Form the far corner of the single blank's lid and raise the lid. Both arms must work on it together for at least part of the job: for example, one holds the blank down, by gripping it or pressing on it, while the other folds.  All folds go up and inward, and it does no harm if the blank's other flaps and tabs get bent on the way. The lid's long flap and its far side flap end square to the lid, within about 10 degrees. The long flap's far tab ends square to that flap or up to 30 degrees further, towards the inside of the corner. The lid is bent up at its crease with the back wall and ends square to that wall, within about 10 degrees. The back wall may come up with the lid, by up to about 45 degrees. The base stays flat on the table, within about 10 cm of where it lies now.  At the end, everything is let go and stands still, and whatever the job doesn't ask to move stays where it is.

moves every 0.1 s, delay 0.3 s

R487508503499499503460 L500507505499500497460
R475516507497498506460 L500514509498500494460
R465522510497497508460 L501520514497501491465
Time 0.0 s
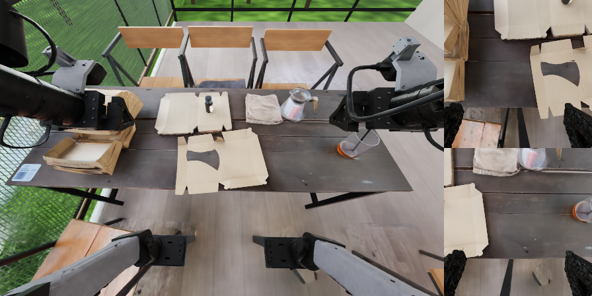C561 R572565301501586550600500497094 L433570303502589545600500497094

R473515510499500507460 L501516514498501491485
R473514512500501508460 L503515515499501491492
R470515513500501509473 L504515516500502490500
R463520515499500510490 L504518517499502489500
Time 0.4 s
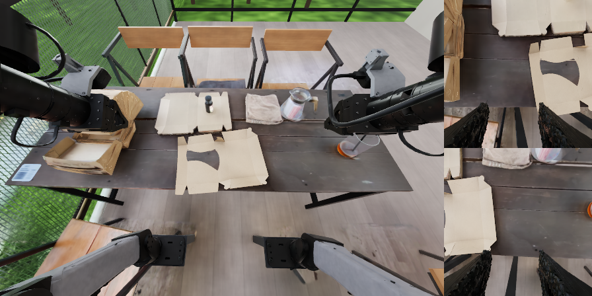C561 R564571301495589545600505502027 L432575305506591541600495498041

R470515513500500509500 L504515514499501490500
R469515514500501510500 L505515515500502490500
R467517515500500511500 L506515514500502489500
R460521515498499512500 L505518516499501488500
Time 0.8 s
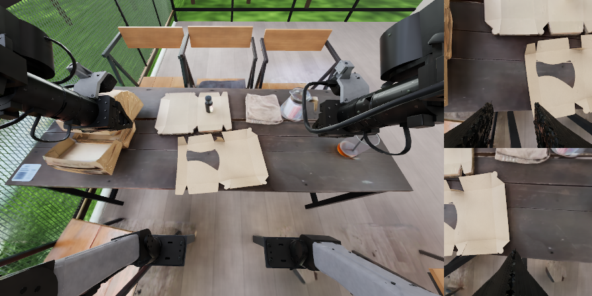C561 R555577304489590542599511503000 L432581309513592538599487499040

R467517513499499511500 L504515514499501490500
R467516514499500511500 L506515514499502489500
R464517514499500512500 L506515514499501488500
R458521515498499513500 L506519515498501487500
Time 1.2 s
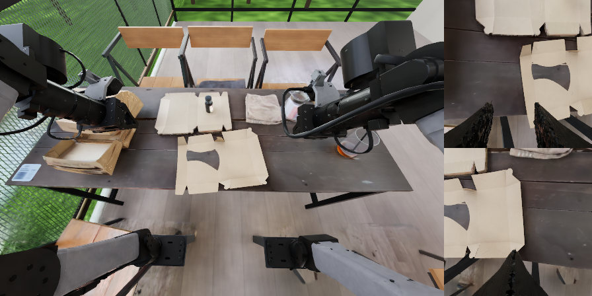C561 R546584306481590539598518504000 L433587312520591536598479499040

R466517512498499511500 L506516512499501489500
R466516513499499511500 L507515512499501489500
R464517513499499512500 L508515513499501488500
R457522513498498513500 L508518515498501487500
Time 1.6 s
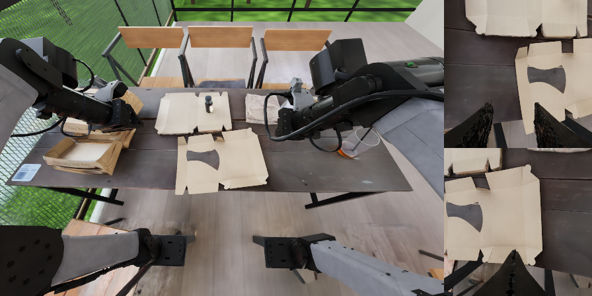C561 R537591309474590535596526505000 L433593316527590533596471500040

R465518511498498511500 L507516512498500488500
R465517512498499511500 L507516511498500488500
R463517513499499512500 L508515512498500487500
R458522512497498513500 L509519514497500486500
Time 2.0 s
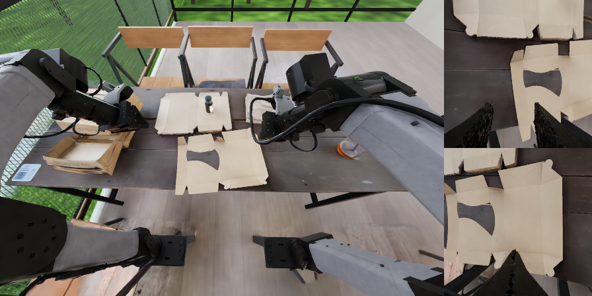C561 R527598312466589532594534506000 L434598320535589531593464500040

R465518509497498511500 L508516510497500488500
R465517510498498512500 L509514510497500488500
R463518511498498512500 L510514511498499487500
R457523511497497513500 L510518513497499485500
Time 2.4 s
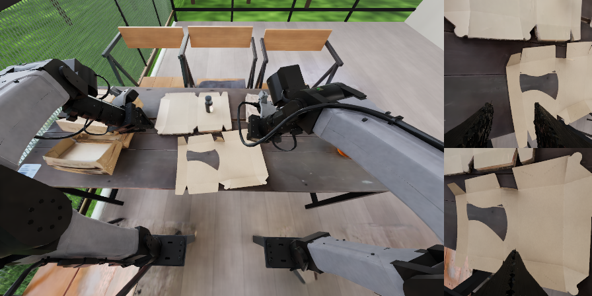C561 R518605315459587528591541506000 L435604324542586528590457500040

R465519508497497511500 L509514510497499487500
R465519508498498512500 L510514510497499487500
R463519509498498513500 L511513511497499487500
R458524510497497513500 L512516513496499485500
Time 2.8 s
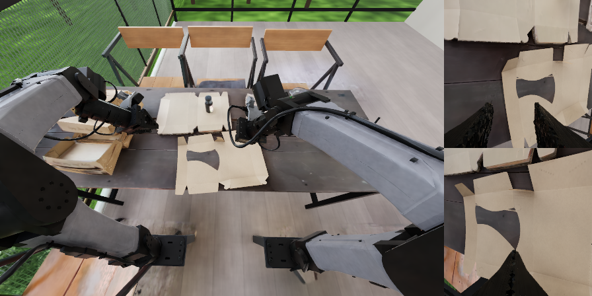C561 R509612317452584525588548507000 L437610327548583526586449501040

R465520507497497511500 L511513510497499487500
R466519506497497512500 L512510511497499487500
R464519507497497513500 L513508513499499487500
R461524507497496513500 L514511514498499486500
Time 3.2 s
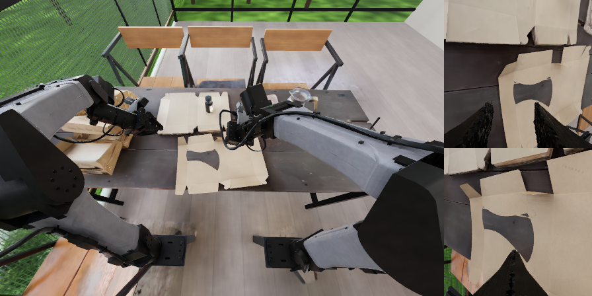C561 R500620320445581521583555506000 L438617330555580522582442504040

R466522504497496511500 L512508513498499487500
R470516504498497511500 L512505513498499488500
R474511504498497511500 L512500512499499489500
R476512503498497510500 L512499513500500489500
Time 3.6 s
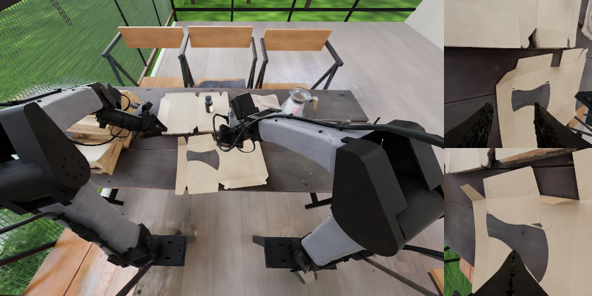C561 R492629322439577517579561506000 L440623332561576521577437507040

R478513501498497509500 L513499511500500490500
R480509501498497508500 L513498510500500491500
R481506501499497507500 L512497508499500491500
R483505500498498507500 L511496507499500492500
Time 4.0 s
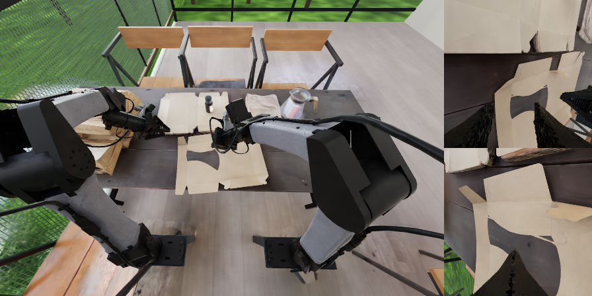C561 R488633324434574516575566506000 L441626334565573521573432508040

R484504500499498506500 L510497507499500492500
R484504500499498506500 L510497506499500492500
R484504500499497506500 L510497507499500492500
R486504499498497505500 L510496507500500493500
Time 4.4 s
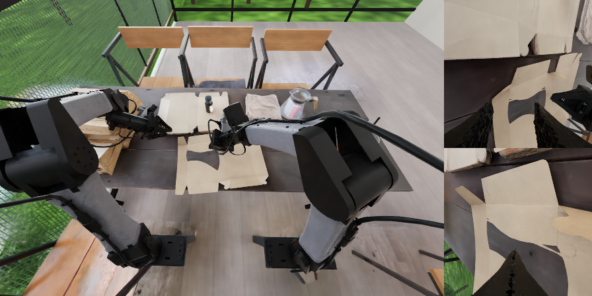C561 R485636324432572515573568505000 L442627335567571521571431508040

R488501499499497505500 L509494506500500493500
R489498500499498505500 L508493505500500494500
R489496501500498505500 L508493504499500494500
R490496500500498504500 L508493504499500494500
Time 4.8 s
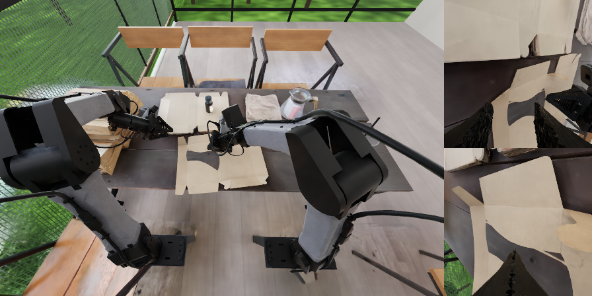C561 R484638324431571513572569505000 L443628336568570521570429509040

R490497500500498504500 L507493504499500494500
R492497500500498503500 L507495502499500495500
R494497501 L505497499498500496500
R496497502 L504498497497500497500
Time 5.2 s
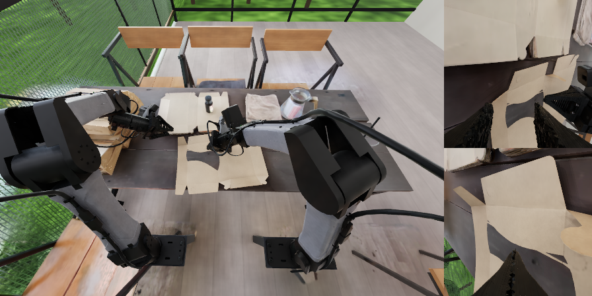C561 R483638324429570513571571506000 L444627338569569521569428508040

R498497502 L502499496
R499498501 L501500496
L500500497
hold
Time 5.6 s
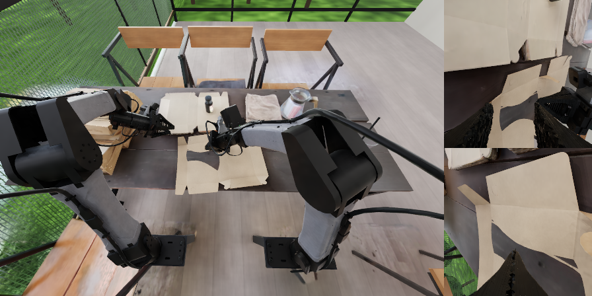C561 R481637324428568512569572507000 L445626338572566521566426508040

hold
hold
hold
R502507496 L505511508
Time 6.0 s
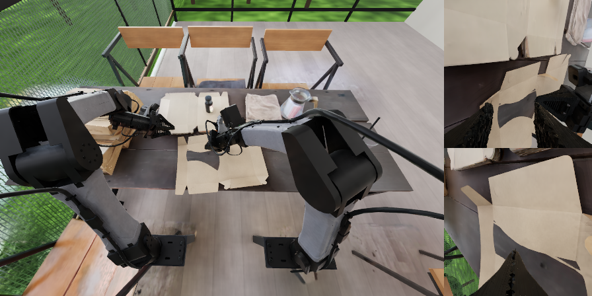C561 R481637324428568512569572507000 L445626337572566520566425509040

R504514492 L511520515
R504517492 L515528519
R505521491 L516529522503501502500
R506520492 L512522519505500502500
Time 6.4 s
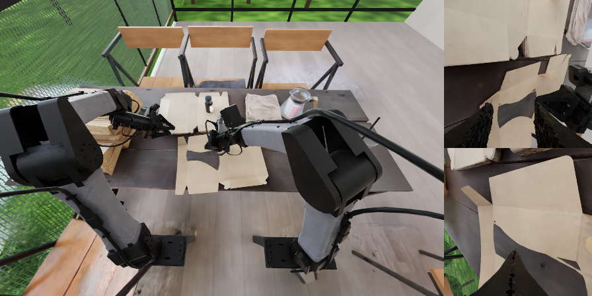C561 R481637325427567513568573508000 L446628338573566518565425511040

R507518492 L509516516506499502500
R508517491 L504509511506498502500
R508517491 L502508506505499502500
R508514492 L502506498503499502500
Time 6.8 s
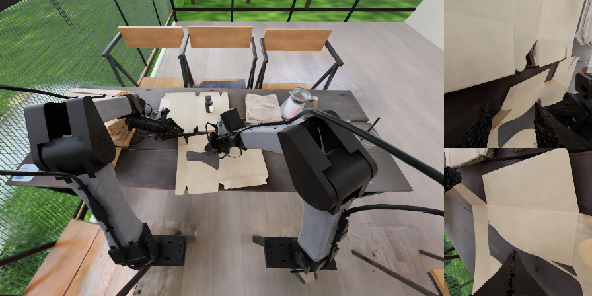C561 R481641324427567513568573508000 L452636341573566516565425511040

R507512493 L501502495503499502500
R507510494 L502498492503500502500
R507510494 L501491492505500502500
R507511493497501499500 L501486491506500503500
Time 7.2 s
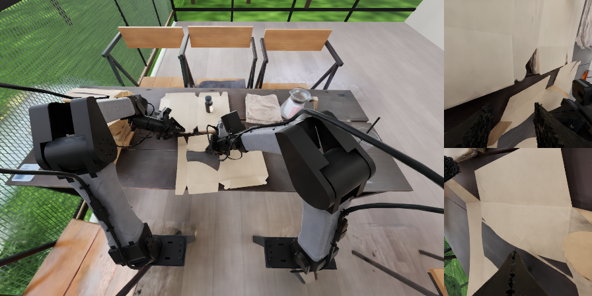C561 R481642323427567513568573508000 L453638341573566517565425512040

R507511493497501499500 L502483491507500503500
R506509494 L501483495508500503500
R505508495498501498500 L501486496508500503500
R505508495497501498500 L501489496507500503500
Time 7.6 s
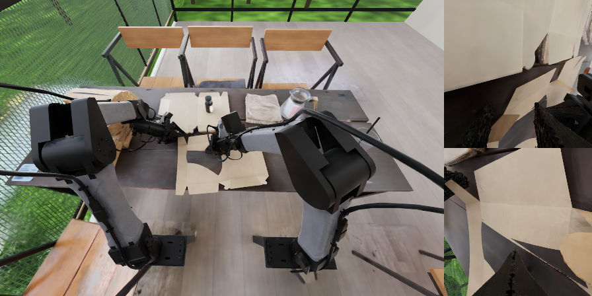C561 R481643322427567513568573508000 L454639337574566515565425514040

R505508495497501498500 L502491494506500503500
R505508495497501497500 L501491495506500503500
R505507495497501497500 L502491495506500503500
R505507495497501497500 L502491494506500502500
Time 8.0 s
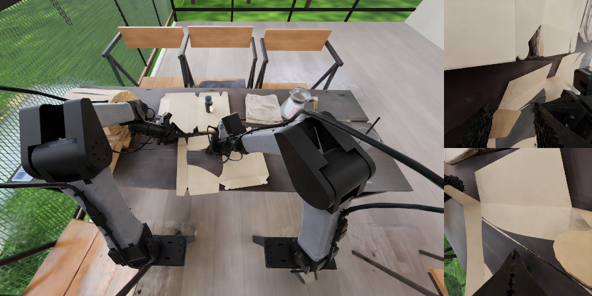C561 R481643322426566513567574509000 L455637335573566516565425512040

R505507496497501497500 L501491496506500502500
R504506496498501497500 L501491498505500502500
R504506497498501497500 L501491500505500503500
R504506496498501498500 L500491500506500503500
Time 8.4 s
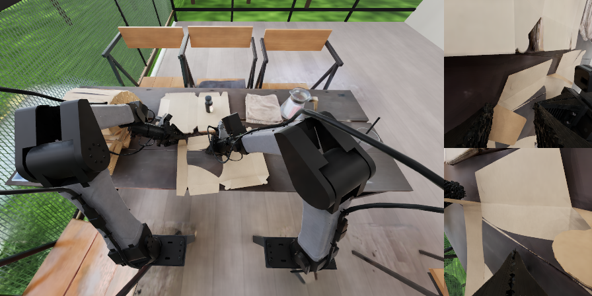C561 R481643322426565514567574509000 L455637333573566517565425512040

R504506497498501498500 L500491500506500503500
R504506496498501498500 L500491500506500503500
R504505496498500497500 L499492501505500502500
R504506496498500497500 L499495503503500502500
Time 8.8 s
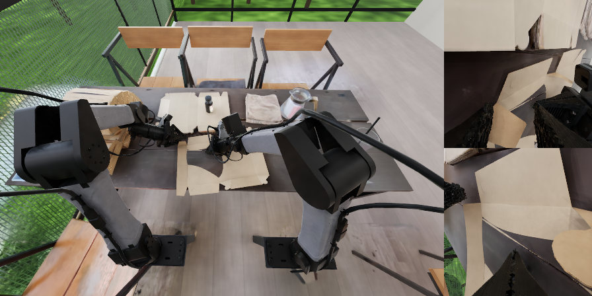C561 R481643322425565514567574509000 L456637333573566517565425512040

R504506496498501497500 L498500502
R504505496498500497500 L498502501
R504505496498500497500 L499502500
R504505497498501497500
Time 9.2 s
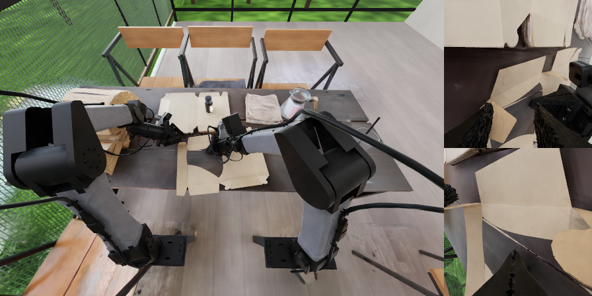C561 R481643322425565514566574509000 L456635333573566519566425510040

R504506496498501497500
R504506496498501497500
R504505497498501497500
R504505497498501498500 L500503506
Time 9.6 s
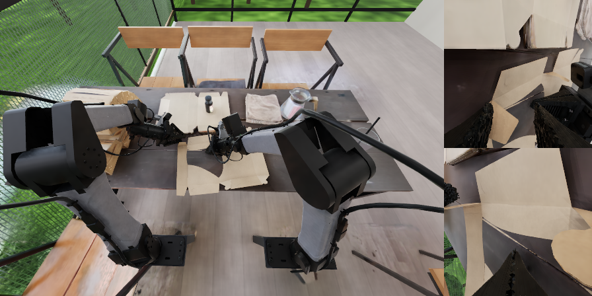C561 R481643322425565514566574509000 L456635333572567519566426509040

R503506497498501498500 L500505513500499500500
R502506497498501498500 L500512518
R502506497498501497500 L500519522
R503505498498501498500 L500525519
R503505498498501498500 L500527512
R503506497498501497500 L501521509
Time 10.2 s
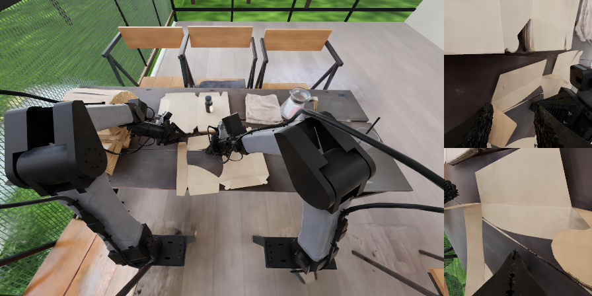C561 R481643322425565514566574509000 L456635336572567520567426509040

R503505497498501498500 L502516508
R503506497498501498500 L507513507
R503506497498501498500 L512513506
R503506497498501497500 L516513505
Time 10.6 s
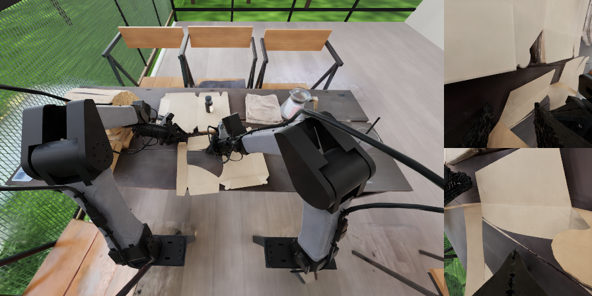C561 R481643322425565514566574509000 L456640338571567521567426509040

R503505497498501497500 L518512504
R503505497498501498500 L513511502497499499500
R503506497498501498500 L508510501497498499500
R503506497498501498500 L506505499497499499500
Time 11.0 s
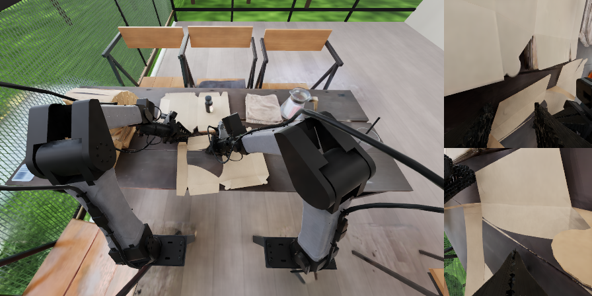C561 R481643322425565514566574509000 L461639340571567521567426507040

R503506498498501498500 L506501498
R503506497498501498500 L506497496
R503506497498501498500 L506494494
R503506497498501498500 L507492491
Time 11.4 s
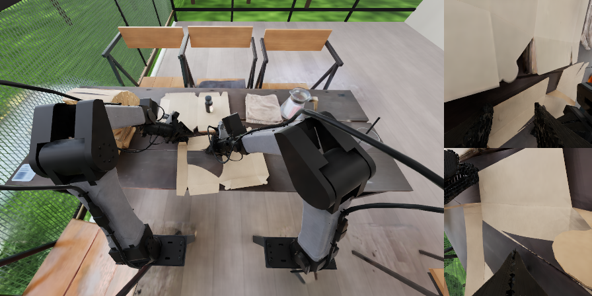C561 R481643322425565514566574509000 L462640340570568522567427510040

R503506497498501498500 L507490490
R503506497498501498500 L507491491
R503506497498501498500 L507493490499501497500
R503506498498501498500 L506494490499501497500
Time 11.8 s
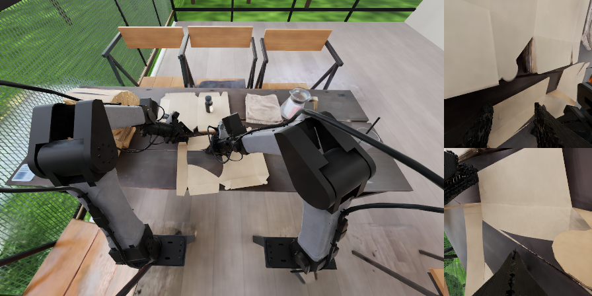C561 R481643322425565514566574509000 L462639339570568522568427510040

R503506497498501498500 L504495491499501497500
R503506497498501498500 L504493493
R503505498498501498500 L504493493
R503506498498501498500 L504493494
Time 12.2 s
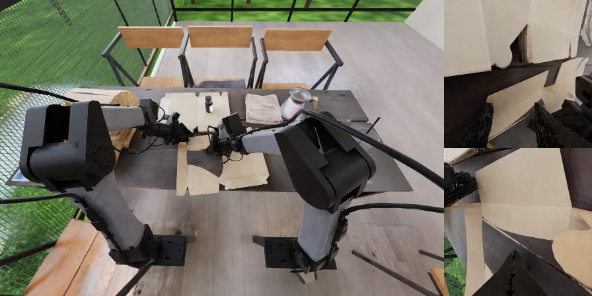C561 R481643322425565514566574509000 L463639337570568521568427510040

R503506497498501498500 L504494496
R503506497498501498500 L503495498
R503506497498501498500 L503495498
R503506497498501498500 L503495498
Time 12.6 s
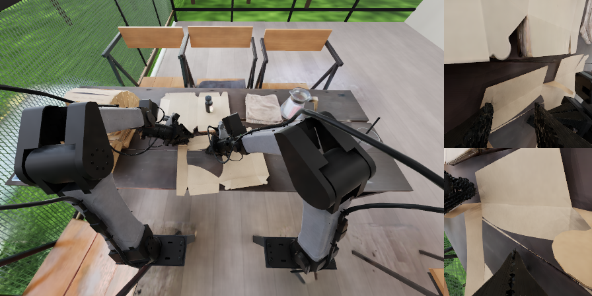C561 R481643322425565514566574509000 L463638335570568521568427510040

R503505498498501498500 L503495498
R503505497498501498500 L503495498
R503506498498501498500 L502496498
R503506497498501498500 L501497499
R503506497498501498500
R503506497498501498500
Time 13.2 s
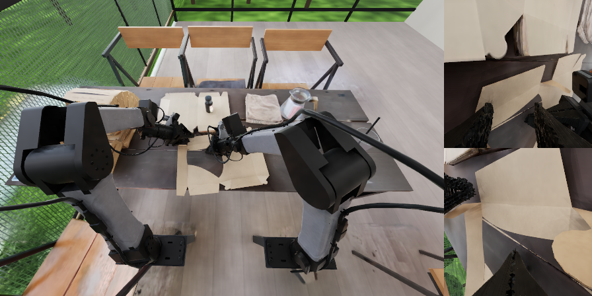C561 R481643322425565514566574509000 L464637335571567521567426510040

R503506498498501498500
R503506497498501498500
R503505497498501498500
R503506497498501498500
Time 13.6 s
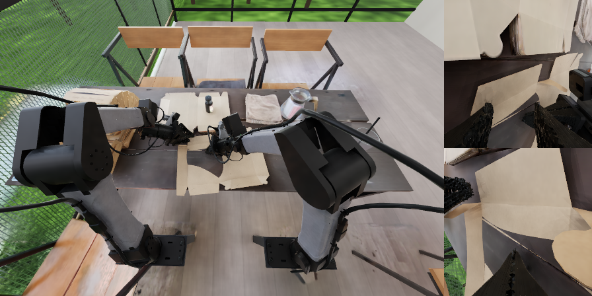C561 R481643322425565514566574509000 L464637335572566521566426510040

R503505498498501498500
R503506497498501498500 L494497505
R502506496498501498500 L488494510
R502506496498501498500 L480492515
R503506497498501498500 L472494518
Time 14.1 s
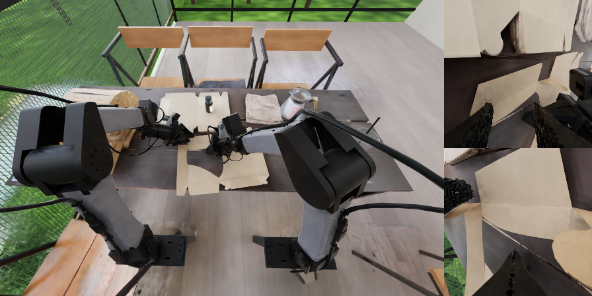C561 R481643322425565514566574509000 L464637334572567520566426510040

R503506497498501498500 L477506510
R502506497498501498500 L488519500495500499500
R502506497498501498500 L498530493494501499500
R503506497498501498500 L501534494495501499500
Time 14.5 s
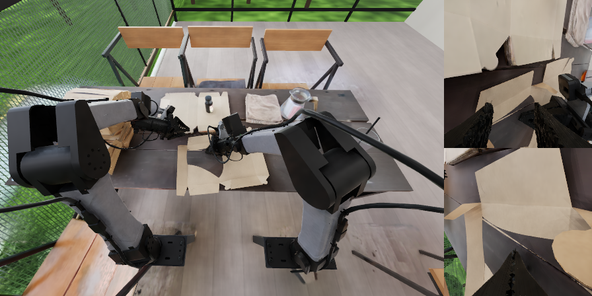C561 R481643322425565514566574509000 L457630341571566525567426506040

R503506497498501498500 L501536495496500499500
R502506497498501498500 L502538497496500499500
R502506497498501498500 L502535500
R503506497498501498500 L503531503
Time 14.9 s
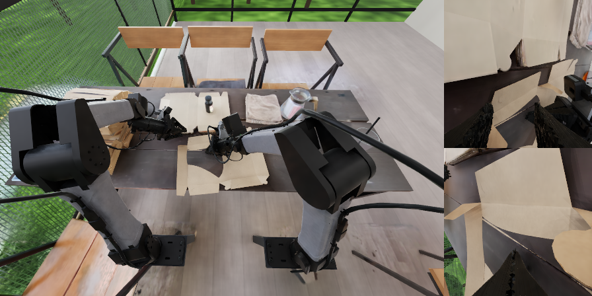C561 R481643322425565514566574509000 L456634338571567522567426509040

R503506497498501498500 L508525503
R502506497498501498500 L513521503
R503506497498501498500 L520519504
R503506497498501498500 L524517504
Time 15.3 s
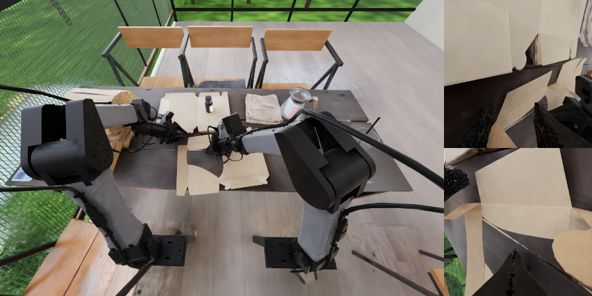C561 R481643322425565514566574509000 L456639338571567521566426509040

R502506496498501498500 L518515504
R502506497498501498500 L510513504
R502506497498501498500 L508506502
R502506497498501498500 L508501501
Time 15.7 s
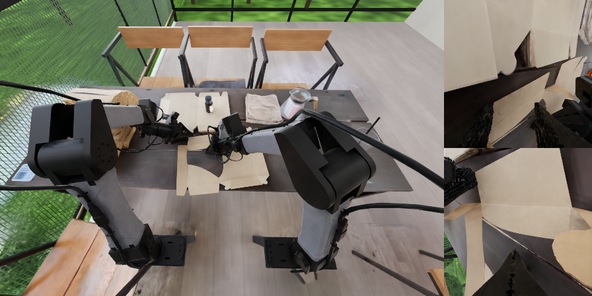C561 R481643322425565514567574509000 L462640339572567520567426509040

R502506496498501498500 L509498499
R502506496498501498500 L509495497
R502506497498501498500 L509494495
R502506497498501498500 L509492493
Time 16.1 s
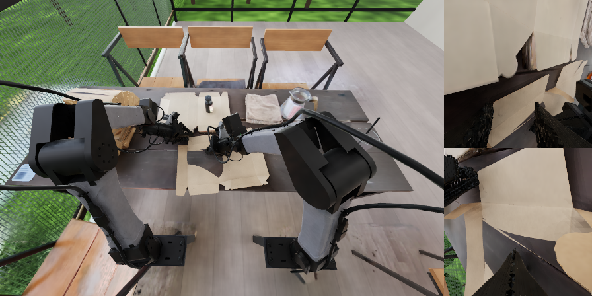C561 R481643322425565514567574509000 L462640339571567520566426510040

R502506497498501498500 L509495494
R502506497498501498500 L507497494
R502506496498501498500 L504498494
R502506497498501498500 L503499494
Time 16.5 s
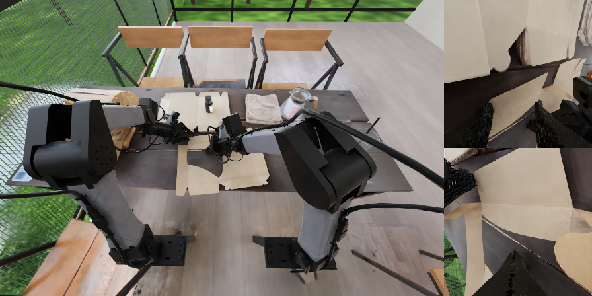C561 R481643322425565514567574509000 L464638337571567520567426509040

R502506497498501498500 L503498495
R502506497498501498500 L503498496
R502506497498501498500 L502499497
R502506497498501498500 L502499500
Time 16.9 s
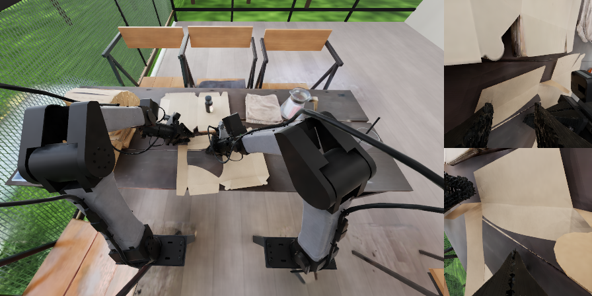C561 R481643322425565514567574509000 L464637335571567520567426510040

R502506497498501498500 L502500501
R502506497498501498500 L502500502
R502506497498501498500 L502500501
R502506497498501498500 L502500501
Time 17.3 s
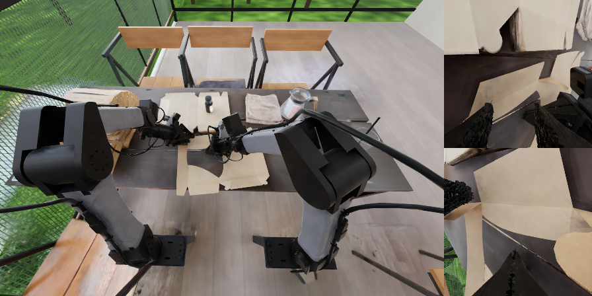C561 R481643322425565514567574509000 L464637334572567519567426510040

R502506497498501498500 L502500501
R502506497498501498500 L502500502
R502506497498501498500 L501500503
R502506497498501498500 L500500503
R502506497498501498500 L499500502
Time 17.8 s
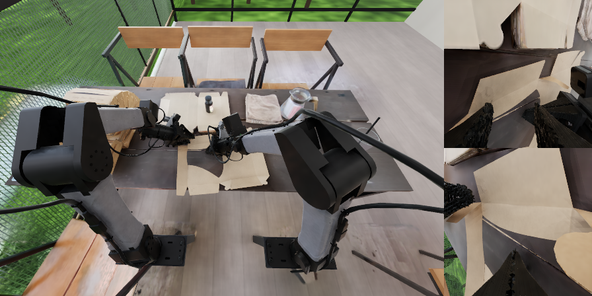C561 R481643322425565514567574509000 L465637333572567519566426511040

R502506497498501498500
R502506497498501498500
R502506497498501498500
R502506497498501498500
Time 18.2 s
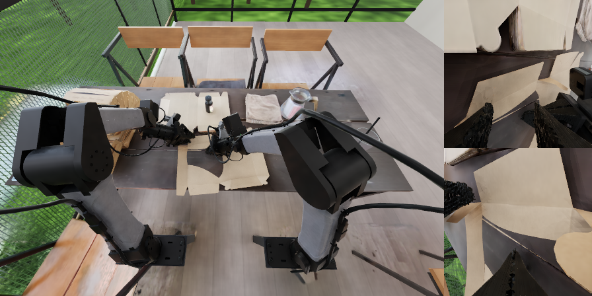C561 R481643322425565514567574509000 L465637334572567520566426511040

R502506496498501498500 L494497504
R502506496498501498500 L488494509500501500500
R502506496498501498500 L481495515
R502506496498501498500 L476498518
R502506496498501498500 L479508510
R502506496498501498500 L488523499493501500500
R502506496498501498500 L496528494493502499500
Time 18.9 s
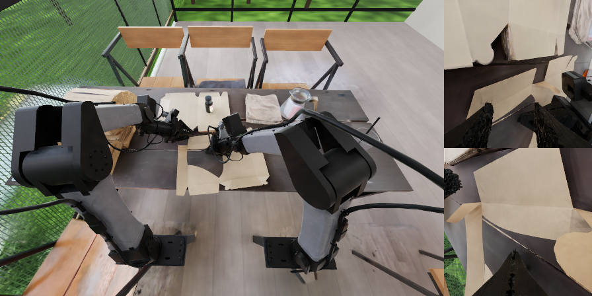C561 R481643322425565514567574508000 L461632340571566525567426505040

R502506496498501498500 L498527496494502499500
R502506497498501498500 L498522496495502500500
R502506496498501498500 L499521497496501500500
R502506496498500498500 L499520498497501500500
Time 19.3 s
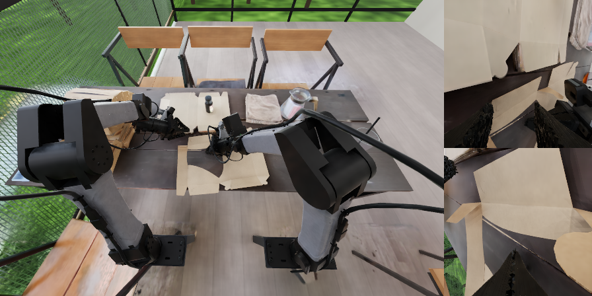C561 R481643322425565514567574508000 L459635341571566523567426507040

R502506496498500498500 L500522498496501500500
R502506496498501498500 L502524497496501500500
R502506496498501498500 L503525497496501500500
R502506496498501498500 L502523498496500500500
R502506496498500498500 L503523497496500500500
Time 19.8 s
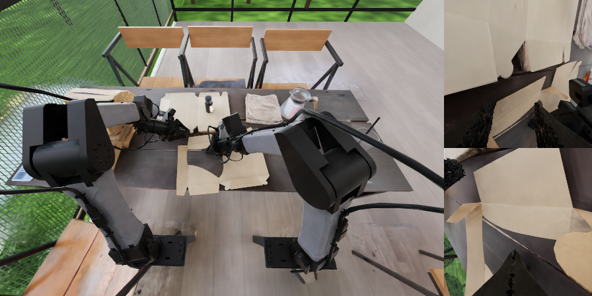C561 R481643322425565514567574508000 L459637340572566522567426507040

R502506496498500498500 L503522496495500500500
R502506496498500498500 L503521495494501500500
R502506496498500498500 L502520495494500500500
R502506496498501498500 L501520495494500500500
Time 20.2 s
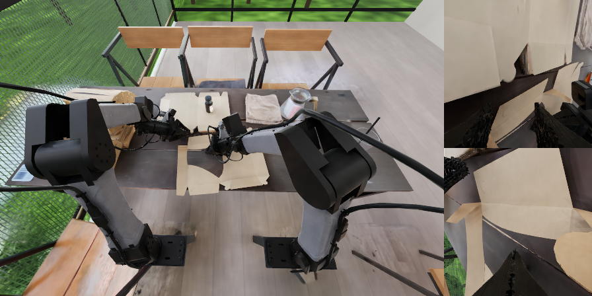C561 R481643322425565514567574508000 L459638341571566523567426506040

R502506496498501498500 L501520496494500500500
R502506496498500498500 L501517496495500500500
R502506496498500498500 L500509498
R502506496498501498500 L499508498
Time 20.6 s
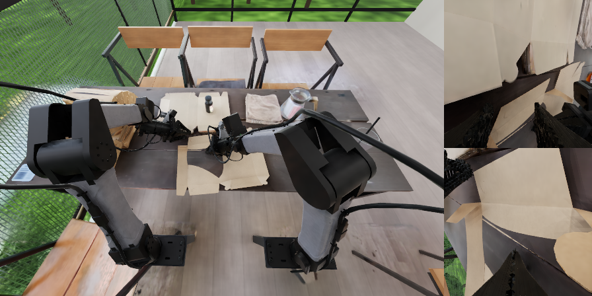C561 R481643322425565514567574508000 L459641340572566521566426508040

R502506496498500498500 L499508498
R502506496498500498500 L499508498
R502506496498500498500 L499508499
R502506496498500498500 L498508499
R502506496498500498500 L498507499
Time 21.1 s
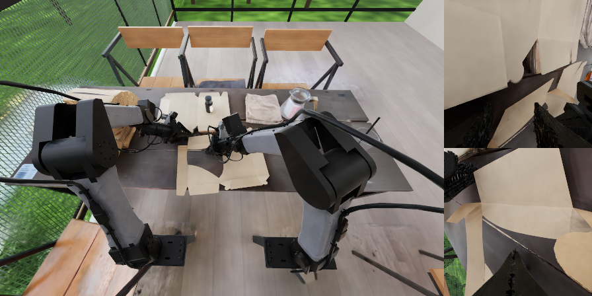C561 R481643322425565514567574508000 L460641340573565521565424508040

R502506496498501498500 L498507498
R502506496498500498500 L498507498
R502506496498501498500 L498506499
R502506496498501498500 L498507499
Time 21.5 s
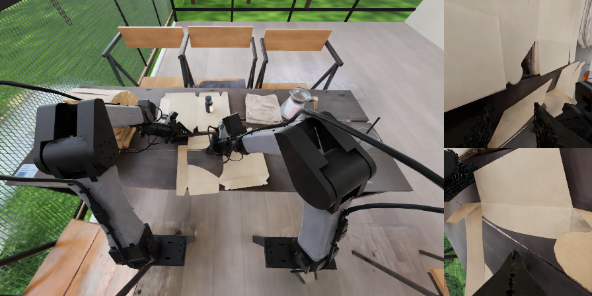C561 R481643322425565514567574508000 L460641340574564521564424509040

R502506496498500498500 L498507498
R502506496498500498500 L498506499
R502506496498501498500 L498506499
R502506496498500498500 L498506498
R502506496498500498500 L501504499
R502506496498501498500 L504501500
R502506496498500498500 L507501499
R502506496498500498500 L509501499
R502506496498500498500 L507501499
R502506496498500498500 L505501498
R502506496498500498500 L504500497
R502506496498500498500 L503500497
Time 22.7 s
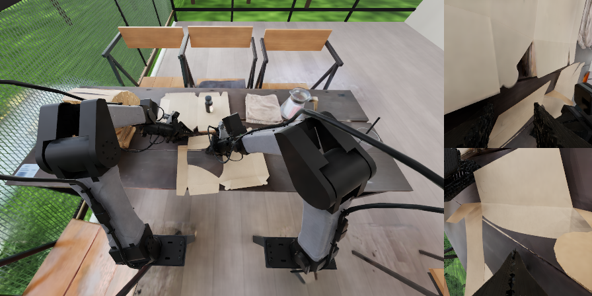C561 R481643322425565514567574508000 L463641341573565520564424509039

R502506496498500498500 L502501496
R502506496498500498500 L502500495
R502506496498500498500 L502501495
R502506496498500498500 L501500495
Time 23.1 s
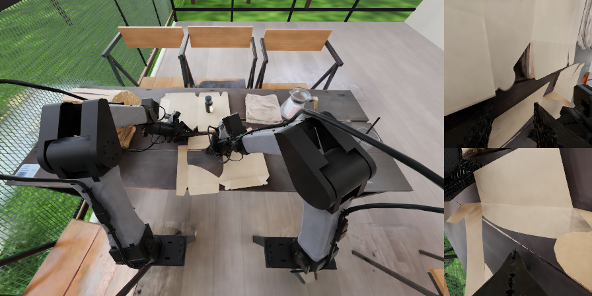C561 R481643322425565514567574508000 L463641341573565520564424510039

R502506496498500498500 L501501495
R502506496498500498500 L502500495
R502506496498500498500 L501500495
R502506496498500498500 L501501495
R502506496498500498500 L501501495
R502506496498500498500 L501500495
R502506496498501498500 L501500495
R502506496498500498500 L501501495
R502506496498500498500 L502500494
R502506496498500498500 L502499493
R502506496498500498500 L502498493
R502506496498500498500 L502497493
R502506496498500498500 L502495492
R502506497498500498500 L502492492
R502506496498500498500 L502490491
R502506496498500498500 L502487491
R502506496498500498500 L502485488
R502506496498500498500 L502484486
R502506497498500498500 L502484486
R502506497498500498500 L502482486
R502506497498500498500 L502481486
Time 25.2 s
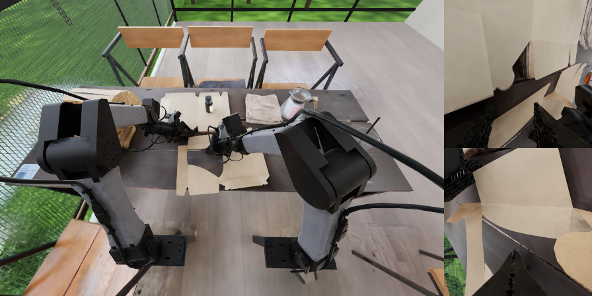C561 R481643322425565514567574508000 L463641340572566520566426510039

R502506497498500498500 L502481487
R502506497498500498500 L502481487
R502505497 L503480487
R502506496498500498500 L503480489
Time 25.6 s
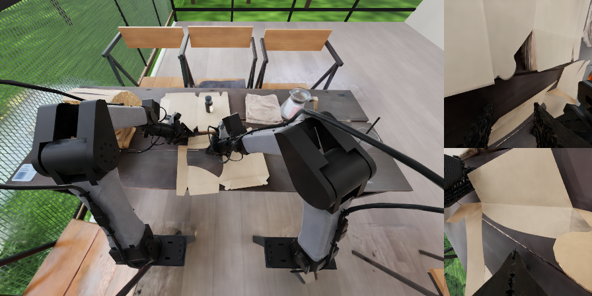C561 R481643322426565514567574508000 L463641338571568520567427510039

R502506497498500498500 L503480491
R502506497 L503480493502501498500
R502505497 L503480493502501498500
R502506497498500498500 L503480493
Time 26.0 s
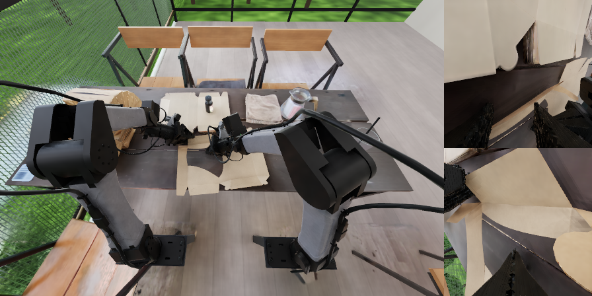C561 R481643322426565514567574508000 L463641337570568520568427511039

R502506497498500498500 L503480494502501498500
R502506497 L503481496502501497500
R502506497 L504484498502501497500
R502506497 L503489500502501497500
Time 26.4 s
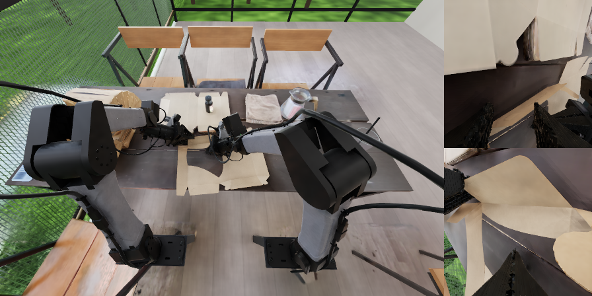C561 R481643322425565514567574508000 L463640336570569520569428511040

R502505497 L502495502502501498500
R502505497 L501499502
R502506497 L500499503
R502506497498501498500 L499500503
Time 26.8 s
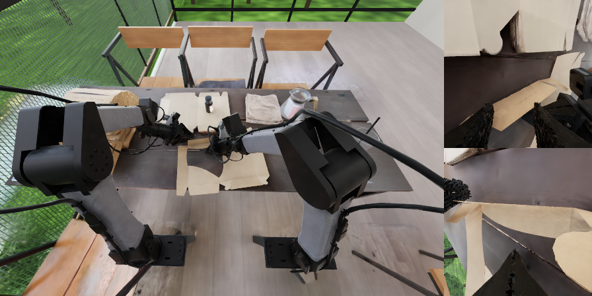C561 R481643322425565514567574508000 L464636334571568519567427510040

R502506497 L499500503
R502506497 L499501503
R502506497 L499501503
R502506497 L499501503
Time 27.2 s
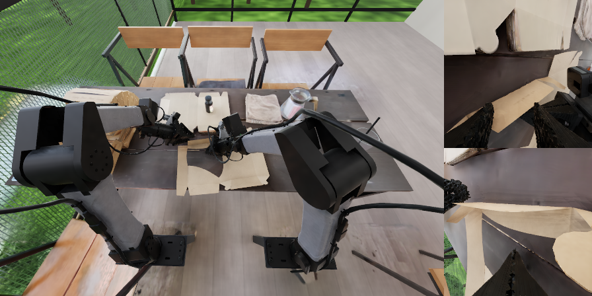C561 R481643322425565514567574508000 L464636334572567519566426509040

R502506497 L499501503
R502506497 L499501503
R502506497 L499501503
R502506497 L495485506
R502506497 L490469508
R502506497 L488470501503497508460
R502506497 L488478489505495515460
R502506497 L487490476506492521483
R502506497 L485499475506490525500
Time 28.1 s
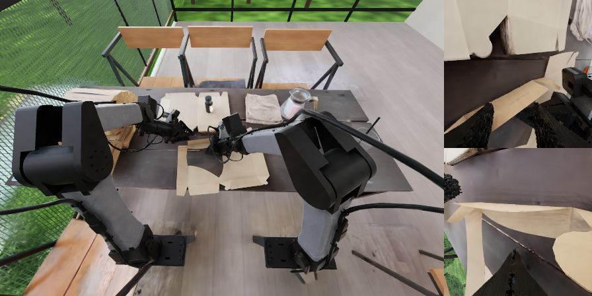C561 R481643322425565514567574508000 L464631337571567521567426507018

R502506497 L485504480508490527500
R502506497 L482504486509489529500
R502506497 L479503488511488529500
R502506497 L477501489512487530500
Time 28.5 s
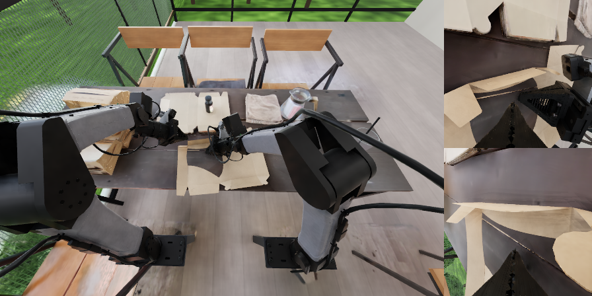C561 R481643322425565514567574508000 L462627326557578527580440506000

R502505497 L477500489512486530500
R502506497 L476498490513486530500
R502506497 L478512498510487522500
R502506497 L479525505508489514500
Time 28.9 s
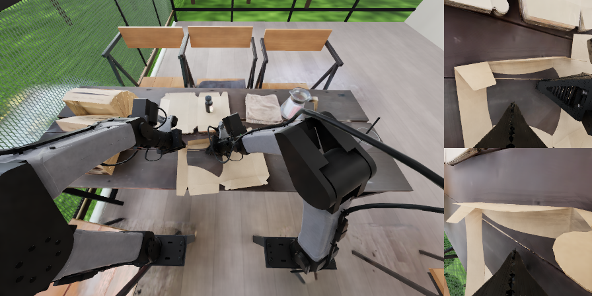C561 R481643322425565514567574508000 L460628318534587536592462505000

R502506497 L481523511506490509500
R502506497 L485524512505492506500
R502506497 L488523514505493505500
R502506497 L489524511504493504500
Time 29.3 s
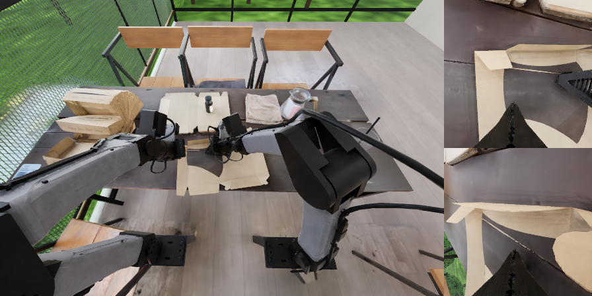C561 R481643322425565514567574508000 L458633314519589541597476507000

R502506497 L489517515504494503500
R502506497 L489508520504494503500
R502506497 L489503523504494503500
R502506497 L490500520504494503500
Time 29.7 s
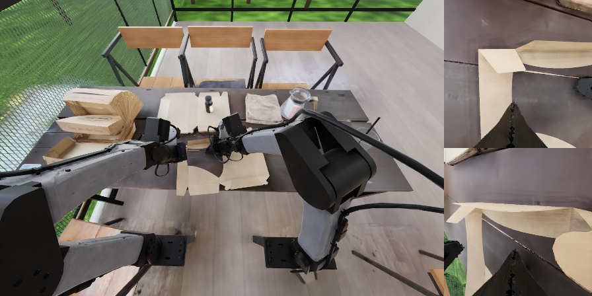C561 R481643322425565514567574508000 L458639315517589542597477508000

R502506497 L489496523505495503500
R502506497 L489494524506495503500
R502506497 L488495526505494503500
R502506497 L488496524505495503500
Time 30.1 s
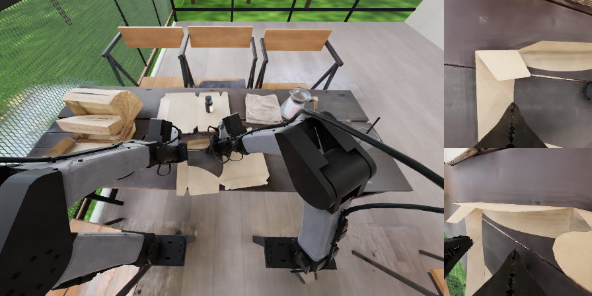C561 R481643322425565514567574508000 L458641316517589541597477508000

R502506497 L489496523505495503500
R502506497 L489497520504495503500
R502506497 L489497519504495503500
R502506497 L489497517504495503500
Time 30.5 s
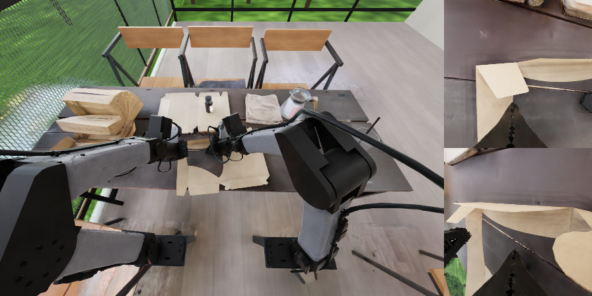C561 R481643322425565514567574508000 L457640319517589542597477509000

R502506497 L489497515504495503500
R502506497 L489498514504495503500
R502506497 L489498514504495503500
R502506497 L489498514504495503500
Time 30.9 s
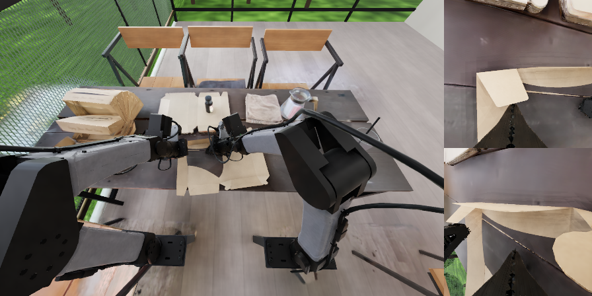C561 R481643322425565514567574508000 L457640321517589543597477509000

R502506497 L491497513504496503500
R502506497 L494497510503497502500
R502506497 L496497507502498501500
R502506497 L497499504
R502506497
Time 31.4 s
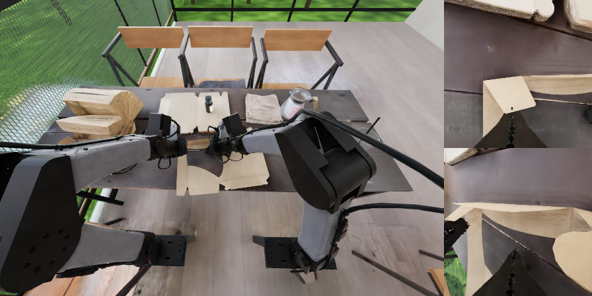C561 R481643322425565514567574508000 L455640323514588545597479511000

R502506497
R502506497 L501501498
R502506497 L501501498
R502506497 L501501498
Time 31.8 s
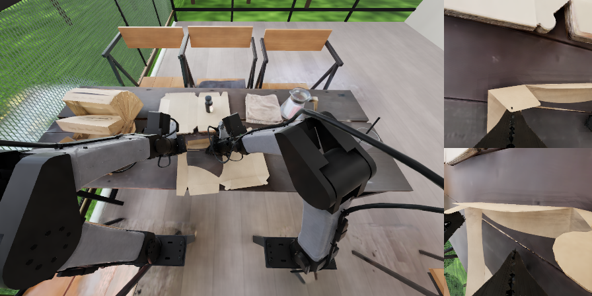C561 R481643322425565514567574508000 L454639325513588546597480512000

R502506497 L501501498
R502506497 L501501498
R502506497 L501501498
R502506497 L501500498
R502506497 L501501498
R502506497 L501487492
R502506497 L500474486
R502506497 L499468478496503494540
R502506497 L499465473494505488540
R502506497 L498473468490508484525
R502506497 L501483460487511481500
R502506497 L504489454486514479500
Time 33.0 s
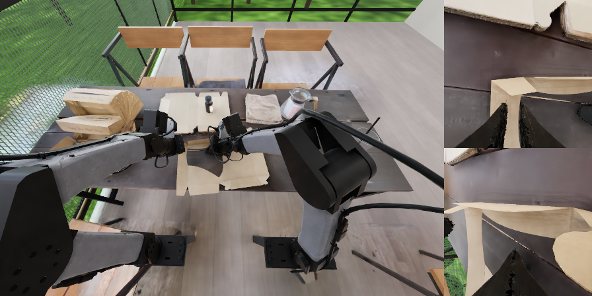C561 R481643322425565514567574508000 L453632322515587546596476513039

R502506497 L506489452487515477500
R502506497 L508490453488515476500
R502506497 L509490455489516476500
R502506497 L511495455489516475500
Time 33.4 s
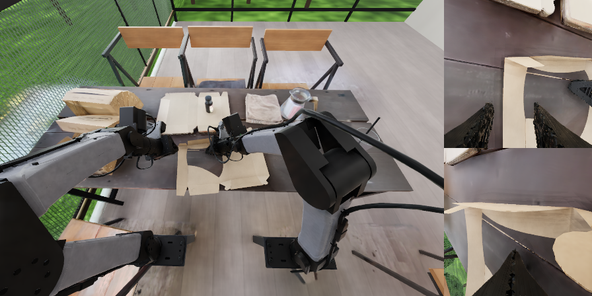C561 R481643322426565514567574508000 L448630313532588534591461514040

R502506497 L512501454488516474500
R502506497 L514507454487515473500
R502506497 L516508456487515473500
R502506497 L520510463488514473500
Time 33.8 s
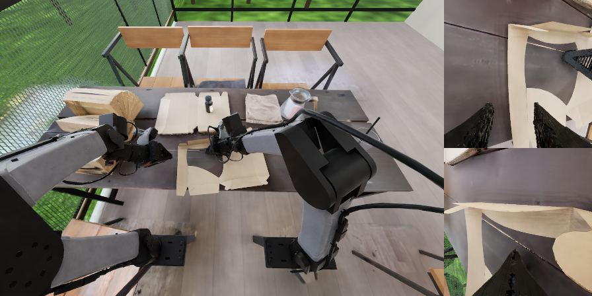C561 R481643322426565514567574508000 L445630304551583523584446510040

R502506497 L523511468489513473500
R502506497 L523510476493509478500
R502506497 L520507483496506484500
R502506497 L519499489498503489500
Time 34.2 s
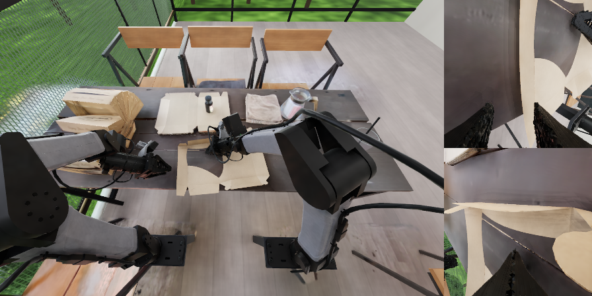C561 R481643322426565514567574508000 L446638295568573506572431509040

R502506497 L519500489497502492500
R502506497 L523499489496502493500
R502506497 L527499490496501493500
R502506497 L529498489495501493500
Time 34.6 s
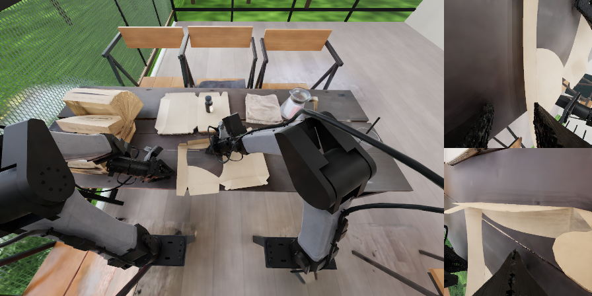C561 R481643322426565514567574508000 L448641294574567504567426507040

R502506497 L528498488495500495500
R502506497 L523489488496500496500
R502506497 L518480488496500497500
R502506497 L517476489496500497500
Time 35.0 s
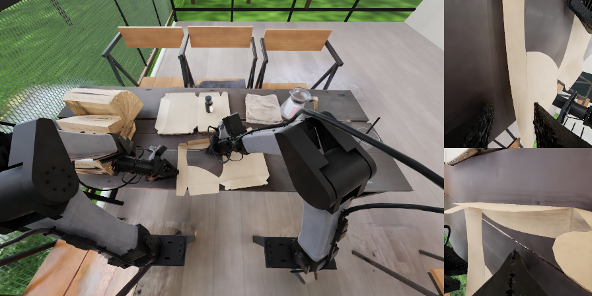C561 R481643322426565514567574508000 L454641294577564503564423506040

R502506497 L518473489496500497500
R502506497 L522476487495500496500
R502506497 L522479486494500495500
R502506497 L521482486493500494500
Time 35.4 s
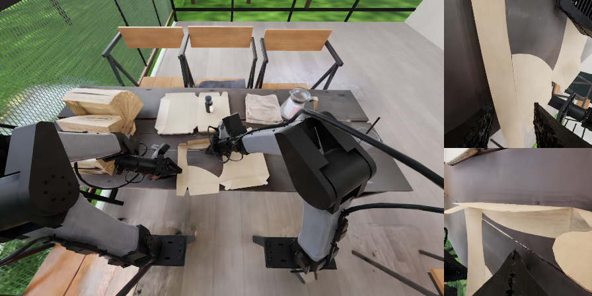C561 R481643322426565514567574508000 L457638295575566504566425504040

R502505497 L518485485493499494500
R502506497 L518486486493499494500
R502506497 L518486487495499494500
R502506497 L518487487495500494500
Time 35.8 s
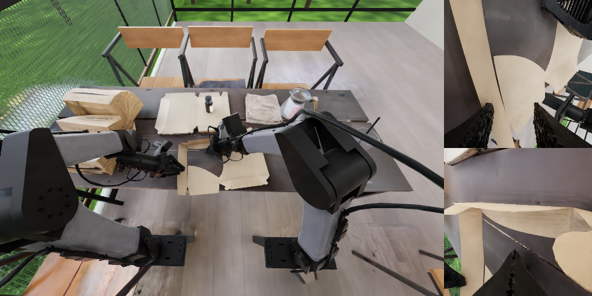C561 R481643322426565514567574508000 L460635296574567503567426505040

R502506497 L518488487496500493500
R502506497 L517489487496500493500
R502506497 L515490487497500493500
R502506497 L514490487497500494500
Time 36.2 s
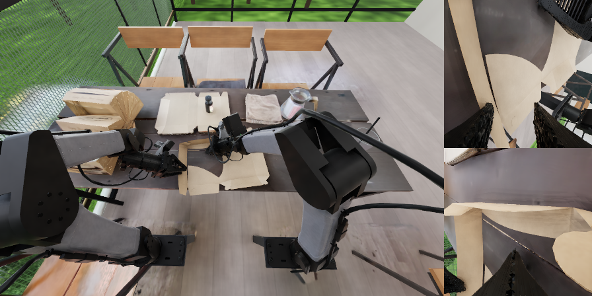C561 R481643322426565514567574508000 L462634296574567502567426506040

R502506497 L513490487498500494500
R502506497 L512490487498500494500
R502506497 L512490487498500494500
R502506497 L511490487497500494500
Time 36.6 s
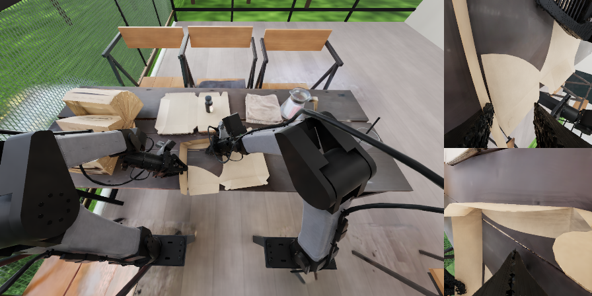C561 R481643322425565514567574508000 L463634296574567502567426507040

R502506497 L510491489497500494500
R502506497 L507493492497500495500
R502506497 L505496492496500497500
R502506497 L503498493497500498500
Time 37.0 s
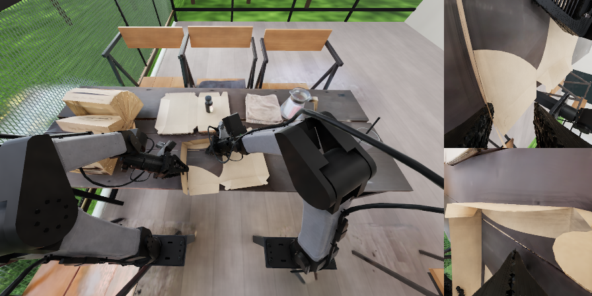C561 R481643322425565514567574508000 L464633295576565503565424506040

R502506497 L501499495
R502506497 L500500497
R502506497
R502506497
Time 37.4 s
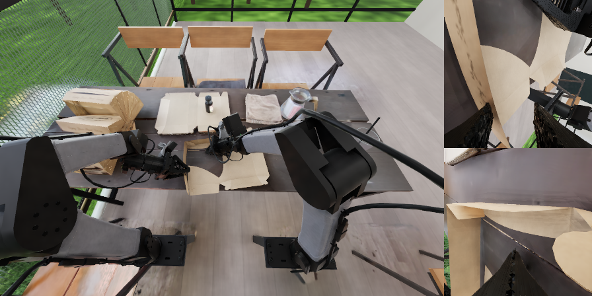C561 R481643322426565514567574508000 L466631293578562501562422508040

R502506497
R502506497 L499501501
R502506497
R502506497
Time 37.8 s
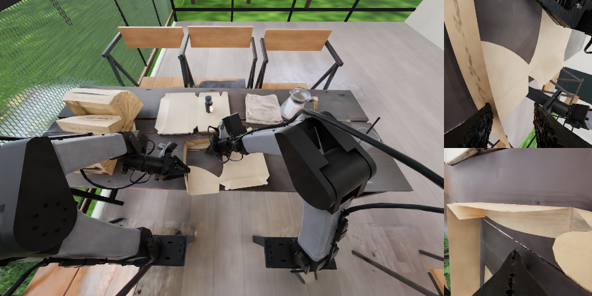C561 R481643322426565514567574508000 L466631292579562501562422509040

R502506497
R502506497
R502506497
R502506497
R497492501 L496500499500500501508
R492479506 L494499498500500501508
R491477507 L495499497500501501505
R490463507 L492500497500501501509
R489449508503499502500 L490502498501501501509
R502447505505499504500 L489503498501501501512
R514446505509498506500 L491505499500502502508
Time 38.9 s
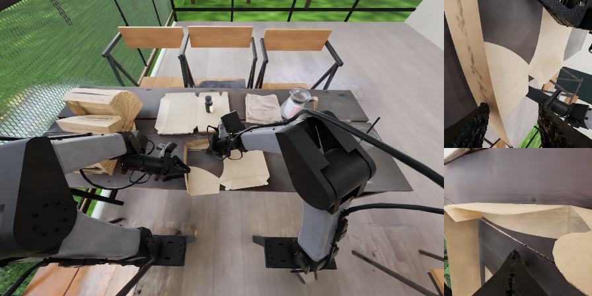C561 R482643321430570510571571503000 L466631292579562500561422509052

R519447508512498509500 L493506498500502502505
R525458512514497510500 L494507499499502501507
R524468514514496511500 L495508499499501501506
R521474514514495512500 L495510499
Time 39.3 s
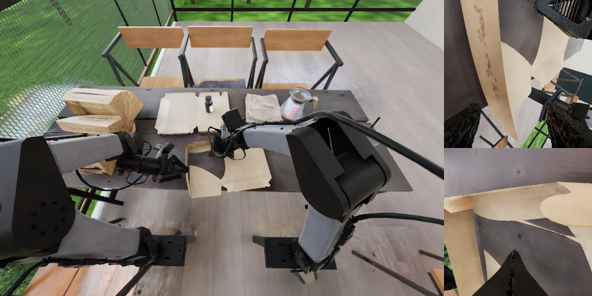C561 R490640316435576506576565495000 L464631292579562502562422508064

R509470516515494513500 L496510499
R497471520517493513500 L497512499
R490477521518493512500 L497514499
R489483521517494512500 L497515499
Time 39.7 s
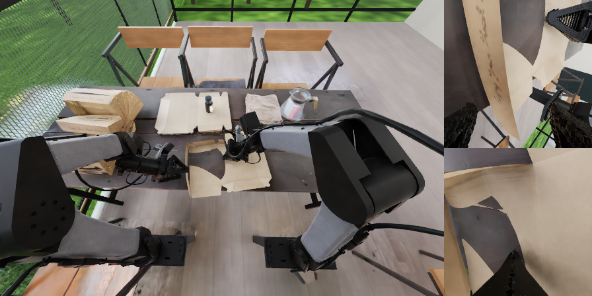C561 R503643314436577505576564491000 L463631292579562502562422508069

R490484522516495511500 L497515500
R490489521515496509500 L497515501
R490493521514497507500 L497516502
R490496521514497507500 L497517502
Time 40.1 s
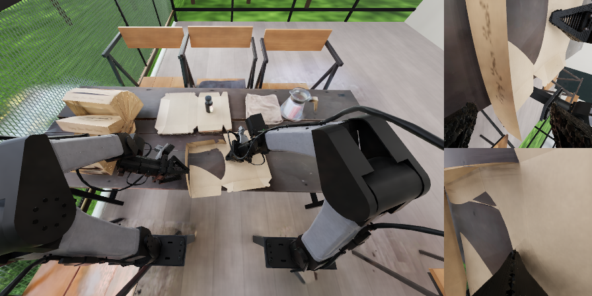C561 R504643314432573506573568496000 L463632291579561501561421509069

R490496521513497506500 L497515502
R491498521513498505500 L498515502
R492501520512498503500 L499516502
R493501519512498503500 L499515502
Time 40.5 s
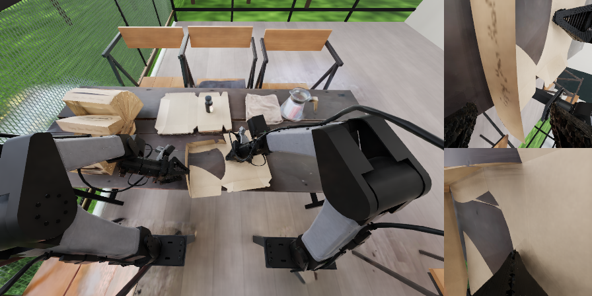C561 R503643314429570506570571497000 L463634291579561501561421509069

R494504518511498502500 L498514502
R495507517511499501500 L498512503
R496507517511499501500 L498511502
R496507516510499500500 L498511501
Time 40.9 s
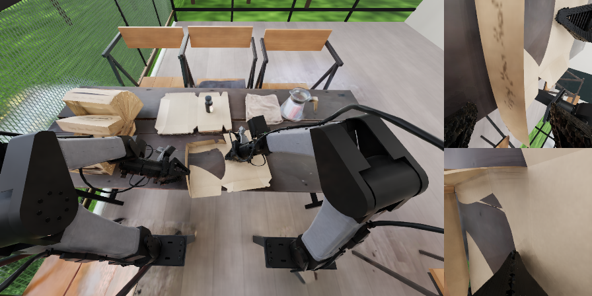C561 R503643315427568507568573499000 L463635291579562501561421509069

R497507516510499499500 L498510501
R497507516509500498500 L498509501
R497507516509500498500 L499505501
R497507516509500498500 L499503501
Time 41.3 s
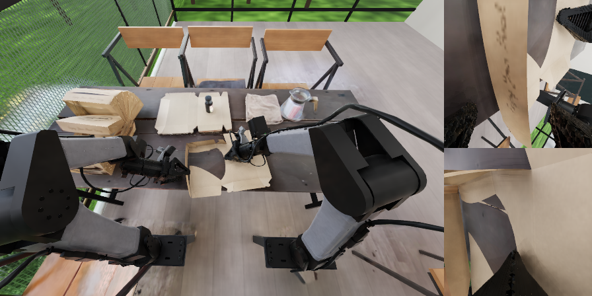C561 R502643315426567507567574500000 L463637291579562501561422509069

R497507516509500498500
R497507516509500498500
R498507516509500498500
R498507516509500498500
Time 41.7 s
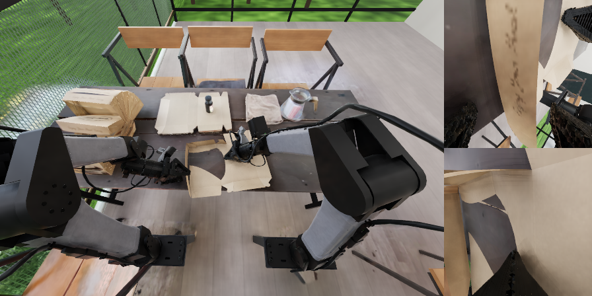C561 R502644315426567507567574500000 L463638291578562501562422509069

R497507516509500498500
R497507516509500498500
R497507516509500498500
R497507516509500498500
R498507516509500498500 L509501496
R497507516509500498500 L518501491
R497507516509500498500 L523501492
R497507516509500498500 L522501495
R497507516509500498500 L517501500
R498507516509500498500 L516501502500499503500
R497507516509500498500 L512494501500499503500
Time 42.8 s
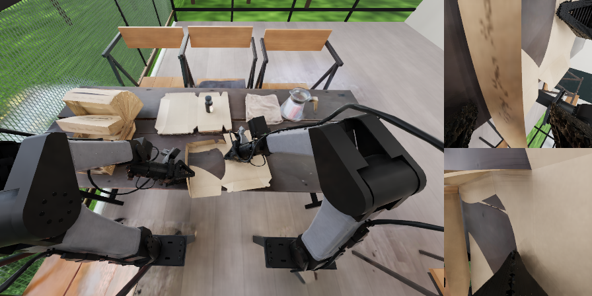C561 R502644315426567507567574500000 L469638290580560500560420508069

R497507516509500498500 L507486500500500503500
R498507516509500498500 L507472500
R498507516509500498500 L511457501
R498507516509500498500 L521444503
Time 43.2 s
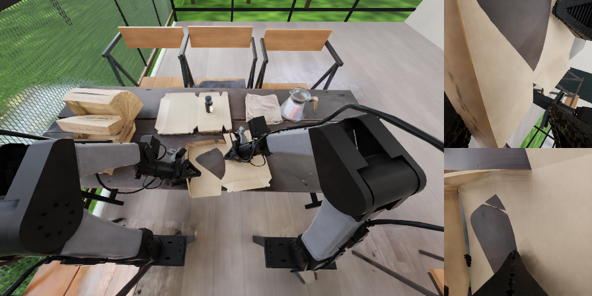C561 R502644315426567507567574500000 L474638290579562500561422509069

R497507516509500498500 L529436505
R497507516509500498500 L537440505
R498507516509500498500 L541445504498497497500
R498507516509500498500 L542455504497496498500
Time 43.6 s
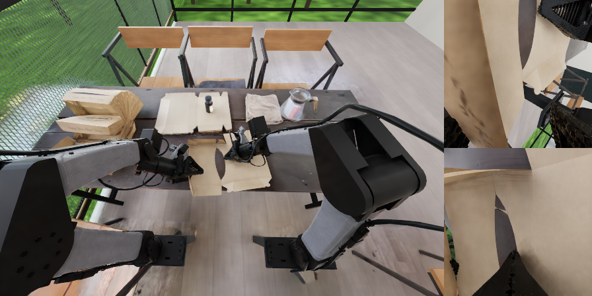C561 R502644315426567507567574500000 L478628291576565500564424506069

R497507516509500498500 L542461507499496498500
R497507516509500498500 L543467512501496497500
R497507516509500498500 L544470516504496496500
R497507516509500498500 L535473517505496496500
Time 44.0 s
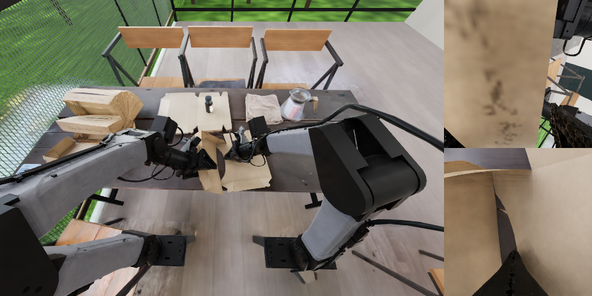C561 R502644315426567507567574500000 L491619290575565495566425510069

R498507516509500498500 L526476517506496496500
R498507516509500498500 L515479517505496496500
R497507516509500498500 L510481515506497496500
R497507516509500498500 L493477511506499496507
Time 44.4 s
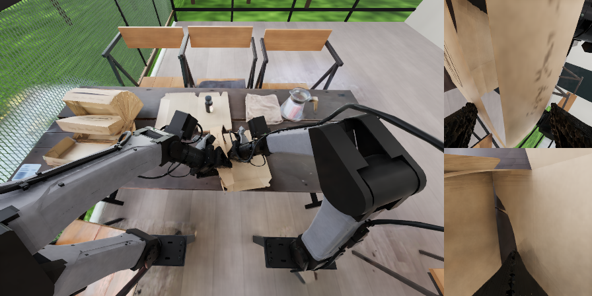C561 R502644315426567507567574500000 L502617291575566495566426512069

R498507516509500498500 L478473507507500496507
R497507516509500498500 L480473505506501496500
R497507516509500498500 L476468500506502495508
R497507516509500498500 L478464495506504494508
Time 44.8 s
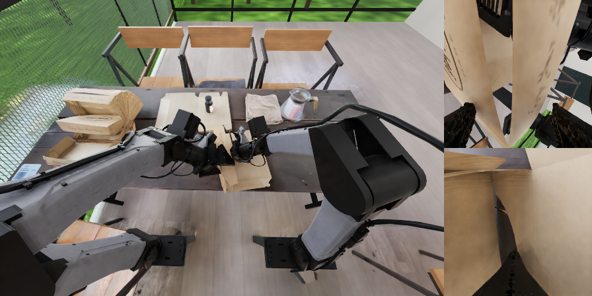C561 R502644315426567507567574500000 L500617293575566498566426514076

R497507516509500498500 L477462493506505494505
R498507516509500498500 L481464494506504494500
R498507516509500498500 L486466492505505494506
R497507516509500498500 L489468491505505494506
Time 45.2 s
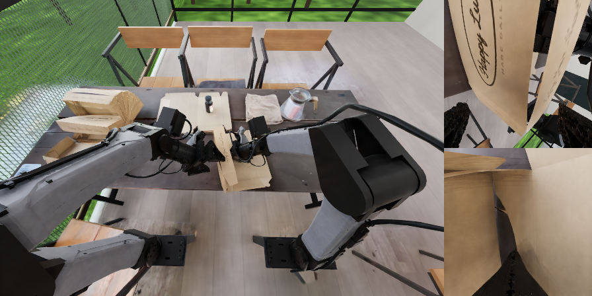C561 R502644315426567507567574500000 L491615295574567501566426515084

R497507516509500498500 L490468493505505495500
R498507516509500498500 L493469493505504495500
R497507516509500498500 L495470493505504495500
R497507516509500498500 L495471494504503494500
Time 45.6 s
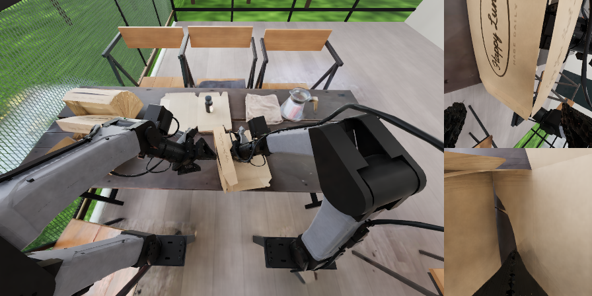C561 R502644315426567507567574500000 L485613294575567500566426514089

R497507516509500498500 L494471495504502494500
R498507516509500498500 L495471496505502494500
R497507516509500498500 L497473495505502494500
R497507516509500498500 L501474495504503494500
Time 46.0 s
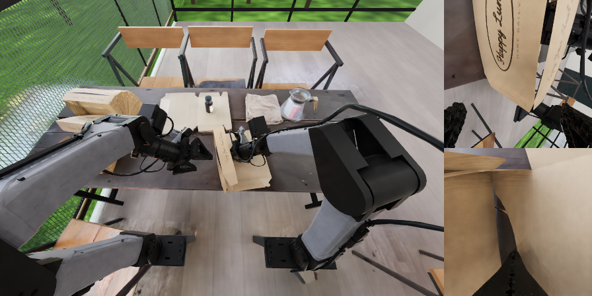C561 R502644315426567507567574500000 L482611294575567499566426513089

R498507516509500498500 L502474496504502495500
R498507516509500498500 L503474497504502495500
R497507516509500498500 L503475498504501495500
R497507516509500498500 L503476498504501495500
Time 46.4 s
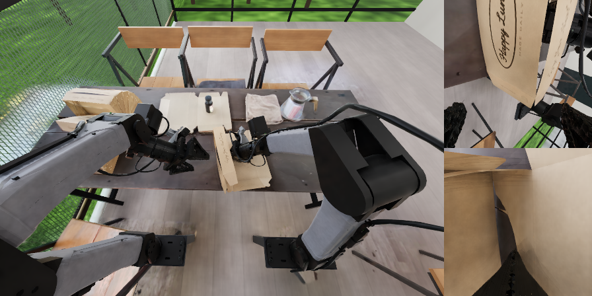C561 R502644315426567507567574500000 L481610293575567499566426512089

R498507516509500498500 L503479498504501495500
R497507516509500498500 L502485497503501496500
R497507516509500498500 L501493498
R497507516509500498500 L501498499
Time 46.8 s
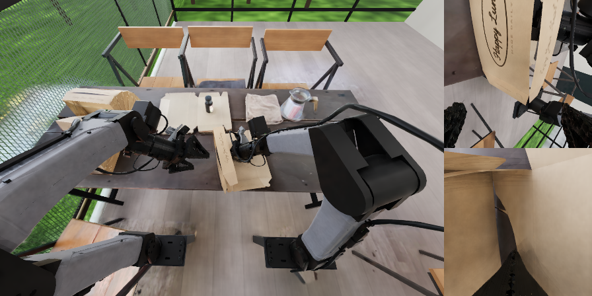C561 R502644315426567507567574500000 L482606293576564500564424510089

R498507516509500498500
R498507516509500498500
R497507516509500498500
R497507516509500498500
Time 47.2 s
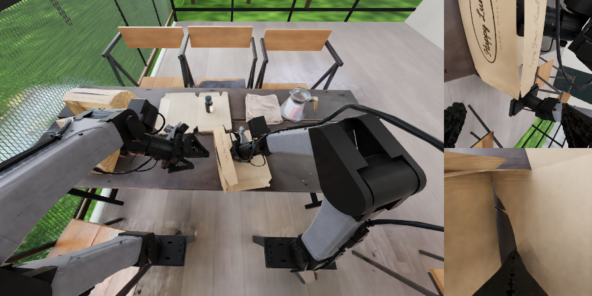C561 R502644315426567507567574500000 L482604292578563500562422509089

R499494509509500498500 L495500501501500502505
R500480502509500498500 L490499501502499504505
R500481502509500498500 L491499501502499504500
R505468505509499499500 L489500500502500506500
R508455512509499501500 L486501499502500507500
R515445510510498503533 L484502499503499508500
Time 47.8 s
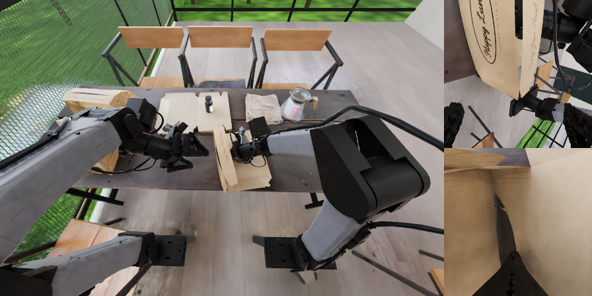C561 R504643313428569508569572500000 L481603293578563502562422508094

R518436512513498505533 L484503498502499508500
R517433515516497507522 L486503497502500508500
R515432513517496508534 L486503498502500508500
R514434512516495508534 L486503498502500508500
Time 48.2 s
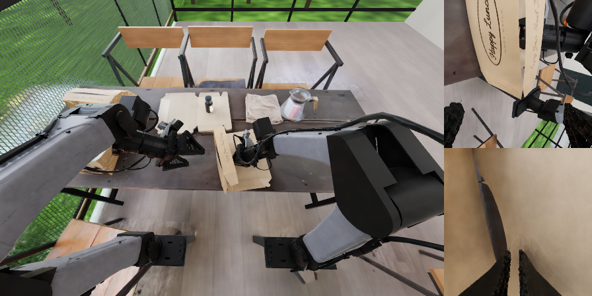C561 R511639308433574505573568494032 L478602293576565504565424506094

R512434513516495509518 L486502498502500508500
R504441516517495510500 L489503498501500507500
R501444515517495510529 L492504498500500506500
R499447515517495510529 L494505498500500505500
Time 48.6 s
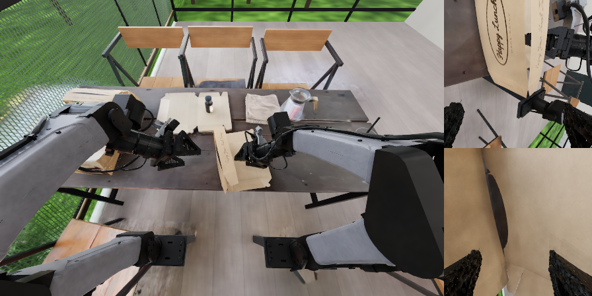C561 R520630305434575505575566493066 L475601294573568506568427505094

R500446518518495510515 L495504498500500504500
R499446521519496510500 L495504498500500504500
R497449522519496510500 L495504498500500504500
R496451521518496509500 L496503499499500503500
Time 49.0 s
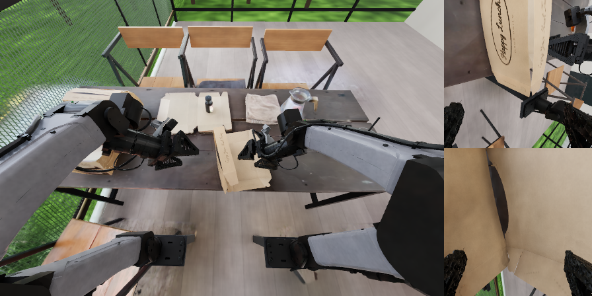C561 R524626303434575503574566493093 L474601293572569506569428504094

R495452522518497509500 L497503499
R496453523519497509500 L498502500
R496453523519497510500
R495454523519497510500
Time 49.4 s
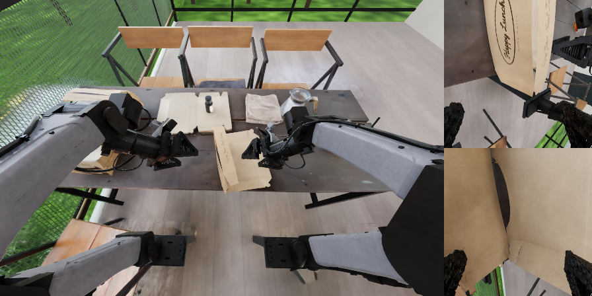C561 R526623302433575502574567493093 L473602293570571506571430504094

R493456524520497509500
R491458524520498509500
R491459525520498509500
R491460526519498509500
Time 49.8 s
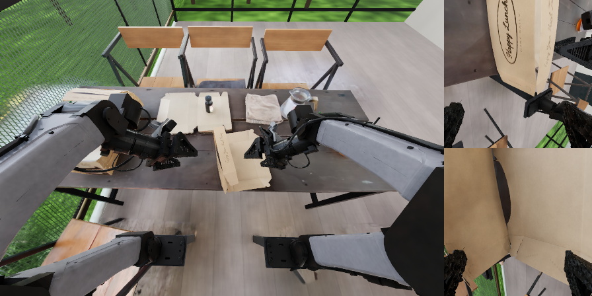C561 R528621301433574502574567493093 L472602293570572506571430504094

R491461526519498509500
R491462526519498509500
R492466523517498508500
R493476518513499506500
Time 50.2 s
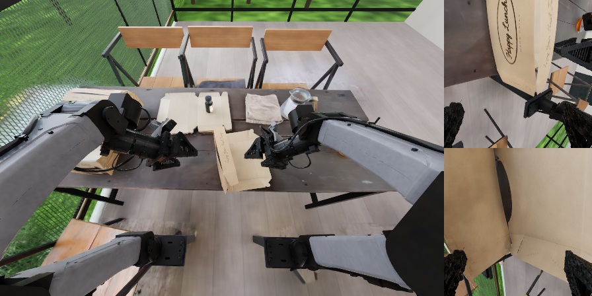C561 R528619301432574503573568495093 L472602293570572506571430504094

R495487512508499504500
R497496508505499503500
R499498505503500501500
R500500503
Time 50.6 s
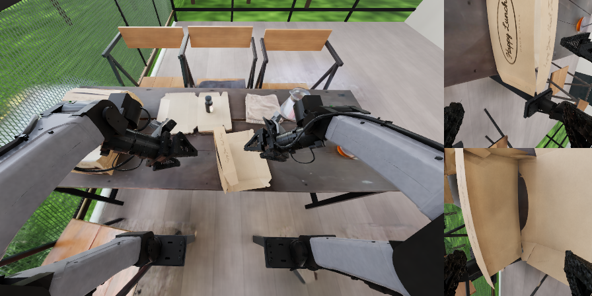C561 R526611306428569511569572504093 L472602293570572506571430504094

R501501502
hold
hold
hold
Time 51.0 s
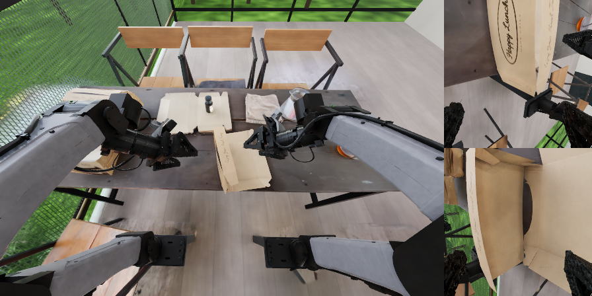C561 R525610307427567512568573507093 L472602293570572505571430505094

hold
hold
hold
hold
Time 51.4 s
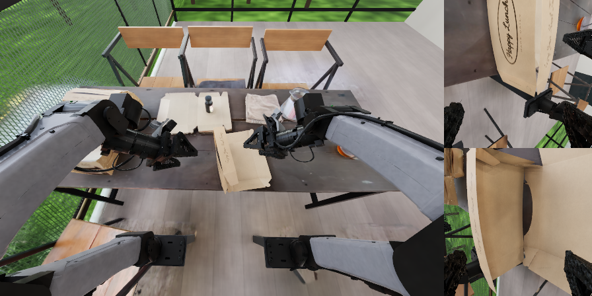C561 R525610307427567513568573507093 L472602293570572505571430505094

hold
hold
hold
hold
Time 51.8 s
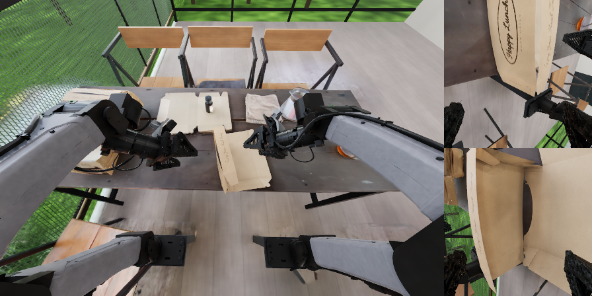C561 R525610307427567513568573507093 L472602293570572505571430505094

hold
hold
hold
hold
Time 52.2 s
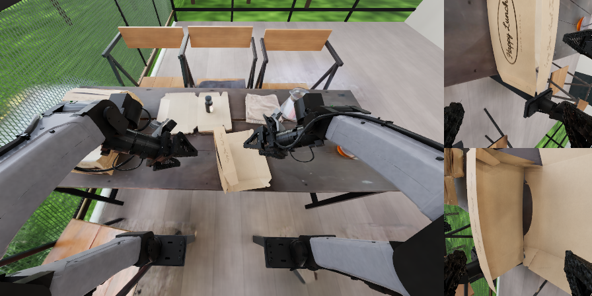C561 R525610307427567513568573507093 L472602293570572505571430505094

done
